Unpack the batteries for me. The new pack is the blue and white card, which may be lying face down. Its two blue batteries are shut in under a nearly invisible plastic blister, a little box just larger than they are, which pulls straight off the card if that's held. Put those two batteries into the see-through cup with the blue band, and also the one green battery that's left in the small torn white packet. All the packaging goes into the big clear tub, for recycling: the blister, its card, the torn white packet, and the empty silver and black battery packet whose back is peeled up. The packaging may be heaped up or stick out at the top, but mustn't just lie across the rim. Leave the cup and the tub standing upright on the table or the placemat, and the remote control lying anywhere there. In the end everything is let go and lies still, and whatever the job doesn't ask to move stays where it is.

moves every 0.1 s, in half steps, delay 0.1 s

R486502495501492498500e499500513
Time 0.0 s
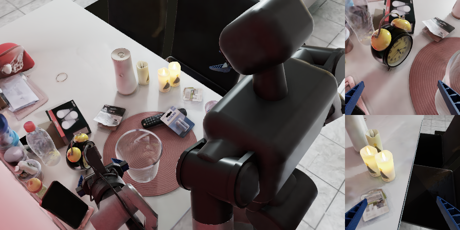C554 R541718476427557538546500589101e626706404 L437723356457560568583497555101e515701272

R456508481506472490500e498496548
R424516462513448480500e495486592
R413526453521430470500e490472625
R428538453527420460500e482454641
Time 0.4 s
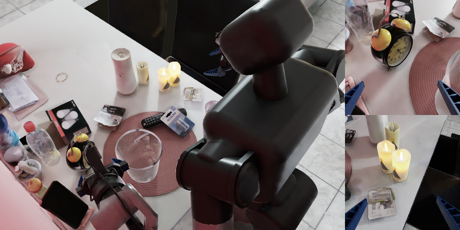C554 R531721470425563522520490598101e626703415 L437723356457560568583497555101e515701272

R461546469529420453500e476434643
R497544497530430451500e476420628
R525536522531444453500e478418603
R536524534525460460500e483428575
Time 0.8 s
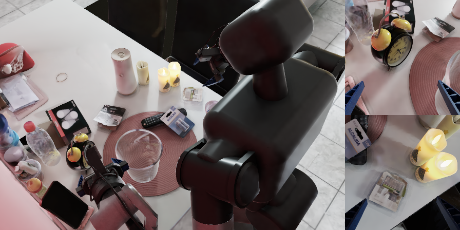C554 R525731465445584500461474588101e622691441 L437723356457560568583497555101e515701272

R528512528516478475500e489452544
R512504513508492490500e496480518
hold
hold
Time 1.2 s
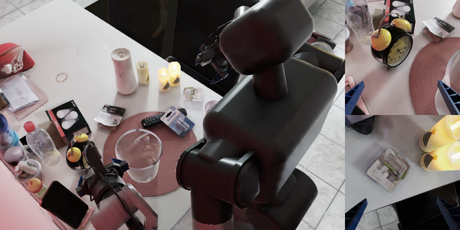C554 R530733469458591502445473579101e620682450 L437723356457560568583497555101e515701272

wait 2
R497502497499498498500e495500503
R486508487499492498500e484498508
R473514476497482497500e471498516
R462520465496472493500e457494524
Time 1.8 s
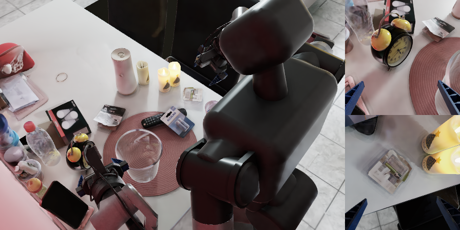C554 R528734468460592499441474576101e617682451 L437723356457560568583497555101e515701272

R456524460499466490500e444490529
R458528457501462489500e438484531
R461530463503458487500e434478532
R470528473506458484500e430470531
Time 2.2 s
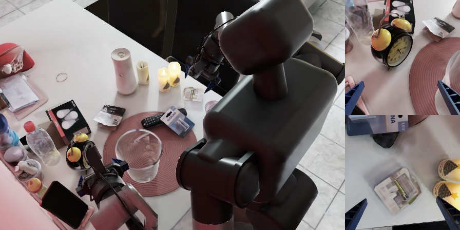C554 R520741459469594489421480558101e606680457 L437723356457560568583497555101e515701272

R477526483509460481500e429464529
R485524498513462480500e432458526
R493518512514464482500e437456521
R500510525514470482500e446456516
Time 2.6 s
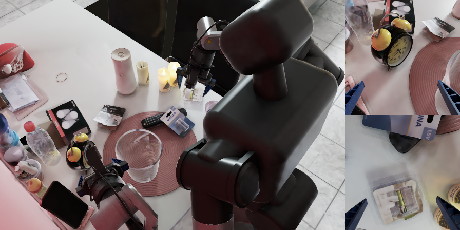C554 R517747457486598489406490531101e593672462 L437723356457560568583497555101e515701272

R503506536516476483500e454456512
R505500536515480486500e463462510
R504498530511486489500e474470505
R503498520507494494500e485482504
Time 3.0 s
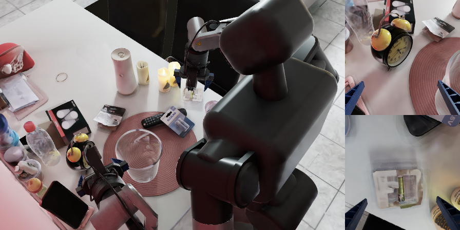C554 R519748463499600498401499514101e584665465 L437723356457560568583497555101e515701272

R500498506e496492501
hold
hold
hold
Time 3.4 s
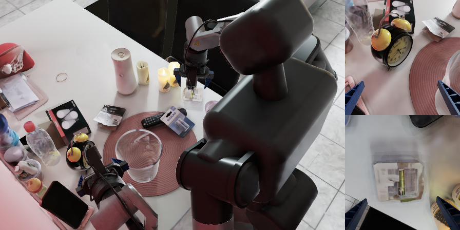C554 R519748465501600500401500512101e582663465 L437723356457560568583497555101e515701272

hold
R500504500500500500460
R500508500500500500460
R500510500500500500460
R499510498500498500460e495482503
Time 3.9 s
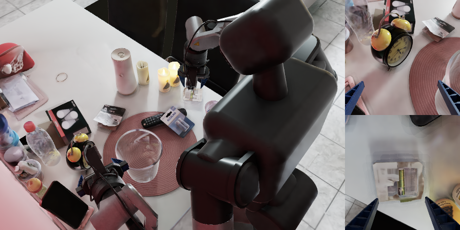C554 R519748465500600500401500513062e582663465 L437723356457560568583497555101e515701272

R499510498500498500466e493478504
R502506506502500499482
R501508502500502500495
R500510500
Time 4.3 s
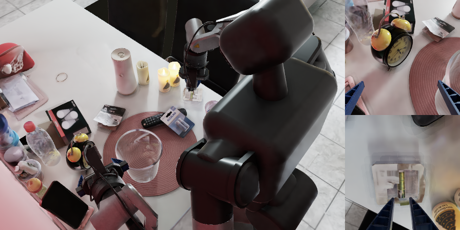C554 R519750465500600500401500512022e581661465 L437723356457560568583497555101e515701272

R502512499
R501514498e494490502
R499512498e492488502
R501508504
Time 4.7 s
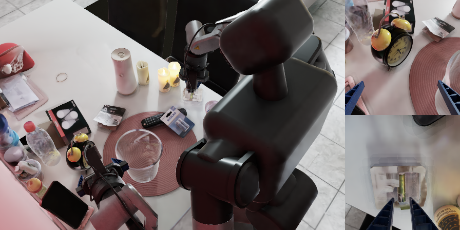C554 R519753465500600500401500512022e581660465 L437723356457560568583497555101e515701272

R501508502
R500510500
R499512498
R501512496
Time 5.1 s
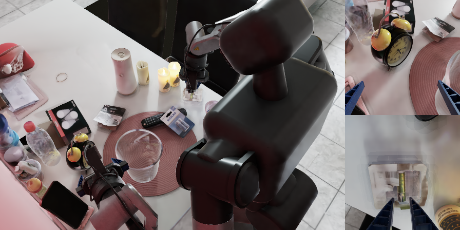C554 R519754466500600500401500513022e580660465 L437723356457560568583497555101e515701272

R501512498
R499512498e494494500
R499512498e492494500
R498510501
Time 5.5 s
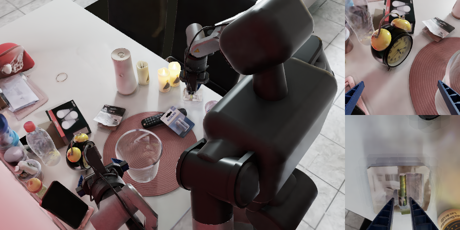C554 R520756466500600500401500512022e580660465 L437723356457560568583497555101e515701272

R498510499
R499510496
R501512496
R499512498
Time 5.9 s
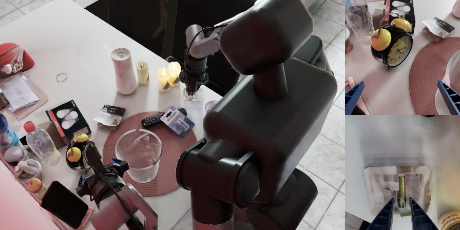C554 R519758466500600500401500513022e579661465 L437723356457560568583497555101e515701272

R499510498
R499510498
R499512496
R501512496
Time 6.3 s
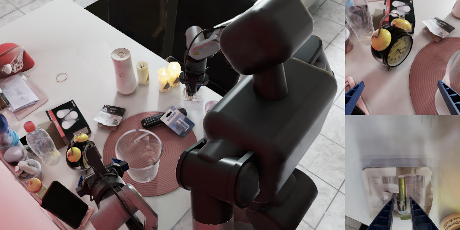C554 R519760466500600500401500513021e579661465 L437723356457560568583497555101e515701272

R500500500
hold
R500500500
hold
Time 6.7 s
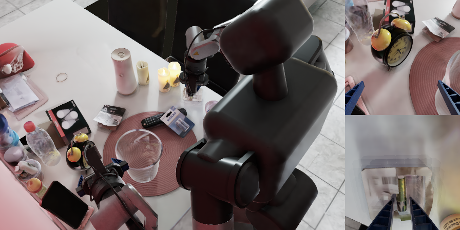C554 R519760466500600500401500512021e579662465 L437723356457560568583497555101e515701272

R499500498500500500485
R499500498500500500485
R502500499500500500494
R502500499500500500494
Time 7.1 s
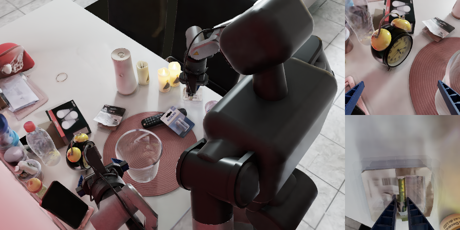C554 R519760466500600500401500512014e579662465 L437723356457560568583497555101e515701272

R500500500500500500494
R492498500
R482498503
R484484500
R493470498
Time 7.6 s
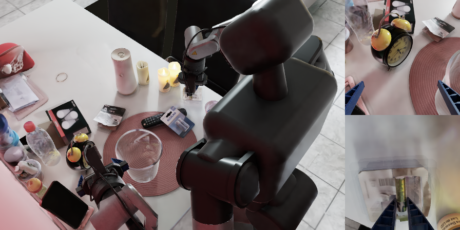C554 R518759467501600500401501512014e578661465 L437723356457560568583497555101e515701272

R499436496504504499490
R503410495508506498490
R508404477512508499490
R521412461517514495490
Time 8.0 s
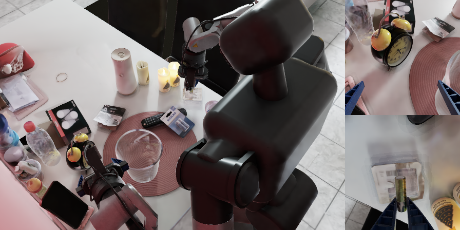C554 R519744464503600505402502519014e578653466 L437723356457560568583497555101e515701272

R531428444519512495490e492436500
R535438437522512496490e482434496
R545442434521512494490
R542442433521512494490
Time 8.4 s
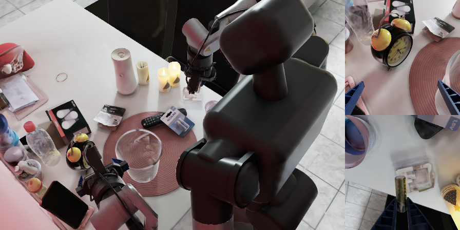C554 R526732453508598517405502531014e576643466 L437723356457560568583497555101e515701272

R541444429521512494490
R539444430519510495490e428414463
R539442436521510494490
R537442436523512494490
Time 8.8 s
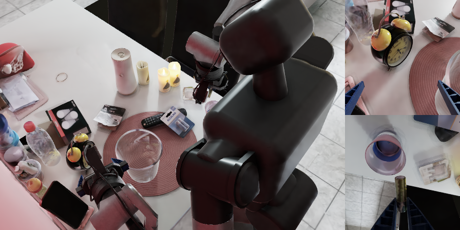C554 R536721438516594529410502543014e566632461 L437723356457560568583497555101e515701272

R521466463514504496490e451448455
R500488494506496500490e485474481
hold
hold
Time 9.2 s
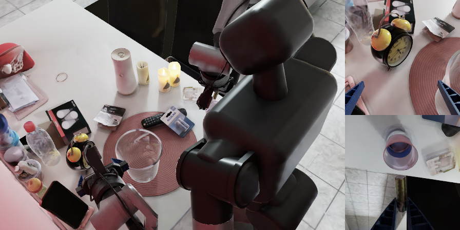C554 R540715432519591537411499546014e557624454 L437723356457560568583497555101e515701272

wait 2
R501526504e495516503
R503574512e486548510
R511586511497498497490e484556510
R514546505e493530506
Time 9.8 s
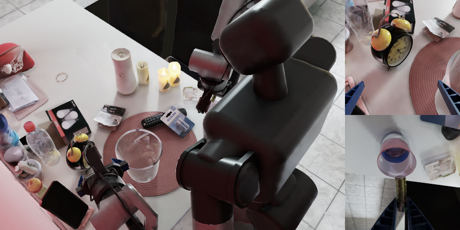C554 R539724434517591537411498545014e556627455 L437723356457560568583497555101e515701272

R506510500
R500502500
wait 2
R498526501e489518499
R498574501e476552496
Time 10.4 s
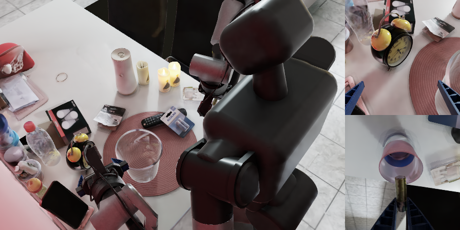C554 R540728434518592536411500545014e555631455 L437723356457560568583497555101e515701272

R506584498e474560495
R512546497e487534497
R504512499
hold
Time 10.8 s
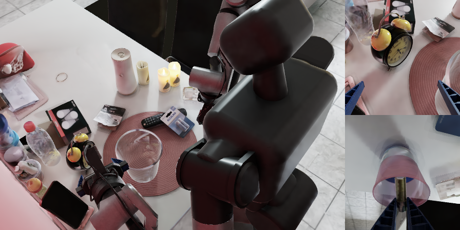C554 R541740434519591536411501545014e551639455 L437723356457560568583497555101e515701272

hold
hold
R501530502
R501560502
R506552498
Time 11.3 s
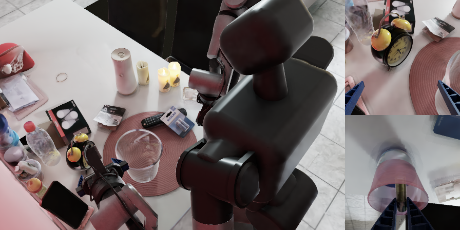C554 R540744434518592536411500545014e551641455 L437723356457560568583497555101e515701272

R506522498499502498514
R502504499500500500506
hold
hold
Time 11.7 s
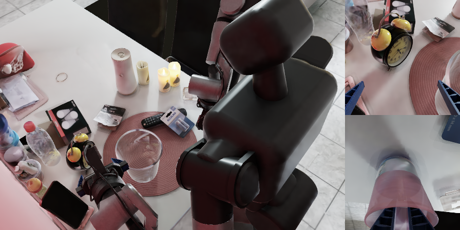C554 R541748434518591536411500545015e550645454 L437723356457560568583497555101e515701272

hold
R500476500
R500450500
R497436503
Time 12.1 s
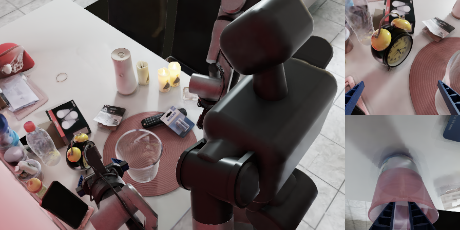C554 R541745434519591536411501545018e550643454 L437723356457560568583497555101e515701272

R495436503
R486434526501510510540e540430510
R476432552499518519540e573426524
R474432565498520523540
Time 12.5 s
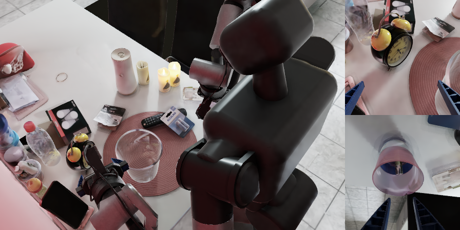C554 R540732437517592534413498549042e557632456 L437723356457560568583497555101e515701272

R475434562496522524537
R475434562498522523524
R475432562498522523509
R484460535497514513500
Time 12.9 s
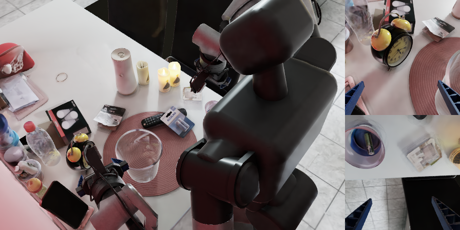C554 R535719450507595530422486561087e574623461 L437723356457560568583497555101e515701272

R493486512499506504500
hold
hold
R496504499497502505500e505502503
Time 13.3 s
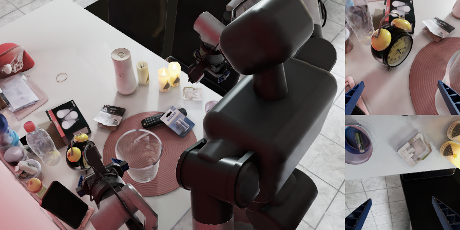C554 R534716453505595530426484565088e580621462 L437723356457560568583497555101e515701272

R487522497491512513500e514512507
R479544499485526521500e524526514
R474560505479536528500e536538517
R473568509474544534500e550544518
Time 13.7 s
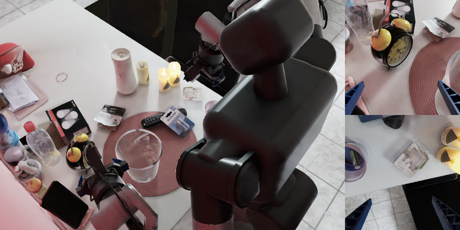C554 R529721452495598522437480575088e584625463 L437723356457560568583497555101e515701272

R480572518472552534500e558546516
R490570525472554534500e563544510
R502566531471550532500e567538505
R517560535474548528500e566532499
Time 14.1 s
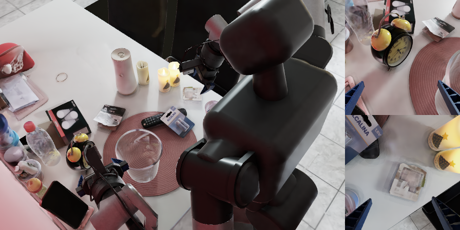C554 R523735456473596507473485595088e595633466 L437723356457560568583497555101e515701272

R528552536479544522500e561526494
R532542529482534519500e552518493
R530528521487524514500e540510494
R524518512493514506500e524506496
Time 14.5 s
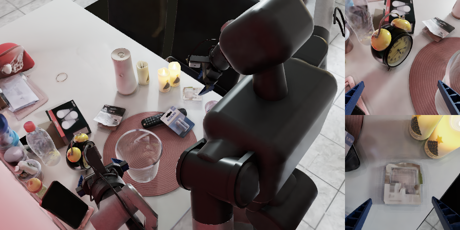C554 R526744462457590503502498600088e606638465 L437723356457560568583497555101e515701272

R512508505496506501500e510502497
R505502503
R501498504
hold
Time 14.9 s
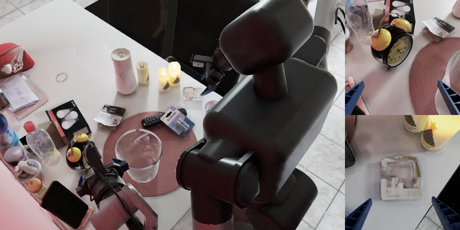C554 R529746463456590502506501600088e608639465 L437723356457560568583497555101e515701272

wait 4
R494516502e489512505
R482554503e466536511
R473584493e448560514
R481574484e457554509
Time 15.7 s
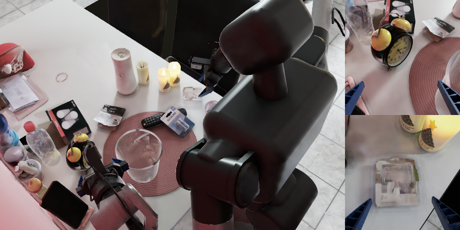C554 R526752464456590503507500600088e605642466 L437723356457560568583497555101e515701272

R492536486e480526503
R498510494
hold
hold
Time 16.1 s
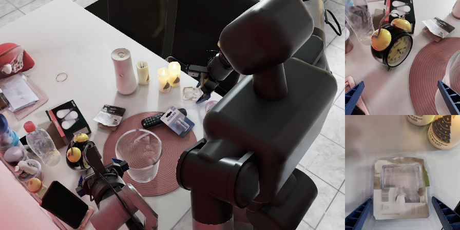C554 R524759462456590502506500600088e600648467 L437723356457560568583497555101e515701272

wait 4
R500500500500500500474
R500500500500500500474
R500500500500500500486
R500500500500500500491
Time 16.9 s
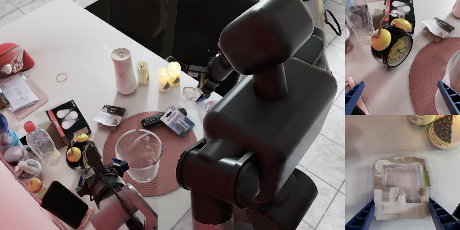C554 R524759462456590502506500600072e600647467 L437723356457560568583497555101e515701272

R500500500500500500491
R500500500500500500491
R500460500
R500418500
R498396507
R498396507e546454486
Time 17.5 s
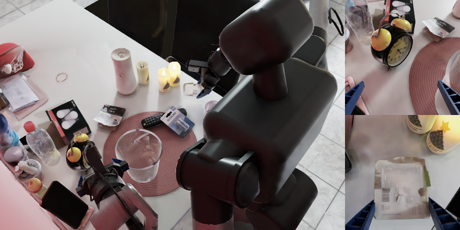C554 R524749462457590502506501600072e603642466 L437723356457560568583497555101e515701272

R497396505e547462483
R497398503
R497398503
R497396505
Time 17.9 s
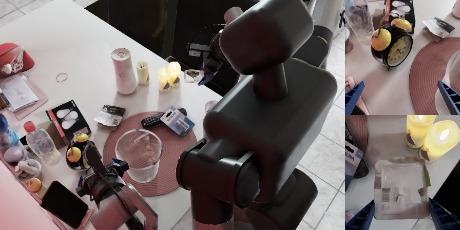C554 R525728462457590502506501600072e611633463 L437723356457560568583497555101e515701272

R497436505
R495478505
hold
hold
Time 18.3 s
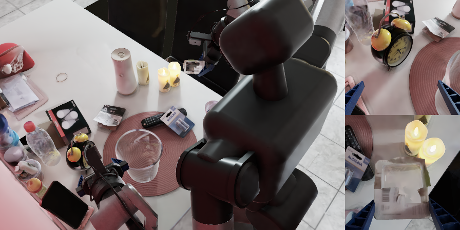C554 R524718462456590502507501600072e615629461 L437723356457560568583497555101e515701272

R502498499502498499490e500500500
R497498497504494499490e496500501
R488498495504488501490e491500504
R480498493506482500490e483502507
R475498492508480500490e477502508
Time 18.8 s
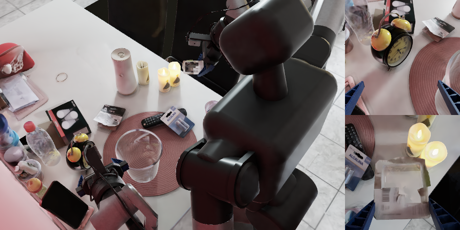C554 R522717462456590502500498600072e613629461 L437723356457560568583497555101e515701272

R470496487510474499490e473502509
R465496486513468501490e468502511
R458494482515464500490e463502510
R455492479515460500490e459502511
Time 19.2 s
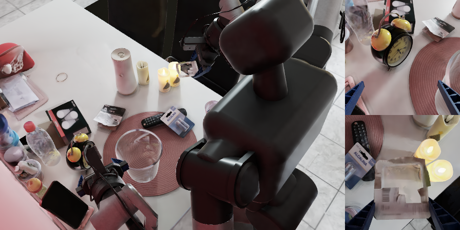C554 R516717459456590500479489597072e607630463 L437723356457560568583497555101e515701272

R450490474517456502490e455502510
R447490473519454503490e453502508
R444490467521450503490e448500506
R443490465523448502490e443500505
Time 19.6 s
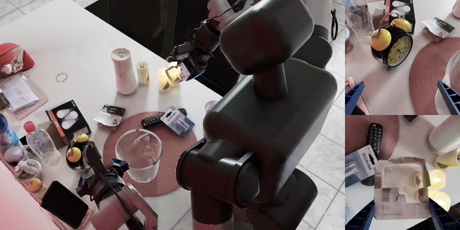C554 R506715454455589497448477582072e598630465 L437723356457560568583497555101e515701272

R442488460523446502490e440500501
R441486456524442504490e440498499
R439486450524440504490e437496496
R440486445526440504490e434496493
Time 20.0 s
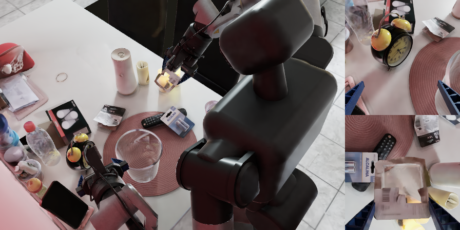C554 R494713445455589494421463548072e586630465 L437723356457560568583497555101e515701272

R441488441526440505490e433496489
R442486437526438505490e434494484
R446486436528438505490e433494481
R449488431528438505490e434494476
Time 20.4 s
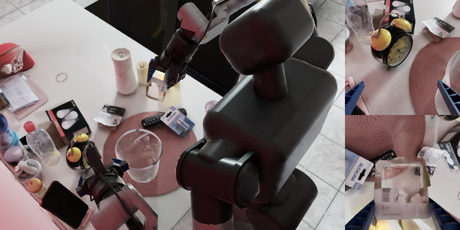C554 R482711433455589491411455500072e572629462 L437723356457560568583497555101e515701272

R452488428528438505490e435494474
R456488427526438505490e438494469
R459490424526438505490e441492466
R464492425526440505490e443492463
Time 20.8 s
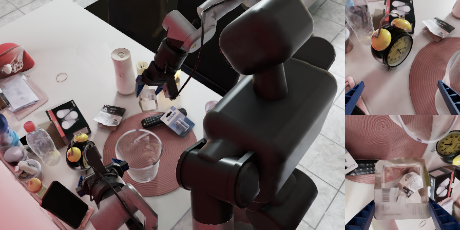C554 R473708418457589489425457450072e559628457 L437723356457560568583497555101e515701272

R469494423526442505490e447494462
R474494424526444505490e448494460
R478496425524444506490e452494459
R481496427524446506490e456494460
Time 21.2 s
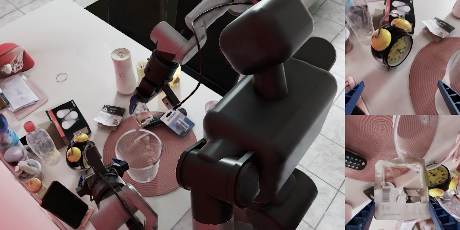C554 R467708403458590488456468416072e548627449 L437723356457560568583497555101e515701272

R484500432522450505490e460496459
R488500433520452505490e465496460
R492502438520456505490e467496461
R495502443519460503490e471498462
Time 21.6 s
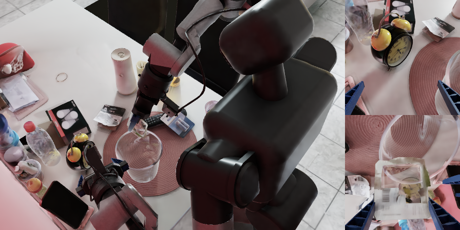C554 R464708389459590487492482402072e540626441 L437723356457560568583497555101e515701272

R497502449517464502490e474498465
R498502453513466503490e479498468
R499504459511472503490e483498474
R500504467511478503490e486500477
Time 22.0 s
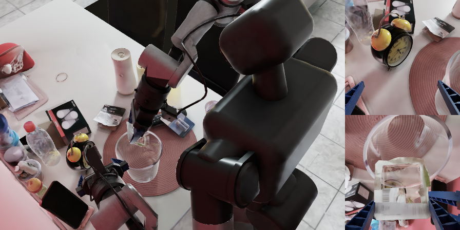C554 R463708378461591487518494402072e535626434 L437723356457560568583497555101e515701272

R500504475509480502490e489500480
R499500482506486500490e492498486
R499500490502494501490e496500491
R500500494e499500496
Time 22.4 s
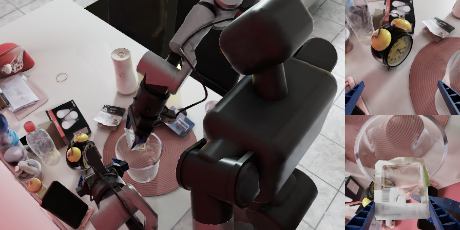C554 R463709374461591488530500405072e533626431 L437723356457560568583497555101e515701272

hold
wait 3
R498530501e493514498
R495592503e481546492
R503640503e474572488
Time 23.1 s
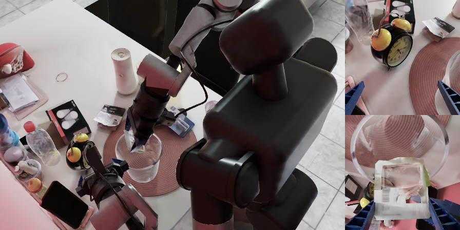C554 R462713373460591487531500405072e532628430 L437723356457560568583497555101e515701272

R515620500e480562489
R512558499e490530494
R502514499
hold
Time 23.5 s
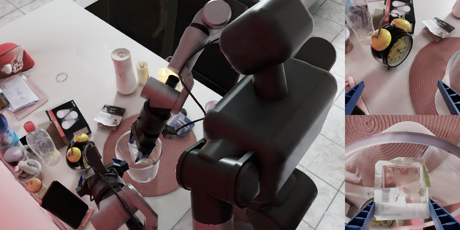C554 R463731373461591487531500405072e529637428 L437723356457560568583497555101e515701272

hold
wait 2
R500530500
R500560500
R506556500
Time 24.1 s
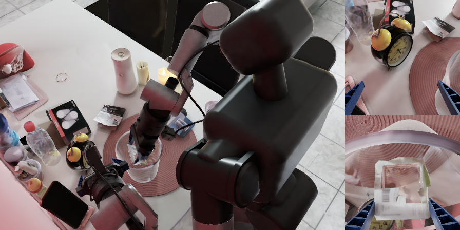C554 R463735373460591487531500405072e528639428 L437723356457560568583497555101e515701272

R504526501501500498514
R501506502500500500507e502516506
Re502514508
hold
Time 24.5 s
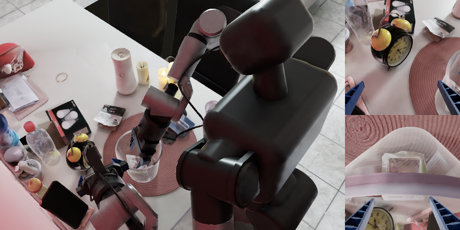C554 R463740373461591488531500405079e528643427 L437723356457560568583497555101e515701272

hold
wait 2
R500462500
R500424500
R494406500
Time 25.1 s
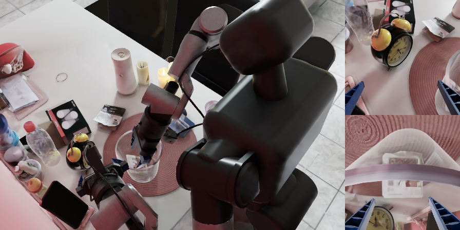C554 R464736374462592487531500405078e529641429 L437723356457560568583497555101e515701272

R496408499
R512418522496508493480
R528428542492516484480
R531432554491520482489e535480547
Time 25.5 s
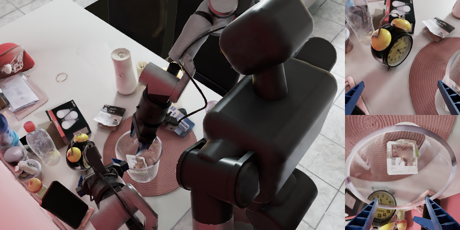C554 R466718376466593487527496404064e533631433 L437723356457560568583497555101e515701272

R532432551492520484500e536486544
R534434551489520482500
R532436551489520482500
R514462531494514491500
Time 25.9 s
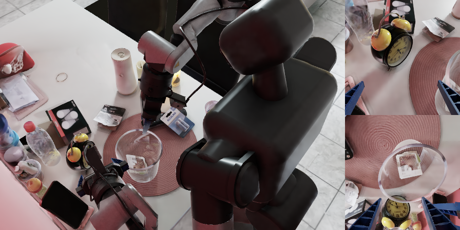C554 R474705387478596485512487402058e539627441 L437723356457560568583497555101e515701272

R499486511
R500500500
hold
R501512512501506496500e498506501
R509546543499520482500e495522505
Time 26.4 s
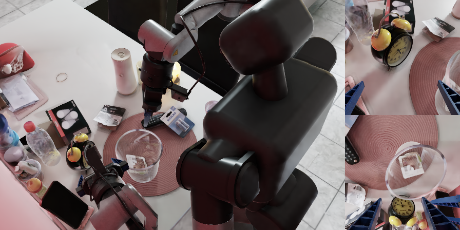C554 R475702390479597484507485401058e542627443 L437723356457560568583497555101e515701272

R527590580497538464500e492546510
R551622607495552452500e493564514
R574636615496558445500e496574516
R590634606497556443500e497578511
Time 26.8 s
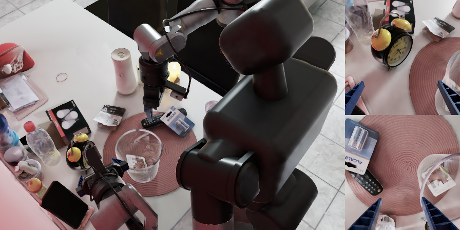C554 R483720407501599484474485405058e541635445 L437723356457560568583497555101e515701272

R594618589497550449500e500572508
R581590565498540461500e504558507
R556554539500524475500e503538503
R524522512501508489500e500516500
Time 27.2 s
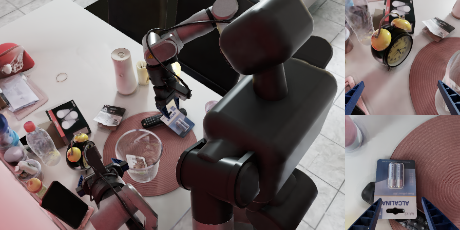C554 R500741424527594478442497419058e541648447 L437723356457560568583497555101e515701272

R504506501
hold
hold
hold
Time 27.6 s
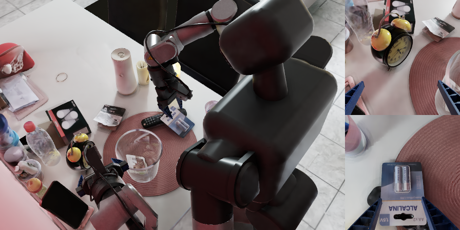C554 R501742425529593478440500420058e541650447 L437723356457560568583497555101e515701272

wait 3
R507524494502502501500e503510503
R521568484503504503500e507526504
R531576477e507532504
R524542489e505518503
R505510497
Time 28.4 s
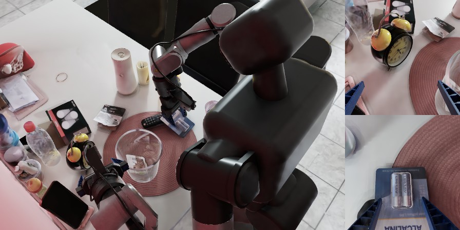C554 R505753422527594479439500421058e542653447 L437723356457560568583497555101e515701272

hold
hold
hold
hold
R500500500502500499465
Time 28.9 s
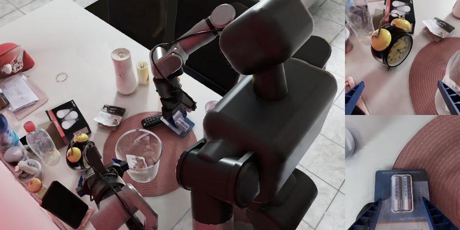C554 R505754422527594479439500421058e542654447 L437723356457560568583497555101e515701272

R500500500502500499465
R500500500500500500479
R500500500500500500490
R500500500500500500491
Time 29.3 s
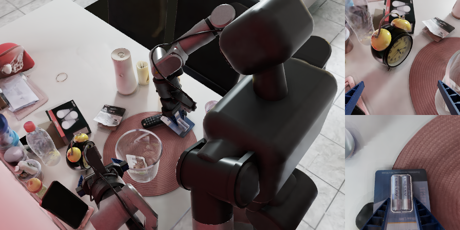C554 R505754422528594479439500421033e542653447 L437723356457560568583497555101e515701272

R500500500500500500491
R501464496500504500490
R501428489500506500490
R501418471499512502490
R504426453497520503490
R508432444495524503490
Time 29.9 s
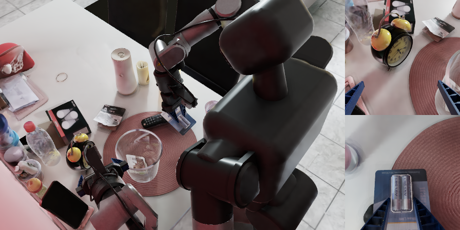C554 R506741417526594476432500426033e545645450 L437723356457560568583497555101e515701272

R508434444495526503490
R509436442495524503490
R507436440495524503490
R503460466496514501490
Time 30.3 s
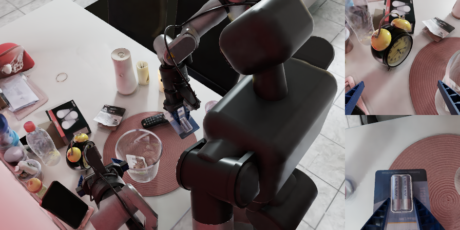C554 R508728405519593468419496442033e549637453 L437723356457560568583497555101e515701272

R500486494
hold
hold
R499508498498506501490e505508505
R499534490494522500490e512532515
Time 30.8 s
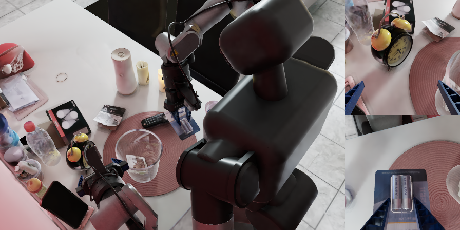C554 R508725402517593466416495445033e551635453 L437723356457560568583497555101e515701272

R500562477487540497490e521560523
R503582466480552493490e532584529
R508590459475560492490e543596528
R515586455472564489490e554596523
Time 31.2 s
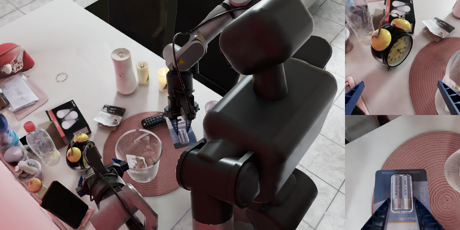C554 R507739397505588453403493475033e555647457 L437723356457560568583497555101e515701272

R520572458474558486490e554586517
R517554464479546489490e548568508
R512532476486528493490e532540504
R508512490493512498490e515516502
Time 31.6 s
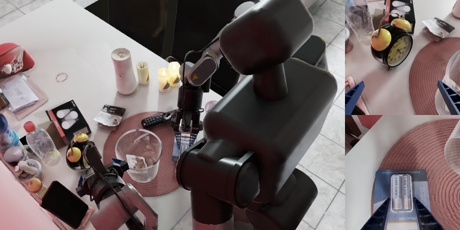C554 R509752389491580440401499514033e564662460 L437723356457560568583497555101e515701272

hold
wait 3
R500504500
R500508500
R500510500
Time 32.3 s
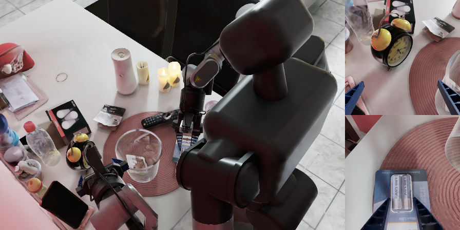C554 R510753389489579439402500518033e566664461 L437723356457560568583497555101e515701272

R499512498
R499512498
R499510498
R499510498
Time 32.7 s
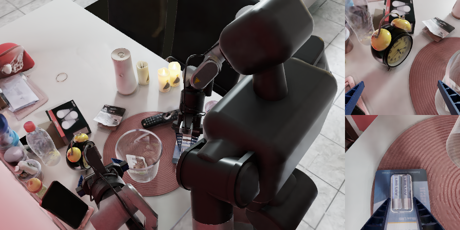C554 R509755389489579439402500518033e566665460 L437723356457560568583497555101e515701272

R501510498
R501512498
R499512498
R499510498
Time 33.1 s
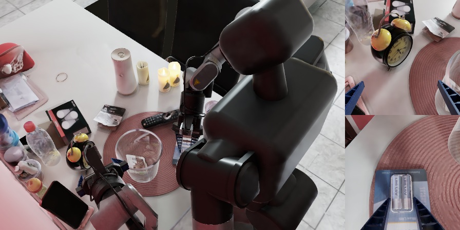C554 R510757389489579439402500517033e566667460 L437723356457560568583497555101e515701272

R499510498
R500500500
R500500500
R500500500
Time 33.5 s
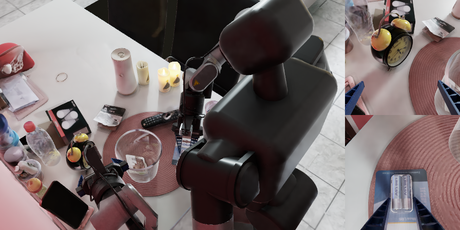C554 R509758389489579439402500517033e566667459 L437723356457560568583497555101e515701272

hold
R500498500500500500526
R501498502500500500526
R501496502488500503516
R501496502476500504500
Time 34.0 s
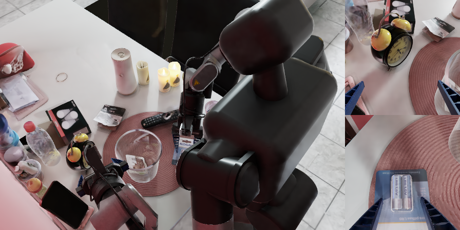C554 R509757389489577438401499517056e567668459 L437723356457560568583497555101e515701272

R502502506472502503500
R502500506472502503500
R499504504484504500500
R498510499
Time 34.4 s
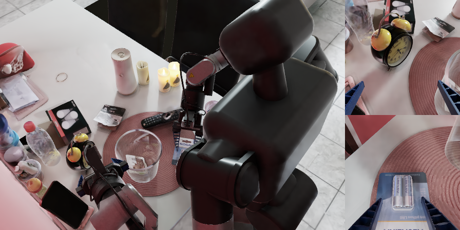C554 R510757390487564425402500517057e573676458 L437723356457560568583497555101e515701272

R498506494
R499508498
R499508498
R499508496
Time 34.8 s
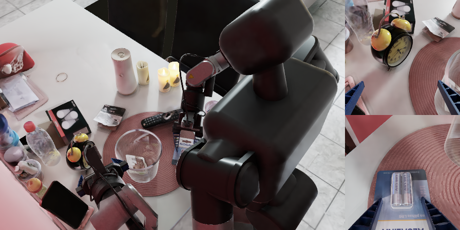C554 R509758390486564424402500518057e573678458 L437723356457560568583497555101e515701272

R500500500
R500500500
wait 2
R500504500
R500506500
R500504500
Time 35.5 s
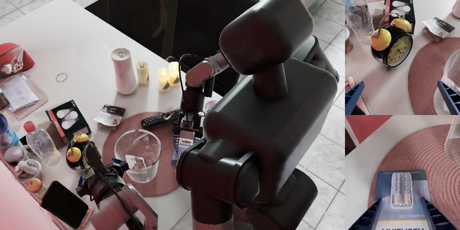C554 R509758389486564424402500517057e573678457 L437723356457560568583497555101e515701272

hold
hold
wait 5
L509490494500500500460
L517480485500500500460
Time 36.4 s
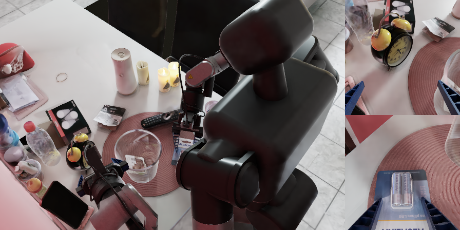C554 R509758389487564424402500517057e573678457 L438723356457560568583497555094e515701272

L511486487500500500468
L503496495500500500487
L500500500500500500495
hold
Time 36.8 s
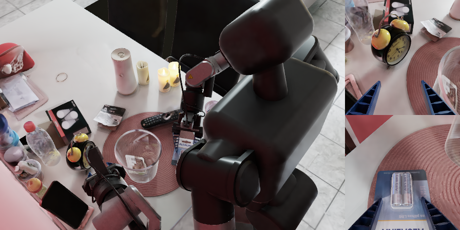C554 R509758389487564424402500517057e573678457 L440720355457559568583497555055e517700270

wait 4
L514512492492508500500e498486486
L554542471474530496500e494452452
L609574442458554488500e485408421
L647588414449568478500e479376412
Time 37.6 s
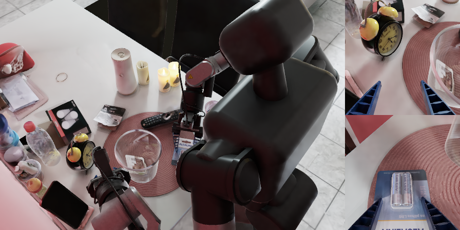C554 R509758389487564424402500517057e573678457 L448726351469568566591502541054e515693265

L665578396449570470500e470366427
L648554403461560469500e468382450
L601528434477538477500e479422475
L541512468489514490500e492466492
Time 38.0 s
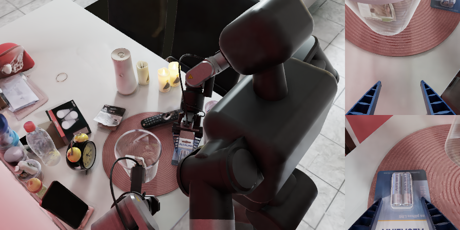C554 R509758389487564424402500517057e573678457 L477739333510588547599491497054e510670252

L510504491
hold
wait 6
L505504505504500499500e507508502
L518520522512500499500e526530505
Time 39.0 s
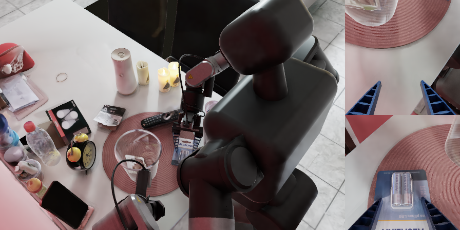C554 R509758389487564424402500517057e573678457 L481740331514589544599488493054e510668251

L533536547522500498500e550556516
L551544577532502498500e567578528
L565544605541502499500e578588544
L575534627544504501500e583588557
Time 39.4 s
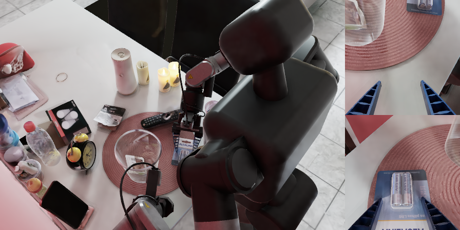C554 R509758389487564424402500517057e573678457 L491749345515577562599491488054e522681257

L576516639544506503500e576582567
L568496639541506506500e566568569
L556486618532504504500e551550561
L534486576521502503500e529530540
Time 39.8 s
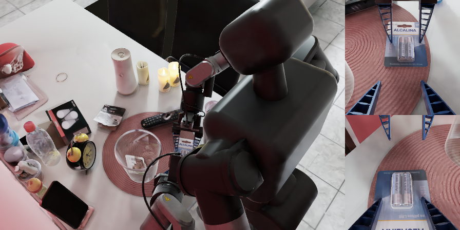C554 R509758389487564424402500517057e573678457 L505750372516557580598499481054e535694267

L512494530509500502500e512512515
L502498508
L499498502
hold
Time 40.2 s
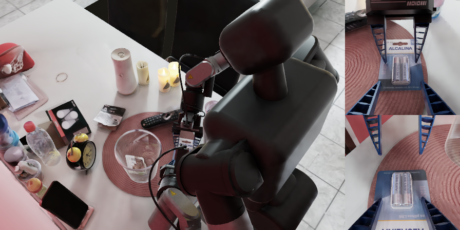C554 R509758389487564424402500517057e573678457 L507749375516555582598501481054e538697272

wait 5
L499520519e500516516
L506554554500496500500e502540547
L515556564e502542553
L516526537e499522529
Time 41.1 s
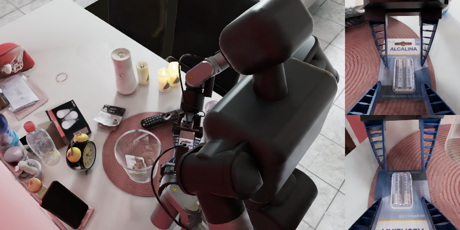C554 R509758389487564424402500517057e573678457 L507756382514555583599501483054e538700276

L504506509
hold
hold
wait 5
L500500500500502500469
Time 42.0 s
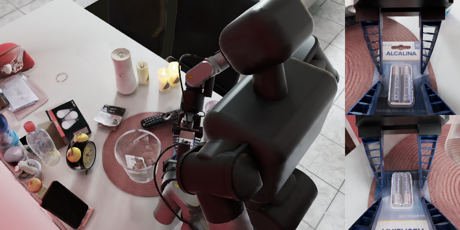C554 R509758389487564424402500517057e573678457 L508758385514554583599500483054e538703279

L500500500500502500469
L500500500500500500483
L500500500500500500491
L500500500500500500491
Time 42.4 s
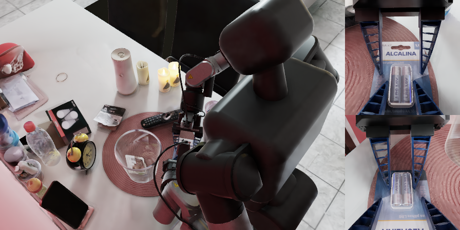C554 R509758389487564424402500517057e573678457 L508758385514554583598501482033e538703279

L500500500500500500491
L500490500
L500482500
R501504502 L500470500e480492480
R501504502 L501460502e477490477
L499438488507508502490
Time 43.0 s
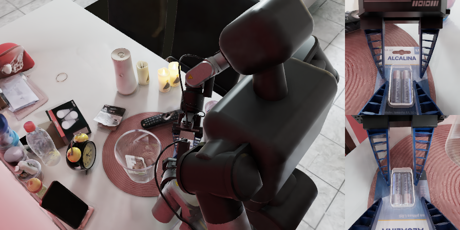C554 R509759389487564424401500517057e573678457 L508754385514554583599500483033e536701276

L495412474513512503490
L488408462518514506490
L489410457522518506490
L478414462522520506490
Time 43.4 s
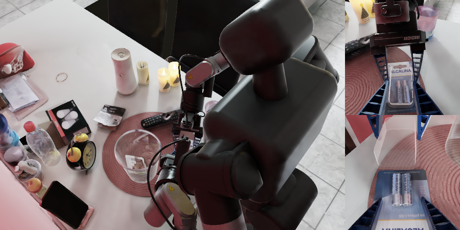C554 R509759389487564424401500517057e573678457 L507736380521544587596505474033e530696268

L471416470522520506490
L455422493522522506490
L443426511522524505490
L433428528522524506490
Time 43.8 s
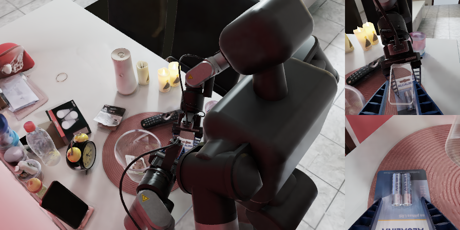C554 R509759389487564424401500517057e573678457 L501718376535530589591513460033e517692264

L429434535522524506490
L428434540522526506490
L426432540522526506490
L428432542522524506490
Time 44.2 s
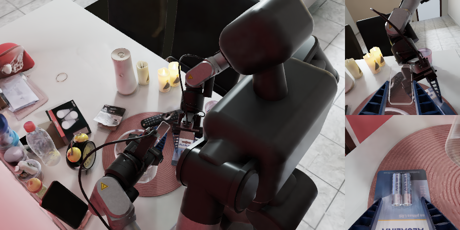C554 R509759389487564424401500517057e573678457 L485703383552516584580525445033e492697276

L430432541522524505490e388472571
L461458525513514503490e429472537
L487488507
hold
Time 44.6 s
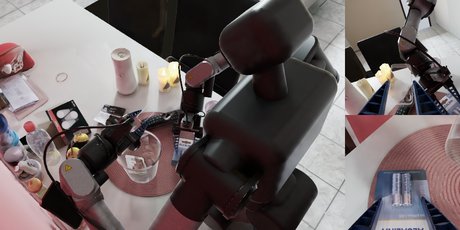C554 R509759389487564424401500517057e573678457 L476694389560509579573533441033e477695286

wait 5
L505502503498504501490e495498505
L519502509495510503490e483494513
L536504519492518508490e469484523
L552510524487526512490e455474533
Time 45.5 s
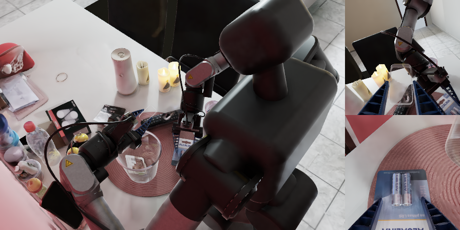C554 R509759389487564424401500517057e573678457 L479694390564512576570532436033e474693288

L559516522479532516490e445464541
L562524515475534523490e440452547
L555532506470534529490e439440549
L542540493467532533490e441430551
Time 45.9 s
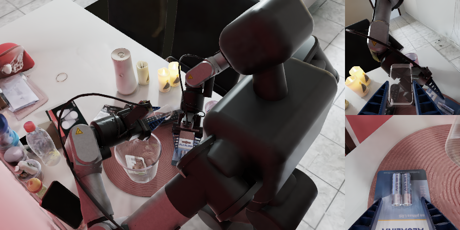C554 R509759389487564424401500517057e573678457 L491699393576532556549527417033e464685296

L524544481465530538490e447420549
L503546472461524541490e452412546
L479544466464516545490e462408537
L458540459467510546490e472408528
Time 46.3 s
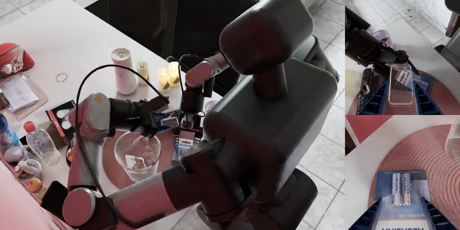C554 R509759389487564424401500517057e573678457 L494708389571564529527513405033e453668306

L441530456466504544490e481410522
L431520456470500541490e490414515
L430512461477496539490e496424507
L433504464480494534490e500436500
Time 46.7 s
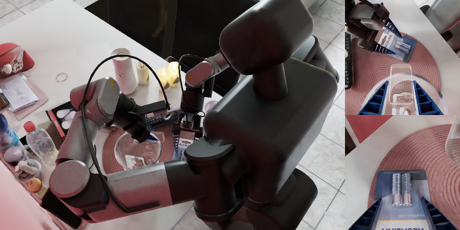C554 R509759389487564424401500517057e573678457 L482714380548587510524497403033e449651310

L442498470484492527490e502448499
L455496479491494519490e503462497
L474496486495496512490e503478497
L490498494497498505490e502492499
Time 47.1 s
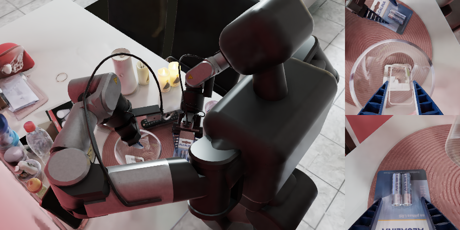C554 R509759389487564424401500517057e573678457 L471714374533595503530492405033e450641310

hold
hold
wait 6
L495554505e497524505
L495652503e495568514
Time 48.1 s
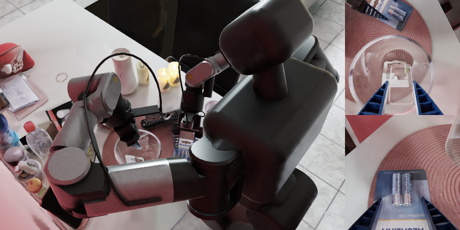C554 R509759389487564424401500517057e573678457 L470716374531595502530493405033e450642310

L505674488e497580511
L512594482e501544502
L505520495
hold
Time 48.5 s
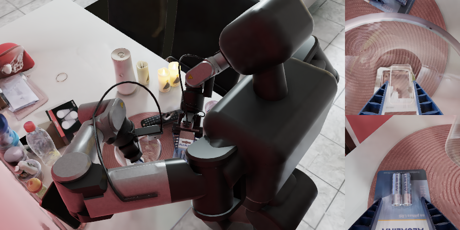C554 R509759389487564424401500517057e573678457 L470740373531595501530492405033e449652312

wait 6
L500512500
L500524500
L499532498
L501532498
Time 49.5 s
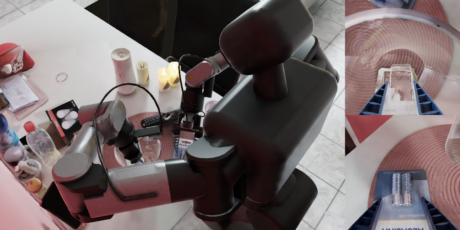C554 R509759389487564424401500517057e573678457 L470742374531595502530492405033e449653312

L501522498
L501510498500500500514
L499504498500500500509
L499504498
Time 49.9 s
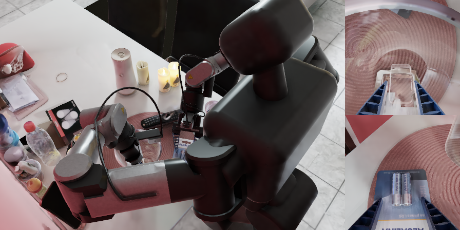C554 R509759389487564424401500517057e573678457 L470746374531595502530492405039e449655313

L499502498
hold
hold
L501470498
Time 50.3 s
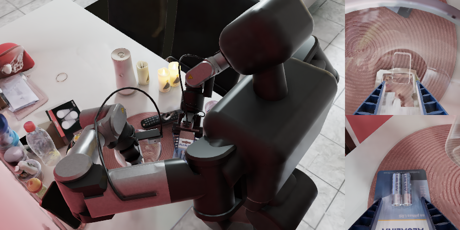C554 R509759389487564424401500517057e573678457 L470746374531595502530492405041e449654313

L501438498
L495418505
L495418505e500444494
L495420505e502442493
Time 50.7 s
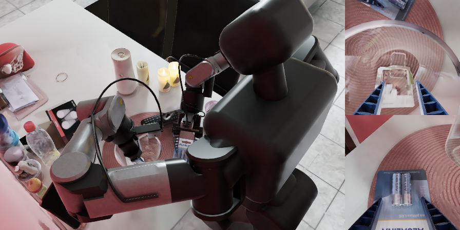C554 R509759389487564424401500517057e573678457 L471734373532595501530491405041e449649311

L494422502
L479428522502488506540
L462430545502476508540
L456432553504472507540
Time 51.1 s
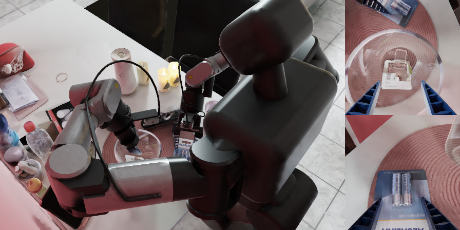C554 R509759389487564424401500517057e573678457 L468719375530595503536492407065e450639311

L459432554504474507526e507454525
L459432554504474507513e508450531
L456432553503472510500
L475460529502484506500
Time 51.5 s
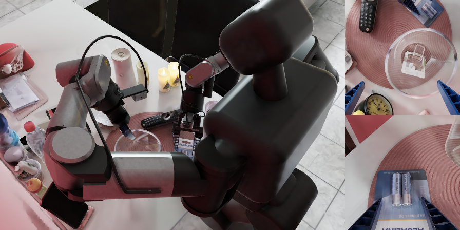C554 R509759389487564424401500517057e573678457 L459705386523597510555496417100e451632316

L495488512
hold
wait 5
L494506510502496499500e500504506
L481530538503482497500e496516526
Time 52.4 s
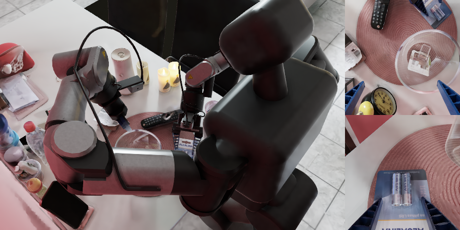C554 R509759389487564424401500517057e573678457 L457702389521597512559498419100e451631319

L462566568503466497500e496534549
L444598585506456498500e497550565
L432618588506450500500e502562572
L423630578503448503500e509570574
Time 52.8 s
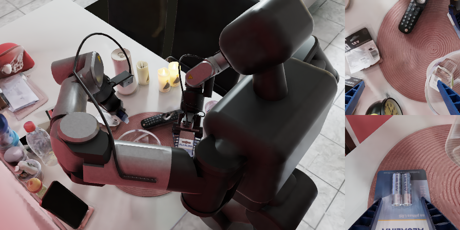C554 R509759389487564424401500517057e573678457 L448717405518596523579500438100e451638329

L426630565504452507500e515570571
L434618548505460511500e519564557
L448592530503470510500e518552543
L469556514500484506500e513534527
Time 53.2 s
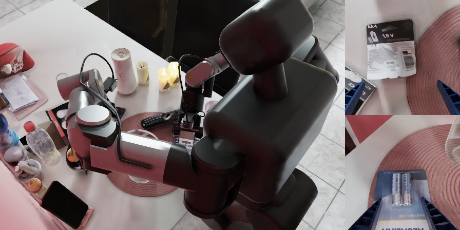C554 R509759389487564424401500517057e573678457 L432743419502595531595508470100e454651342

L486522504499494504500e504514509
L496504499
hold
hold
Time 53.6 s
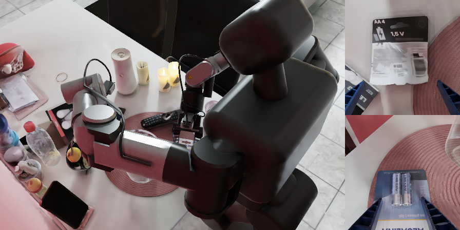C554 R509759389487564424401500517057e573678457 L431746420500595530596509472100e455655345

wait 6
L501504502
L499508504
L501510504
L503510505
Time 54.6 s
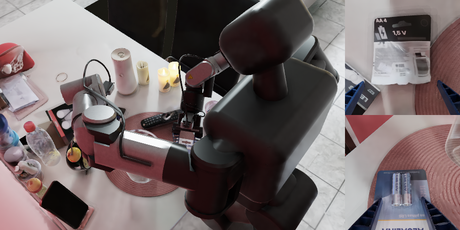C554 R509759389487564424401500517057e573678457 L430746420499595530596509473100e455655345

L502508506
L502508506
L503508505
L505510505
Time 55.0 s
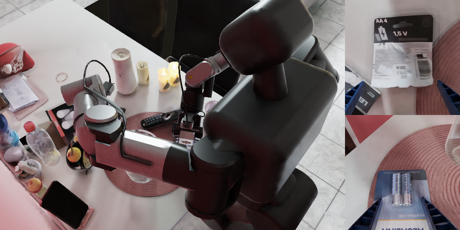C554 R509759389487564424401500517057e573678457 L429748420499595530596510472100e456657346

L505510505
L505510505
L503510505
L504510507
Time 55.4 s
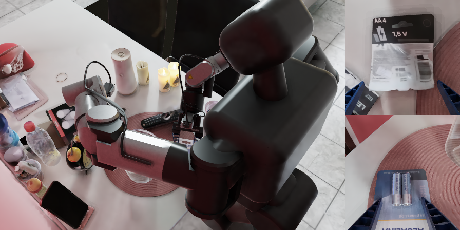C554 R509759389487564424401500517057e573678457 L429750421499595530596510472100e457658347

L506510507
L505510505
L503510505
L503508505
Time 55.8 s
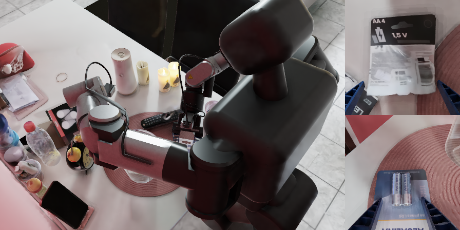C554 R509759389487564424401500517057e573678457 L429752422499595530596510472100e457659349

L505506505
L505508503
L505508505
L505510505
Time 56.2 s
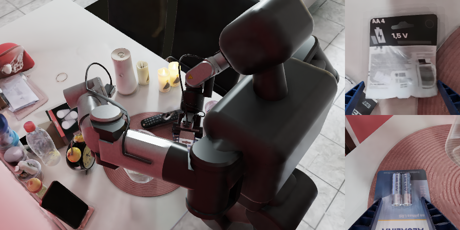C554 R509759389487564424401500517057e573678457 L429753422499595530596510472100e458661350

L504510507
L503510505
L505510505
L505510505
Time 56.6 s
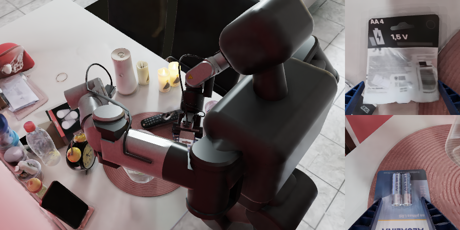C554 R509759389487564424401500517057e573678457 L429755423499595530596510472100e459662351

L505510505
L505508505
L503510505
L504508507
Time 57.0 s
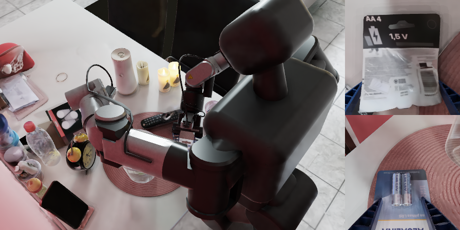C554 R509759389487564424401500517057e573678457 L429757423499595530596510472100e460663352

L505506503
L507502502
L504502501
hold
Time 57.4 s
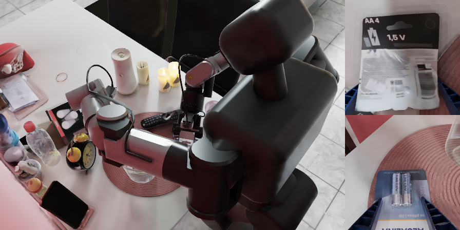C554 R509759389487564424401500517057e573678457 L430757424499595530596510472100e461664353

hold
L504500501
hold
hold
hold
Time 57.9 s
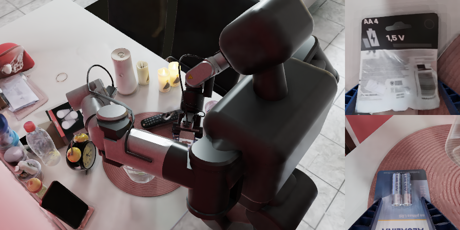C554 R509759389487564424401500517057e573678457 L430757424500595530596509472100e461664353

hold
L498500501500500500483
L498500501500500500483
L502500499500500500488
L502500501500500500489
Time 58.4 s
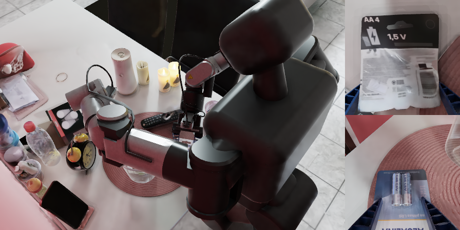C554 R509759389487564424401500517057e573678457 L430757424500595531596509472095e461664353

L498500499500500500489
L500454494499496498490
L510408491499492496490
L509388481497484495490
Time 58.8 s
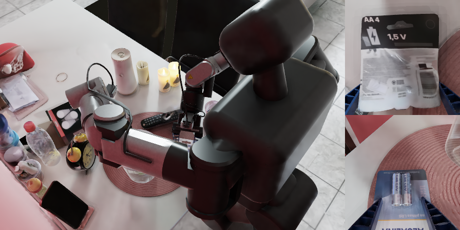C554 R509759389487564424401500517057e573678457 L431752423501595530597507475095e459660350

L523394471495476489490
L528400466494472487490
L530404463493470487490
L533406462492470486490
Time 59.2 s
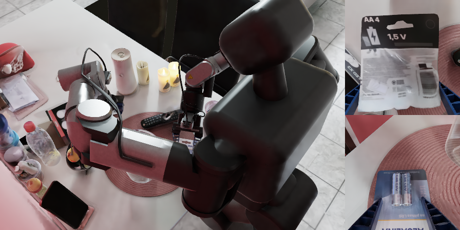C554 R509759389487564424401500517057e573678457 L436730417503597526600498494095e453644341

L533406462492468486490
L532406463494468487490
L534404466494468487490
L534404464494468485490
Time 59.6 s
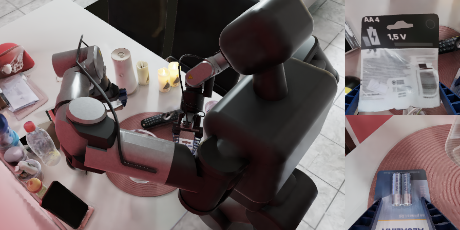C554 R509759389487564424401500517057e573678457 L444712408508597521597487520095e453633333

L534404466494468485490
L534404464494468485490
L536402464494470487490
L519440478498482492490e513462478
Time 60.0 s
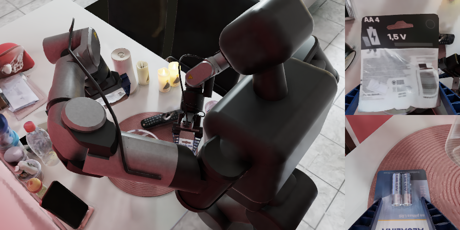C554 R509759389487564424401500517057e573678457 L451692400515597518587479544095e454624327

L505480497e509478494
hold
hold
hold
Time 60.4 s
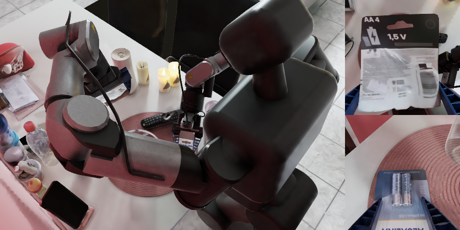C554 R509759389487564424401500517057e573678457 L453687398516597518585477548095e456619324

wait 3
L504506493497494495490e500502500
L520524474487478481490e497506497
L537542451476456463490e493514489
L551552433464440451490e490520484
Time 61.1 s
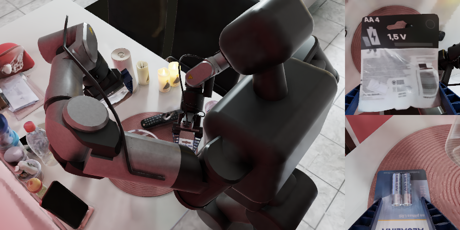C554 R509759389487564424401500517057e573678457 L457690395524596515575472560095e455620324

L557550427454428444490e489524480
L560540430449424441490e489526480
L553528441450428445490e490524478
L542516456454436452490e492520479
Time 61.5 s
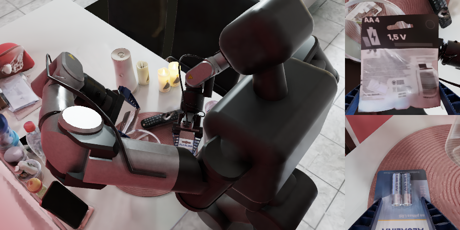C554 R509759389487564424401500517057e573678457 L469698381557582507520478595095e453625320

L531510469461450461490e494516485
L518506481475472476490e496512493
L504504491492490492490e499504496
hold
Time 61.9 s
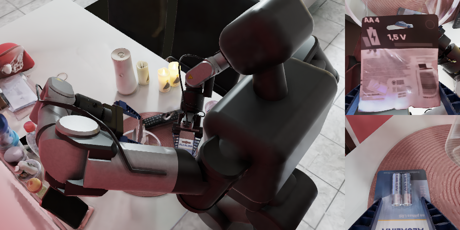C554 R509759389487564424401500517057e573678457 L475700376573568509488500599095e452628318

hold
hold
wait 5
L499538504e495518512
L500614506e488556532
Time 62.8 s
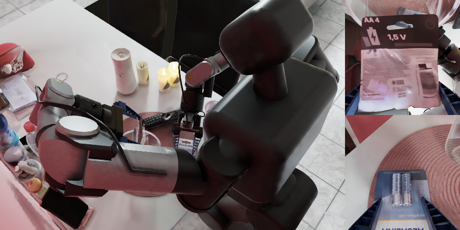C554 R509759389487564424401500517057e573678457 L474702377572568510487499599095e451630319

L504634499e487568537
L506574490e494538518
L501518498
hold
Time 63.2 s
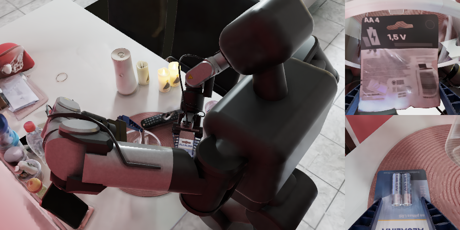C554 R509759389487564424401500517057e573678457 L475719376573568510487500599095e450637322

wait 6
L499512498
L499524498
L501530498
L502530499e496534493
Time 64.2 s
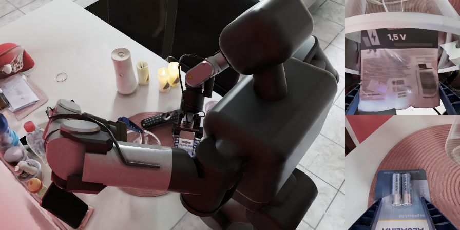C554 R509759389487564424401500517057e573678457 L475722377573568510487500599095e450639323

L499530498e496538491
L501524502
L502512499499500498514
L502502501500500500507
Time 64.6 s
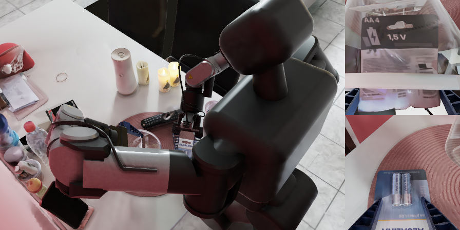C554 R509759389487564424401500517057e573678457 L475728376573568509487500599095e449645323

L501498502500500500505
hold
hold
hold
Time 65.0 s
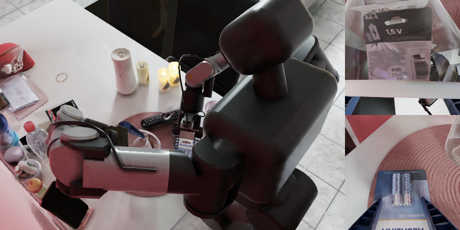C554 R509759389487564424401500517057e573678457 L475728376573568509487500599100e449645323

L500472500
L500444500
L486428508506506509500
L474422513511512518500
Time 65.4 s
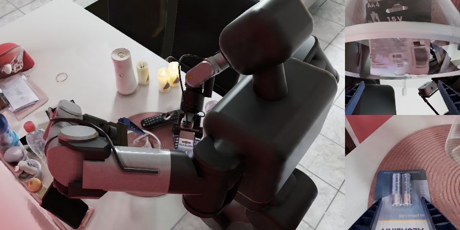C554 R509759389487564424401500517057e573678457 L475721376572569509488500599100e449641322

L465442517512516524500
L461464518513520526500
L463474518511520526500
L464474520513520526500
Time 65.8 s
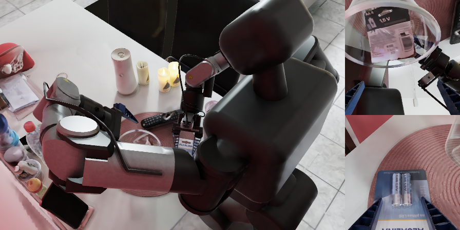C554 R509759389487564424401500517057e573678457 L468711379561579506501491600100e451632321

L464474520513520526500
L464474520513520526500
L464474520513520526500
L466474519513520526500
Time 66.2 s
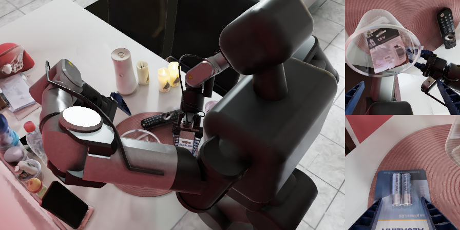C554 R509759389487564424401500517057e573678457 L460706383546589506519484597100e452627323

L464472520513520526500
L461472518513518526500
L461472518513518526500
L463472518513520526500
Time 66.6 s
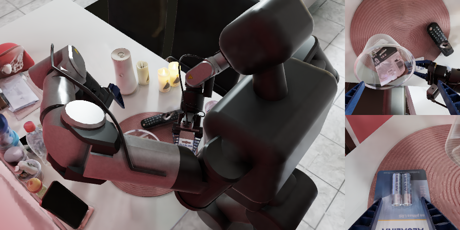C554 R509759389487564424401500517057e573678457 L451700387527596509538481590100e454622323

L478484512508512514500
L495494503
hold
hold
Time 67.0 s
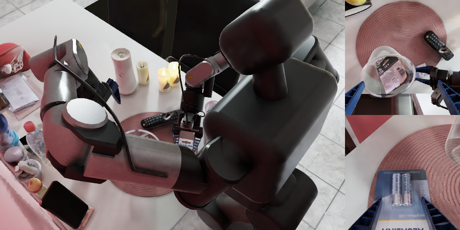C554 R509759389487564424401500517057e573678457 L449698389522597511544480587100e455620322

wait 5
R501500502
R500496500
R499496496500500500495
R497496490500500500495
R498498492500500500462
R498498494498500501464
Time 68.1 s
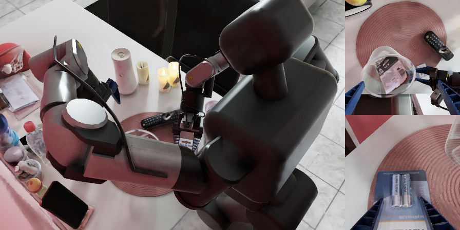C554 R509758389487564424402500518046e573678457 L449698389522597511544480587100e455620322

R499498496498500501478
R499498498500500500490
R499498498500500500490
R499498498500500500490
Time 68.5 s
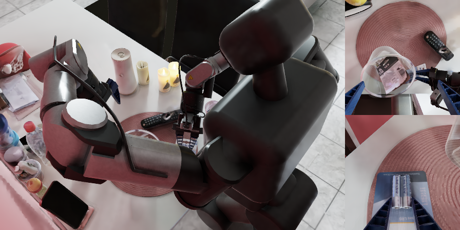C554 R509758388487564424402500518027e573677458 L449698389522597511544480587100e455620322

R506454507506500498490
R512408515512500497490
R521410540524498496490
R533432555535496493490
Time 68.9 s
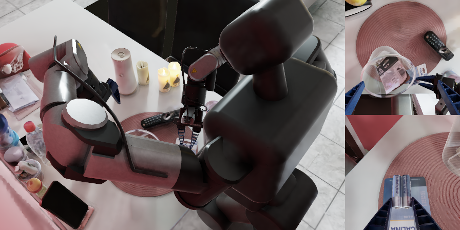C554 R511747390488569428402502518027e574668462 L449698389522597511544480587100e455620322

R539446560539496492490
R538452558537496490490
R538454558537498490490
R538454558539498492490
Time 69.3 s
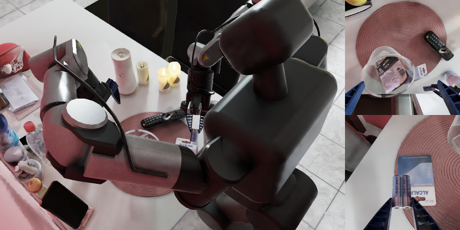C554 R520737402496586449402506518027e575648465 L449698389522597511544480587100e455620322

R538454558539496492490
R538454558537496490490
R536454559537498490490
R536454559537500492490
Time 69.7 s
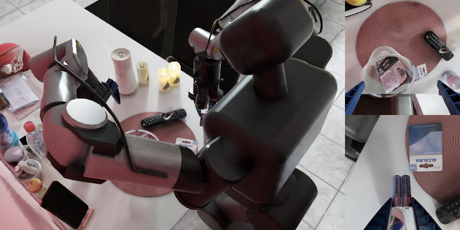C554 R528728414504597474402509519027e576635465 L449698389522597511544480587100e455620322

R538454558537498492490
R538454558539498492490
R536454557539498492490
R538454556537498492490
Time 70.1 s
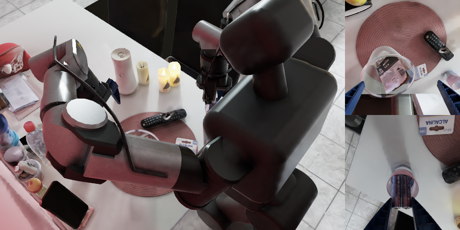C554 R537719426511599502403510521027e576625462 L449698389522597511544480587100e455620322

R521472532522498496490
R503492510506498500490e498482492
R501500502e498488494
hold
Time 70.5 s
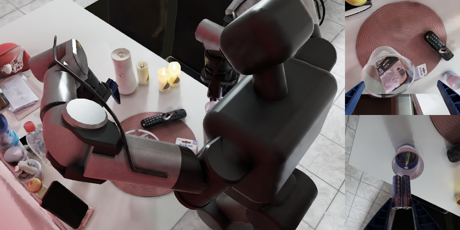C554 R540715432513598515403510522027e575620460 L449698389522597511544480587100e455620322

hold
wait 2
R496524501e486512502
R493582504502502499490e458544505
R500628500501500496490e442572507
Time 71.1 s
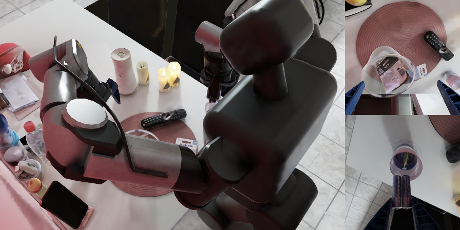C554 R538721433511598516403508522027e572623460 L449698389522597511544480587100e455620322

R514612492498498494490e453564504
R514552492e480530501
R506512498
hold
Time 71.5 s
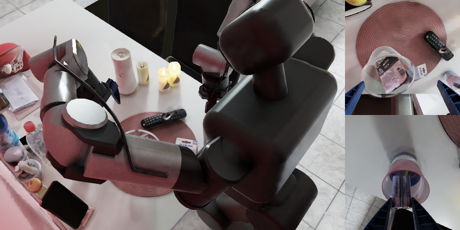C554 R540735431514598516403510521027e566632461 L449698389522597511544480587100e455620322

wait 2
R500530500
R500560500
R508554498e496558509
R506524500499500498514e506538509
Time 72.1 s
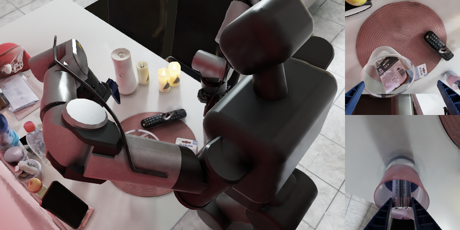C554 R539742432513598516403510521027e564636461 L449698389522597511544480587100e455620322

R503506497498500499505
hold
hold
hold
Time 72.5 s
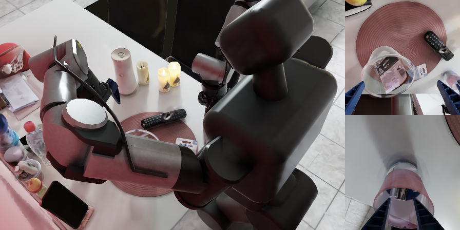C554 R540744431514598515403511521032e564640462 L449698389522597511544480587100e455620322

hold
hold
R501464502
R501430502
R478430487493500506540
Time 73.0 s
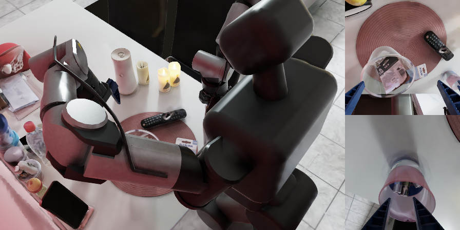C554 R541737431515598515403512521032e567637462 L449698389522597511544480587100e455620322

R464444472484500508540
R460450467480500509540
R458452468480502509529
R475472482489502505516
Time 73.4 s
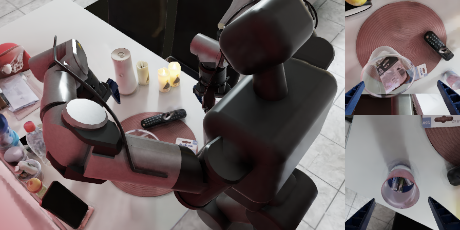C554 R535728425511599503403510520083e570631462 L449698389522597511544480587100e455620322

R489490497499500502505
hold
hold
R497504495496498499500e501506502
R486518479485496500500e497524505
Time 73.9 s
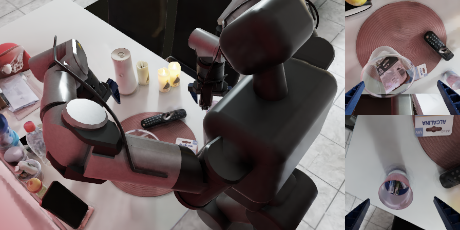C554 R533726424510600499402510520093e571631463 L449698389522597511544480587100e455620322

R475534459473496501500e494548508
R465548445464494503500e494570510
R456558437458496505500e496588509
R452564434455500508500e501602504
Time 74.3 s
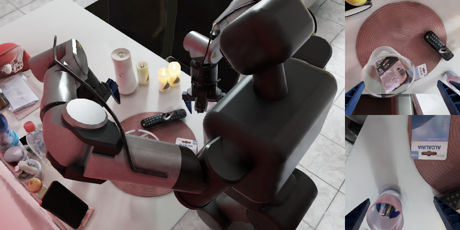C554 R526733416508598480401511512093e571641464 L449698389522597511544480587100e455620322

R450566437453504510500e512606499
R453566448456508512500e519606493
R459564461462512514500e526596489
R469558475470514512500e529582486
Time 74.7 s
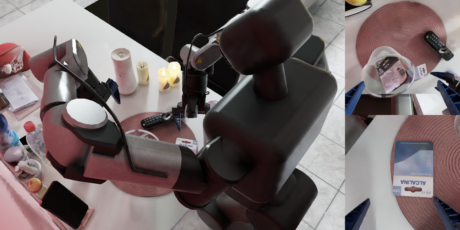C554 R515746405498587450401504511093e573660464 L449698389522597511544480587100e455620322

R479548485478512510500e525562485
R487530491487508506500e516538490
R497512495494504502500e505516495
R499502496
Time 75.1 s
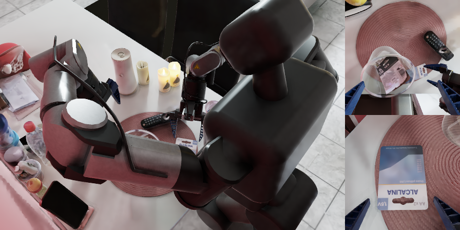C554 R512754402489579440402500517093e577672461 L449698389522597511544480587100e455620322

hold
hold
hold
R500504500
R499508498
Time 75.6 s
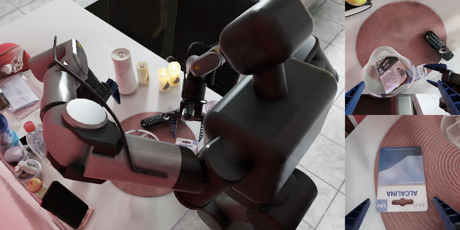C554 R511754402489579439402500518093e577672461 L449698389522597511544480587100e455620322

R499510498
R501512496501500502500
R501512498
R501510496
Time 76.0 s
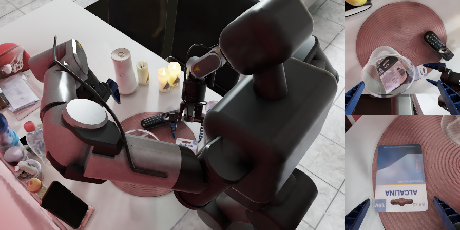C554 R511756402488579439402499518093e578673461 L449698389522597511544480587100e455620322

R499506498
R499508498
R499510498
R499512496
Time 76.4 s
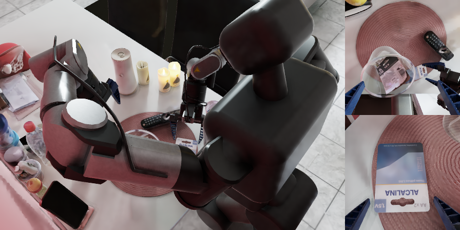C554 R511757402488579439402499518093e578674461 L449698389522597511544480587100e455620322

R499512496
R499510498
R499508498
R499510498
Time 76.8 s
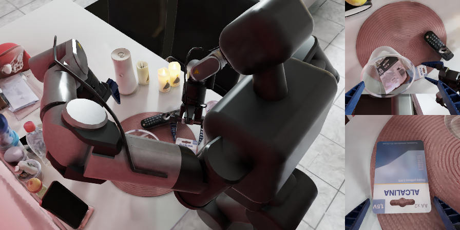C554 R511759402488579439402499518093e577675460 L449698389522597511544480587100e455620322

R501512498
R500500500
R500500500
hold
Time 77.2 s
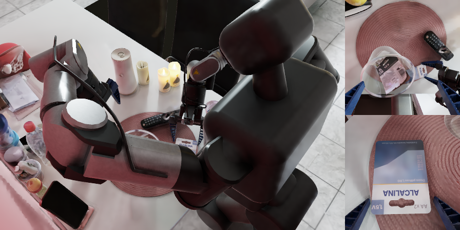C554 R511759401488578439402499518093e577675460 L449698389522597511544480587100e455620322

hold
hold
R500502500500500500478
R500502500500500500478
R502502499500500500487
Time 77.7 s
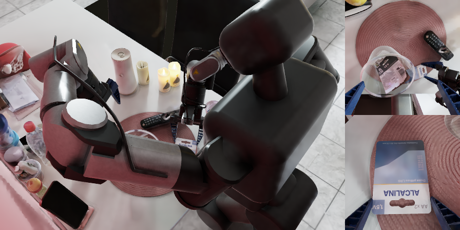C554 R511759401488578439402499518083e577675460 L449698389522597511544480587100e455620322

R502502501500500500490
R502502501500500500490
R502502499500500500491
R498472499503496503490
R496440499505492505490
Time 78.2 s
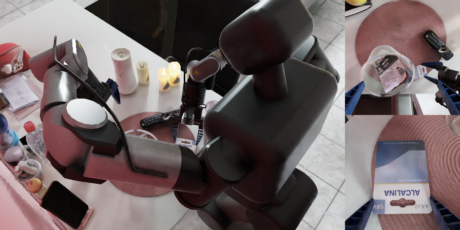C554 R511759401488579439402499518081e577674460 L449698389522597511544480587100e455620322

R487424497512482513490
R482424496518474520490
R489452497510482514490
R494482500502494506490
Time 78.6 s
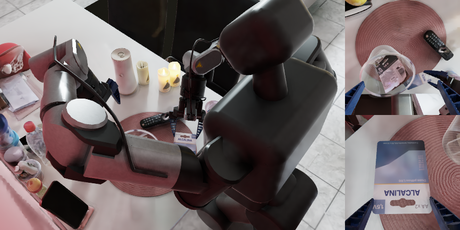C554 R509746400488582445401489505081e576667463 L449698389522597511544480587100e455620322

hold
hold
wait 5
R493470496508488508490
R483442492517476516490
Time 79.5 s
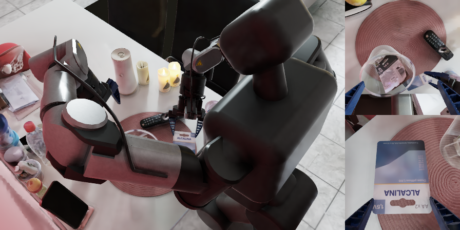C554 R509744400488583445401487501081e575665463 L449698389522597511544480587100e455620322

R472430489518472522490
R470432489518472522490
R467434486520470522490
R464434481520468522490
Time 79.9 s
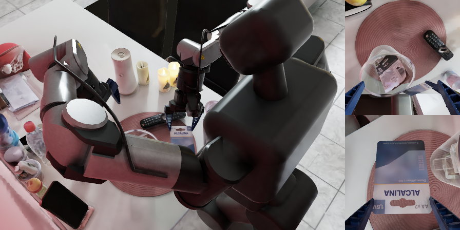C554 R504731399486588454405475480081e570658463 L449698389522597511544480587100e455620322

R461436477518470522490
R458440476518470522490
R458442474520470522490
R455442472520470522490
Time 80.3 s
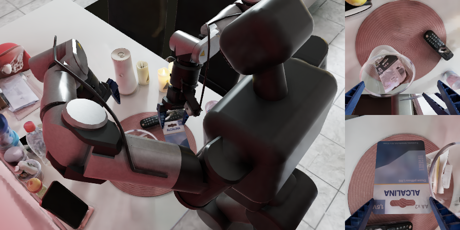C554 R497719395482591463417466456081e561650461 L449698389522597511544480587100e455620322

R453446471518470522490
R449448472518470522490
R449450470520470522490
R448452468520472522490
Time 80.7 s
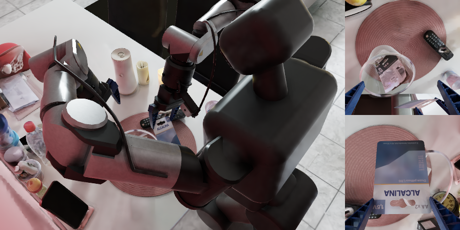C554 R487708390475593472434462435081e552643456 L449698389522597511544480587100e455620322

R448456468518472520490
R448456468518472520490
R448460468520472522490
R450462468520470522490e471460462
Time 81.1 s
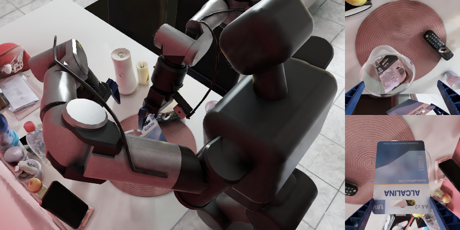C554 R475698383465591479459465416081e544636448 L449698389522597511544480587100e455620322

R455466471520470520490e476462465
R455468472520472520490
R459470471518472520490
R462472475518472520490
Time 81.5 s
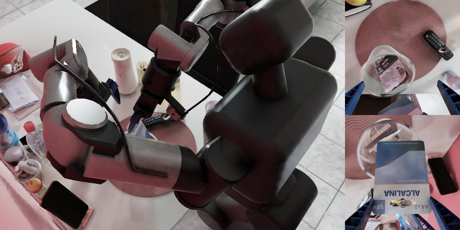C554 R467692378457589483480472406081e539631442 L449698389522597511544480587100e455620322

R467476478518472520490
R472478479518472520490
R481480484520472520490
R486482487520472520490
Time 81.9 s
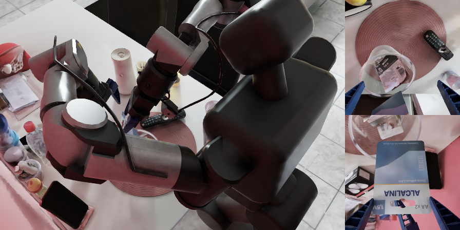C554 R461687374447584485503484401081e538629439 L449698389522597511544480587100e455620322

R496484493518470520490
R502486501518472520490
R505494503511484510490
hold
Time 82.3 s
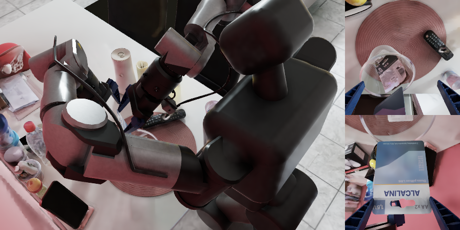C554 R460684374439578484524499403081e539627440 L449698389522597511544480587100e455620322

hold
hold
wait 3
R495518503500502500490e496510499
R484566508500504500490e487536499
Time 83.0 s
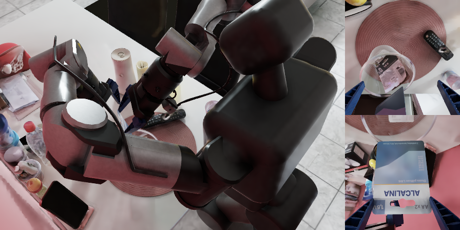C554 R460684374439578484525500403081e539628440 L449698389522597511544480587100e455620322

R483622507e479564497
R498652501e478580495
R511642493e482576494
R515600488e488554493
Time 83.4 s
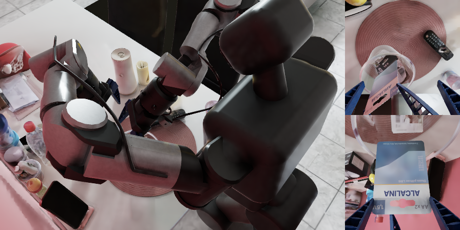C554 R456706375438577485523500403081e536638440 L449698389522597511544480587100e455620322

R512544491e495524495
R505510495
R501500496
R501500496
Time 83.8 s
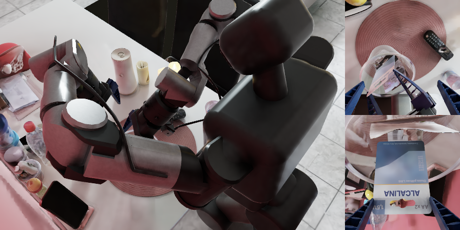C554 R458715374439578485523500403081e535644440 L449698389522597511544480587100e455620322

R501502496
R501502496
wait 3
R500504500
R500508500
R502510499
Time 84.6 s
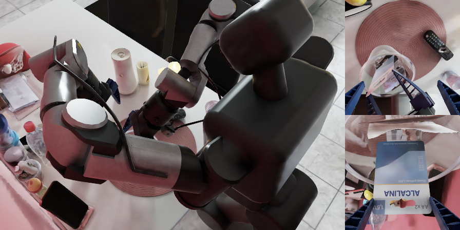C554 R458716374439578485524500403081e535645439 L449698389522597511544480587100e455620322

R502512499
R500512500
R501512502
R501512502
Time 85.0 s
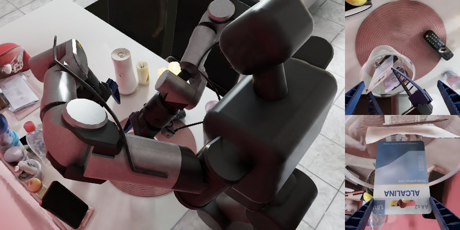C554 R458718374439578485524500403081e535646439 L449698389522597511544480587100e455620322

R502512499
R502512499
R502512499
R501512502
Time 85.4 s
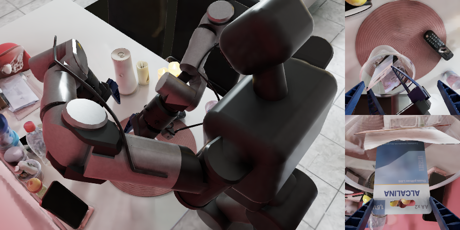C554 R458720374439578485524500403081e535647439 L449698389522597511544480587100e455620322

R501512502
R501510502
R502510499
R502512499
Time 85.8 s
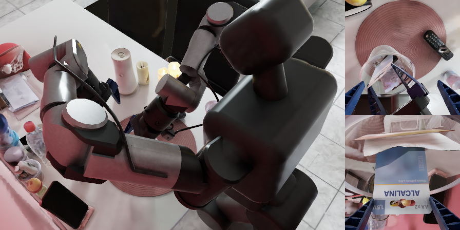C554 R458722374439578485524500403081e535648439 L449698389522597511544480587100e455620322

R502512499
R500512500
R500510500
R501506502500498500514
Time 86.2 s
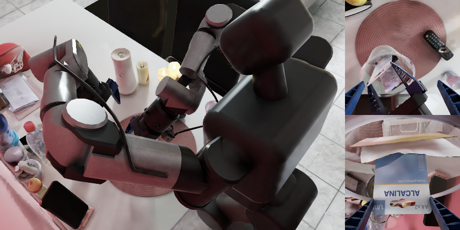C554 R458724374439578485524500403081e534650439 L449698389522597511544480587100e455620322

R501502502500498500506
R501502504
R501502504
R501502504
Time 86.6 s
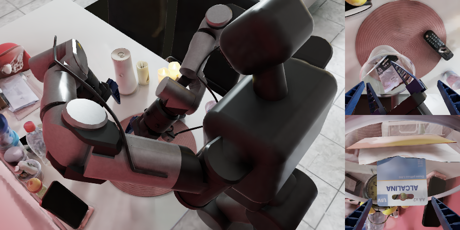C554 R458724373439578484525500403086e535650439 L449698389522597511544480587100e455620322

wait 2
R501496502
R501492502
R500488500
R498486499
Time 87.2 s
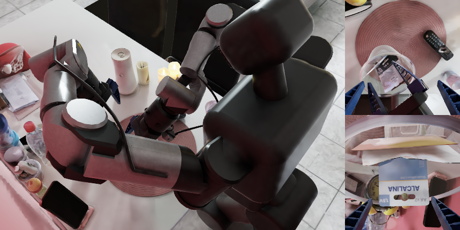C554 R458724374439578484524500403086e535650439 L449698389522597511544480587100e455620322

R498486499
R498488501
R499488498
R499486498
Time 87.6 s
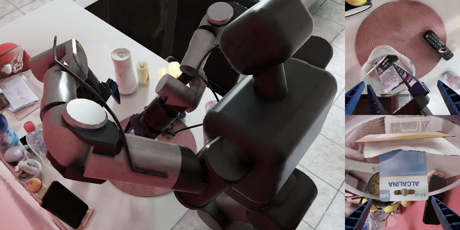C554 R458722374439578484524500403086e535648439 L449698389522597511544480587100e455620322

R499486498
R498490501
R500490500
R502488501
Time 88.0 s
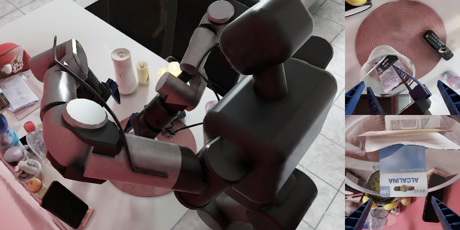C554 R458720374439578484524500403086e535647440 L449698389522597511544480587100e455620322

R504488501
R504490501
R502490501
R502488501
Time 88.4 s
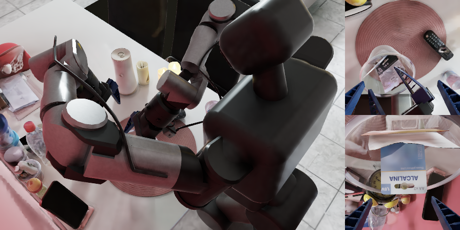C554 R459718374439578484525500403086e536646440 L449698389522597511544480587100e455620322

R502488501
R504488501
R504488501
R504488501
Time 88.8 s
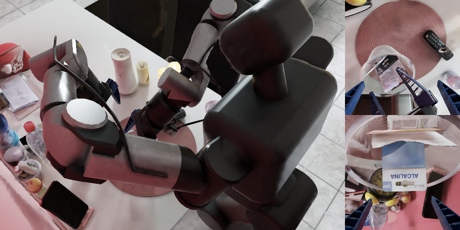C554 R460717375439578484525500403086e536645441 L449698389522597511544480587100e455620322

R502488501
R502488501
R502488501
R504490501
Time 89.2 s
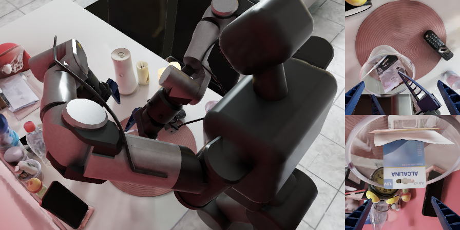C554 R461715375439578484525500403086e537643442 L449698389522597511544480587100e455620322

R505490503
R504488501
R502488501
R502488501
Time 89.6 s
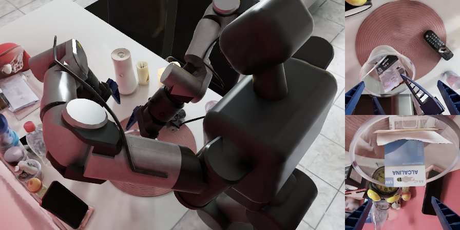C554 R462713376439578484525500403086e538642443 L449698389522597511544480587100e455620322

R503488503
R502490501
R504490501500500500506
R504490501500500500506
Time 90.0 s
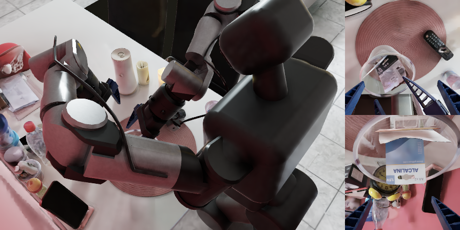C554 R463712377439578484524500403087e538641443 L449698389522597511544480587100e455620322

R502488501
R504488501
R504488501
R504488501
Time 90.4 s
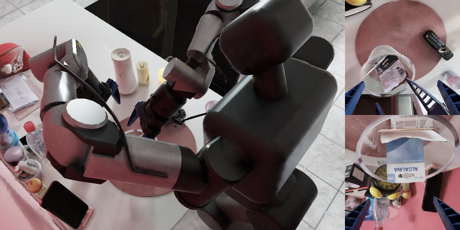C554 R464710377439578484524500403092e539640444 L449698389522597511544480587100e455620322

R502488501
R502490501
R502490501
R504488501
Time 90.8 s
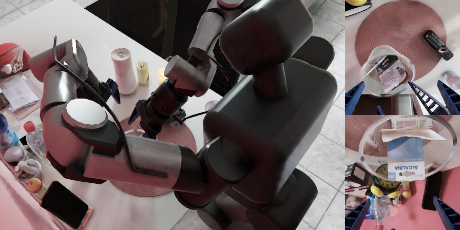C554 R465708378439578484524500403092e540639445 L449698389522597511544480587100e455620322

R504488501
R504488501
R504488501
R502488501
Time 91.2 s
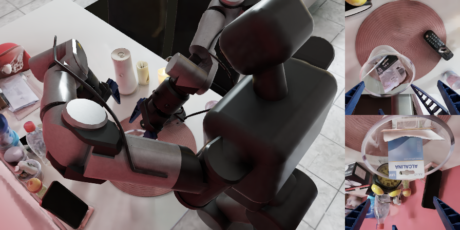C554 R466706378439578484524499403092e541637445 L449698389522597511544480587100e455620322

R502490501
R505490503
R505488503
R502488501
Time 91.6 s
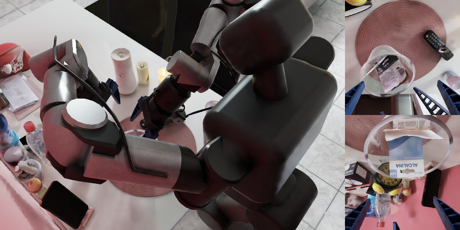C554 R467705379439578484524499403092e542636446 L449698389522597511544480587100e455620322

R502488501
R504490501
R504490501
R504490501
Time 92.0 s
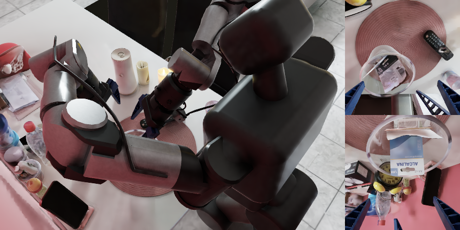C554 R467703379439578484524500403092e543635447 L449698389522597511544480587100e455620322

R502488501
R502488501
R504488501
R504488501
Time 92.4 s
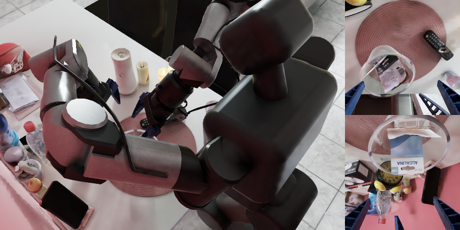C554 R468702380439578484524499403092e544634447 L449698389522597511544480587100e455620322

R504488501
R502490501
R502490501
R504488501
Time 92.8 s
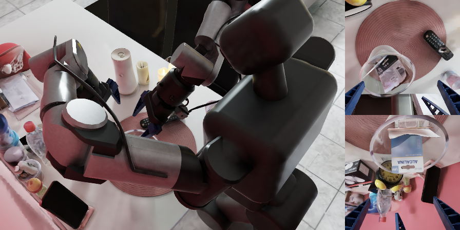C554 R469700380439578484524499403092e545633448 L449698389522597511544480587100e455620322

R504488501
R504488501
R505488503
R504488501
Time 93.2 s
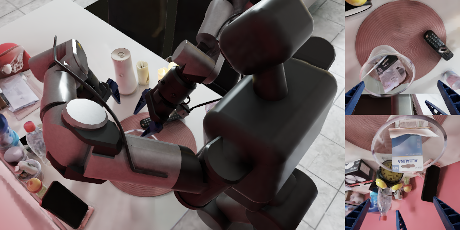C554 R470698381439578484524499403092e546632449 L449698389522597511544480587100e455620322

R502490501
R502490501
R504488501
R504488501
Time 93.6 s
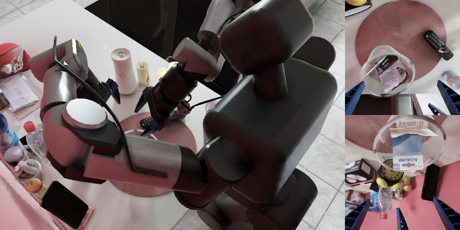C554 R471696381439578484524499403092e547630449 L449698389522597511544480587100e455620322

R504488501
R502490501
R502494499
hold
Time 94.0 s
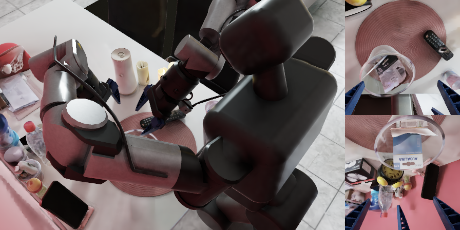C554 R472695382439578484524500403092e548629450 L449698389522597511544480587100e455620322

hold
hold
hold
hold
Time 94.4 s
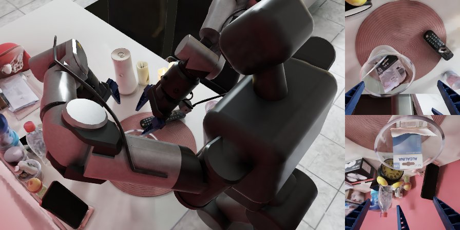C554 R472695382439578484524500403092e548629450 L449698389522597511544480587100e455620322

hold
hold
hold
hold
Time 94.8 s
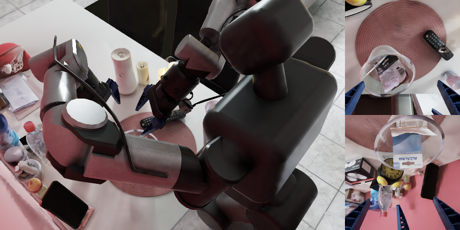C554 R472695382439578484524500403092e548629450 L449698389522597511544480587100e455620322

hold
hold
hold
hold
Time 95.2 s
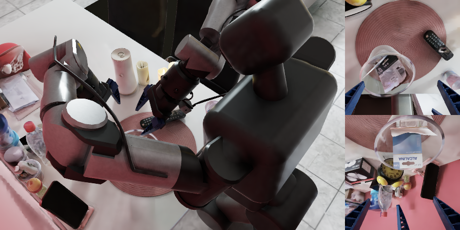C554 R472695382439578484524500403092e548629450 L449698389522597511544480587100e455620322

done
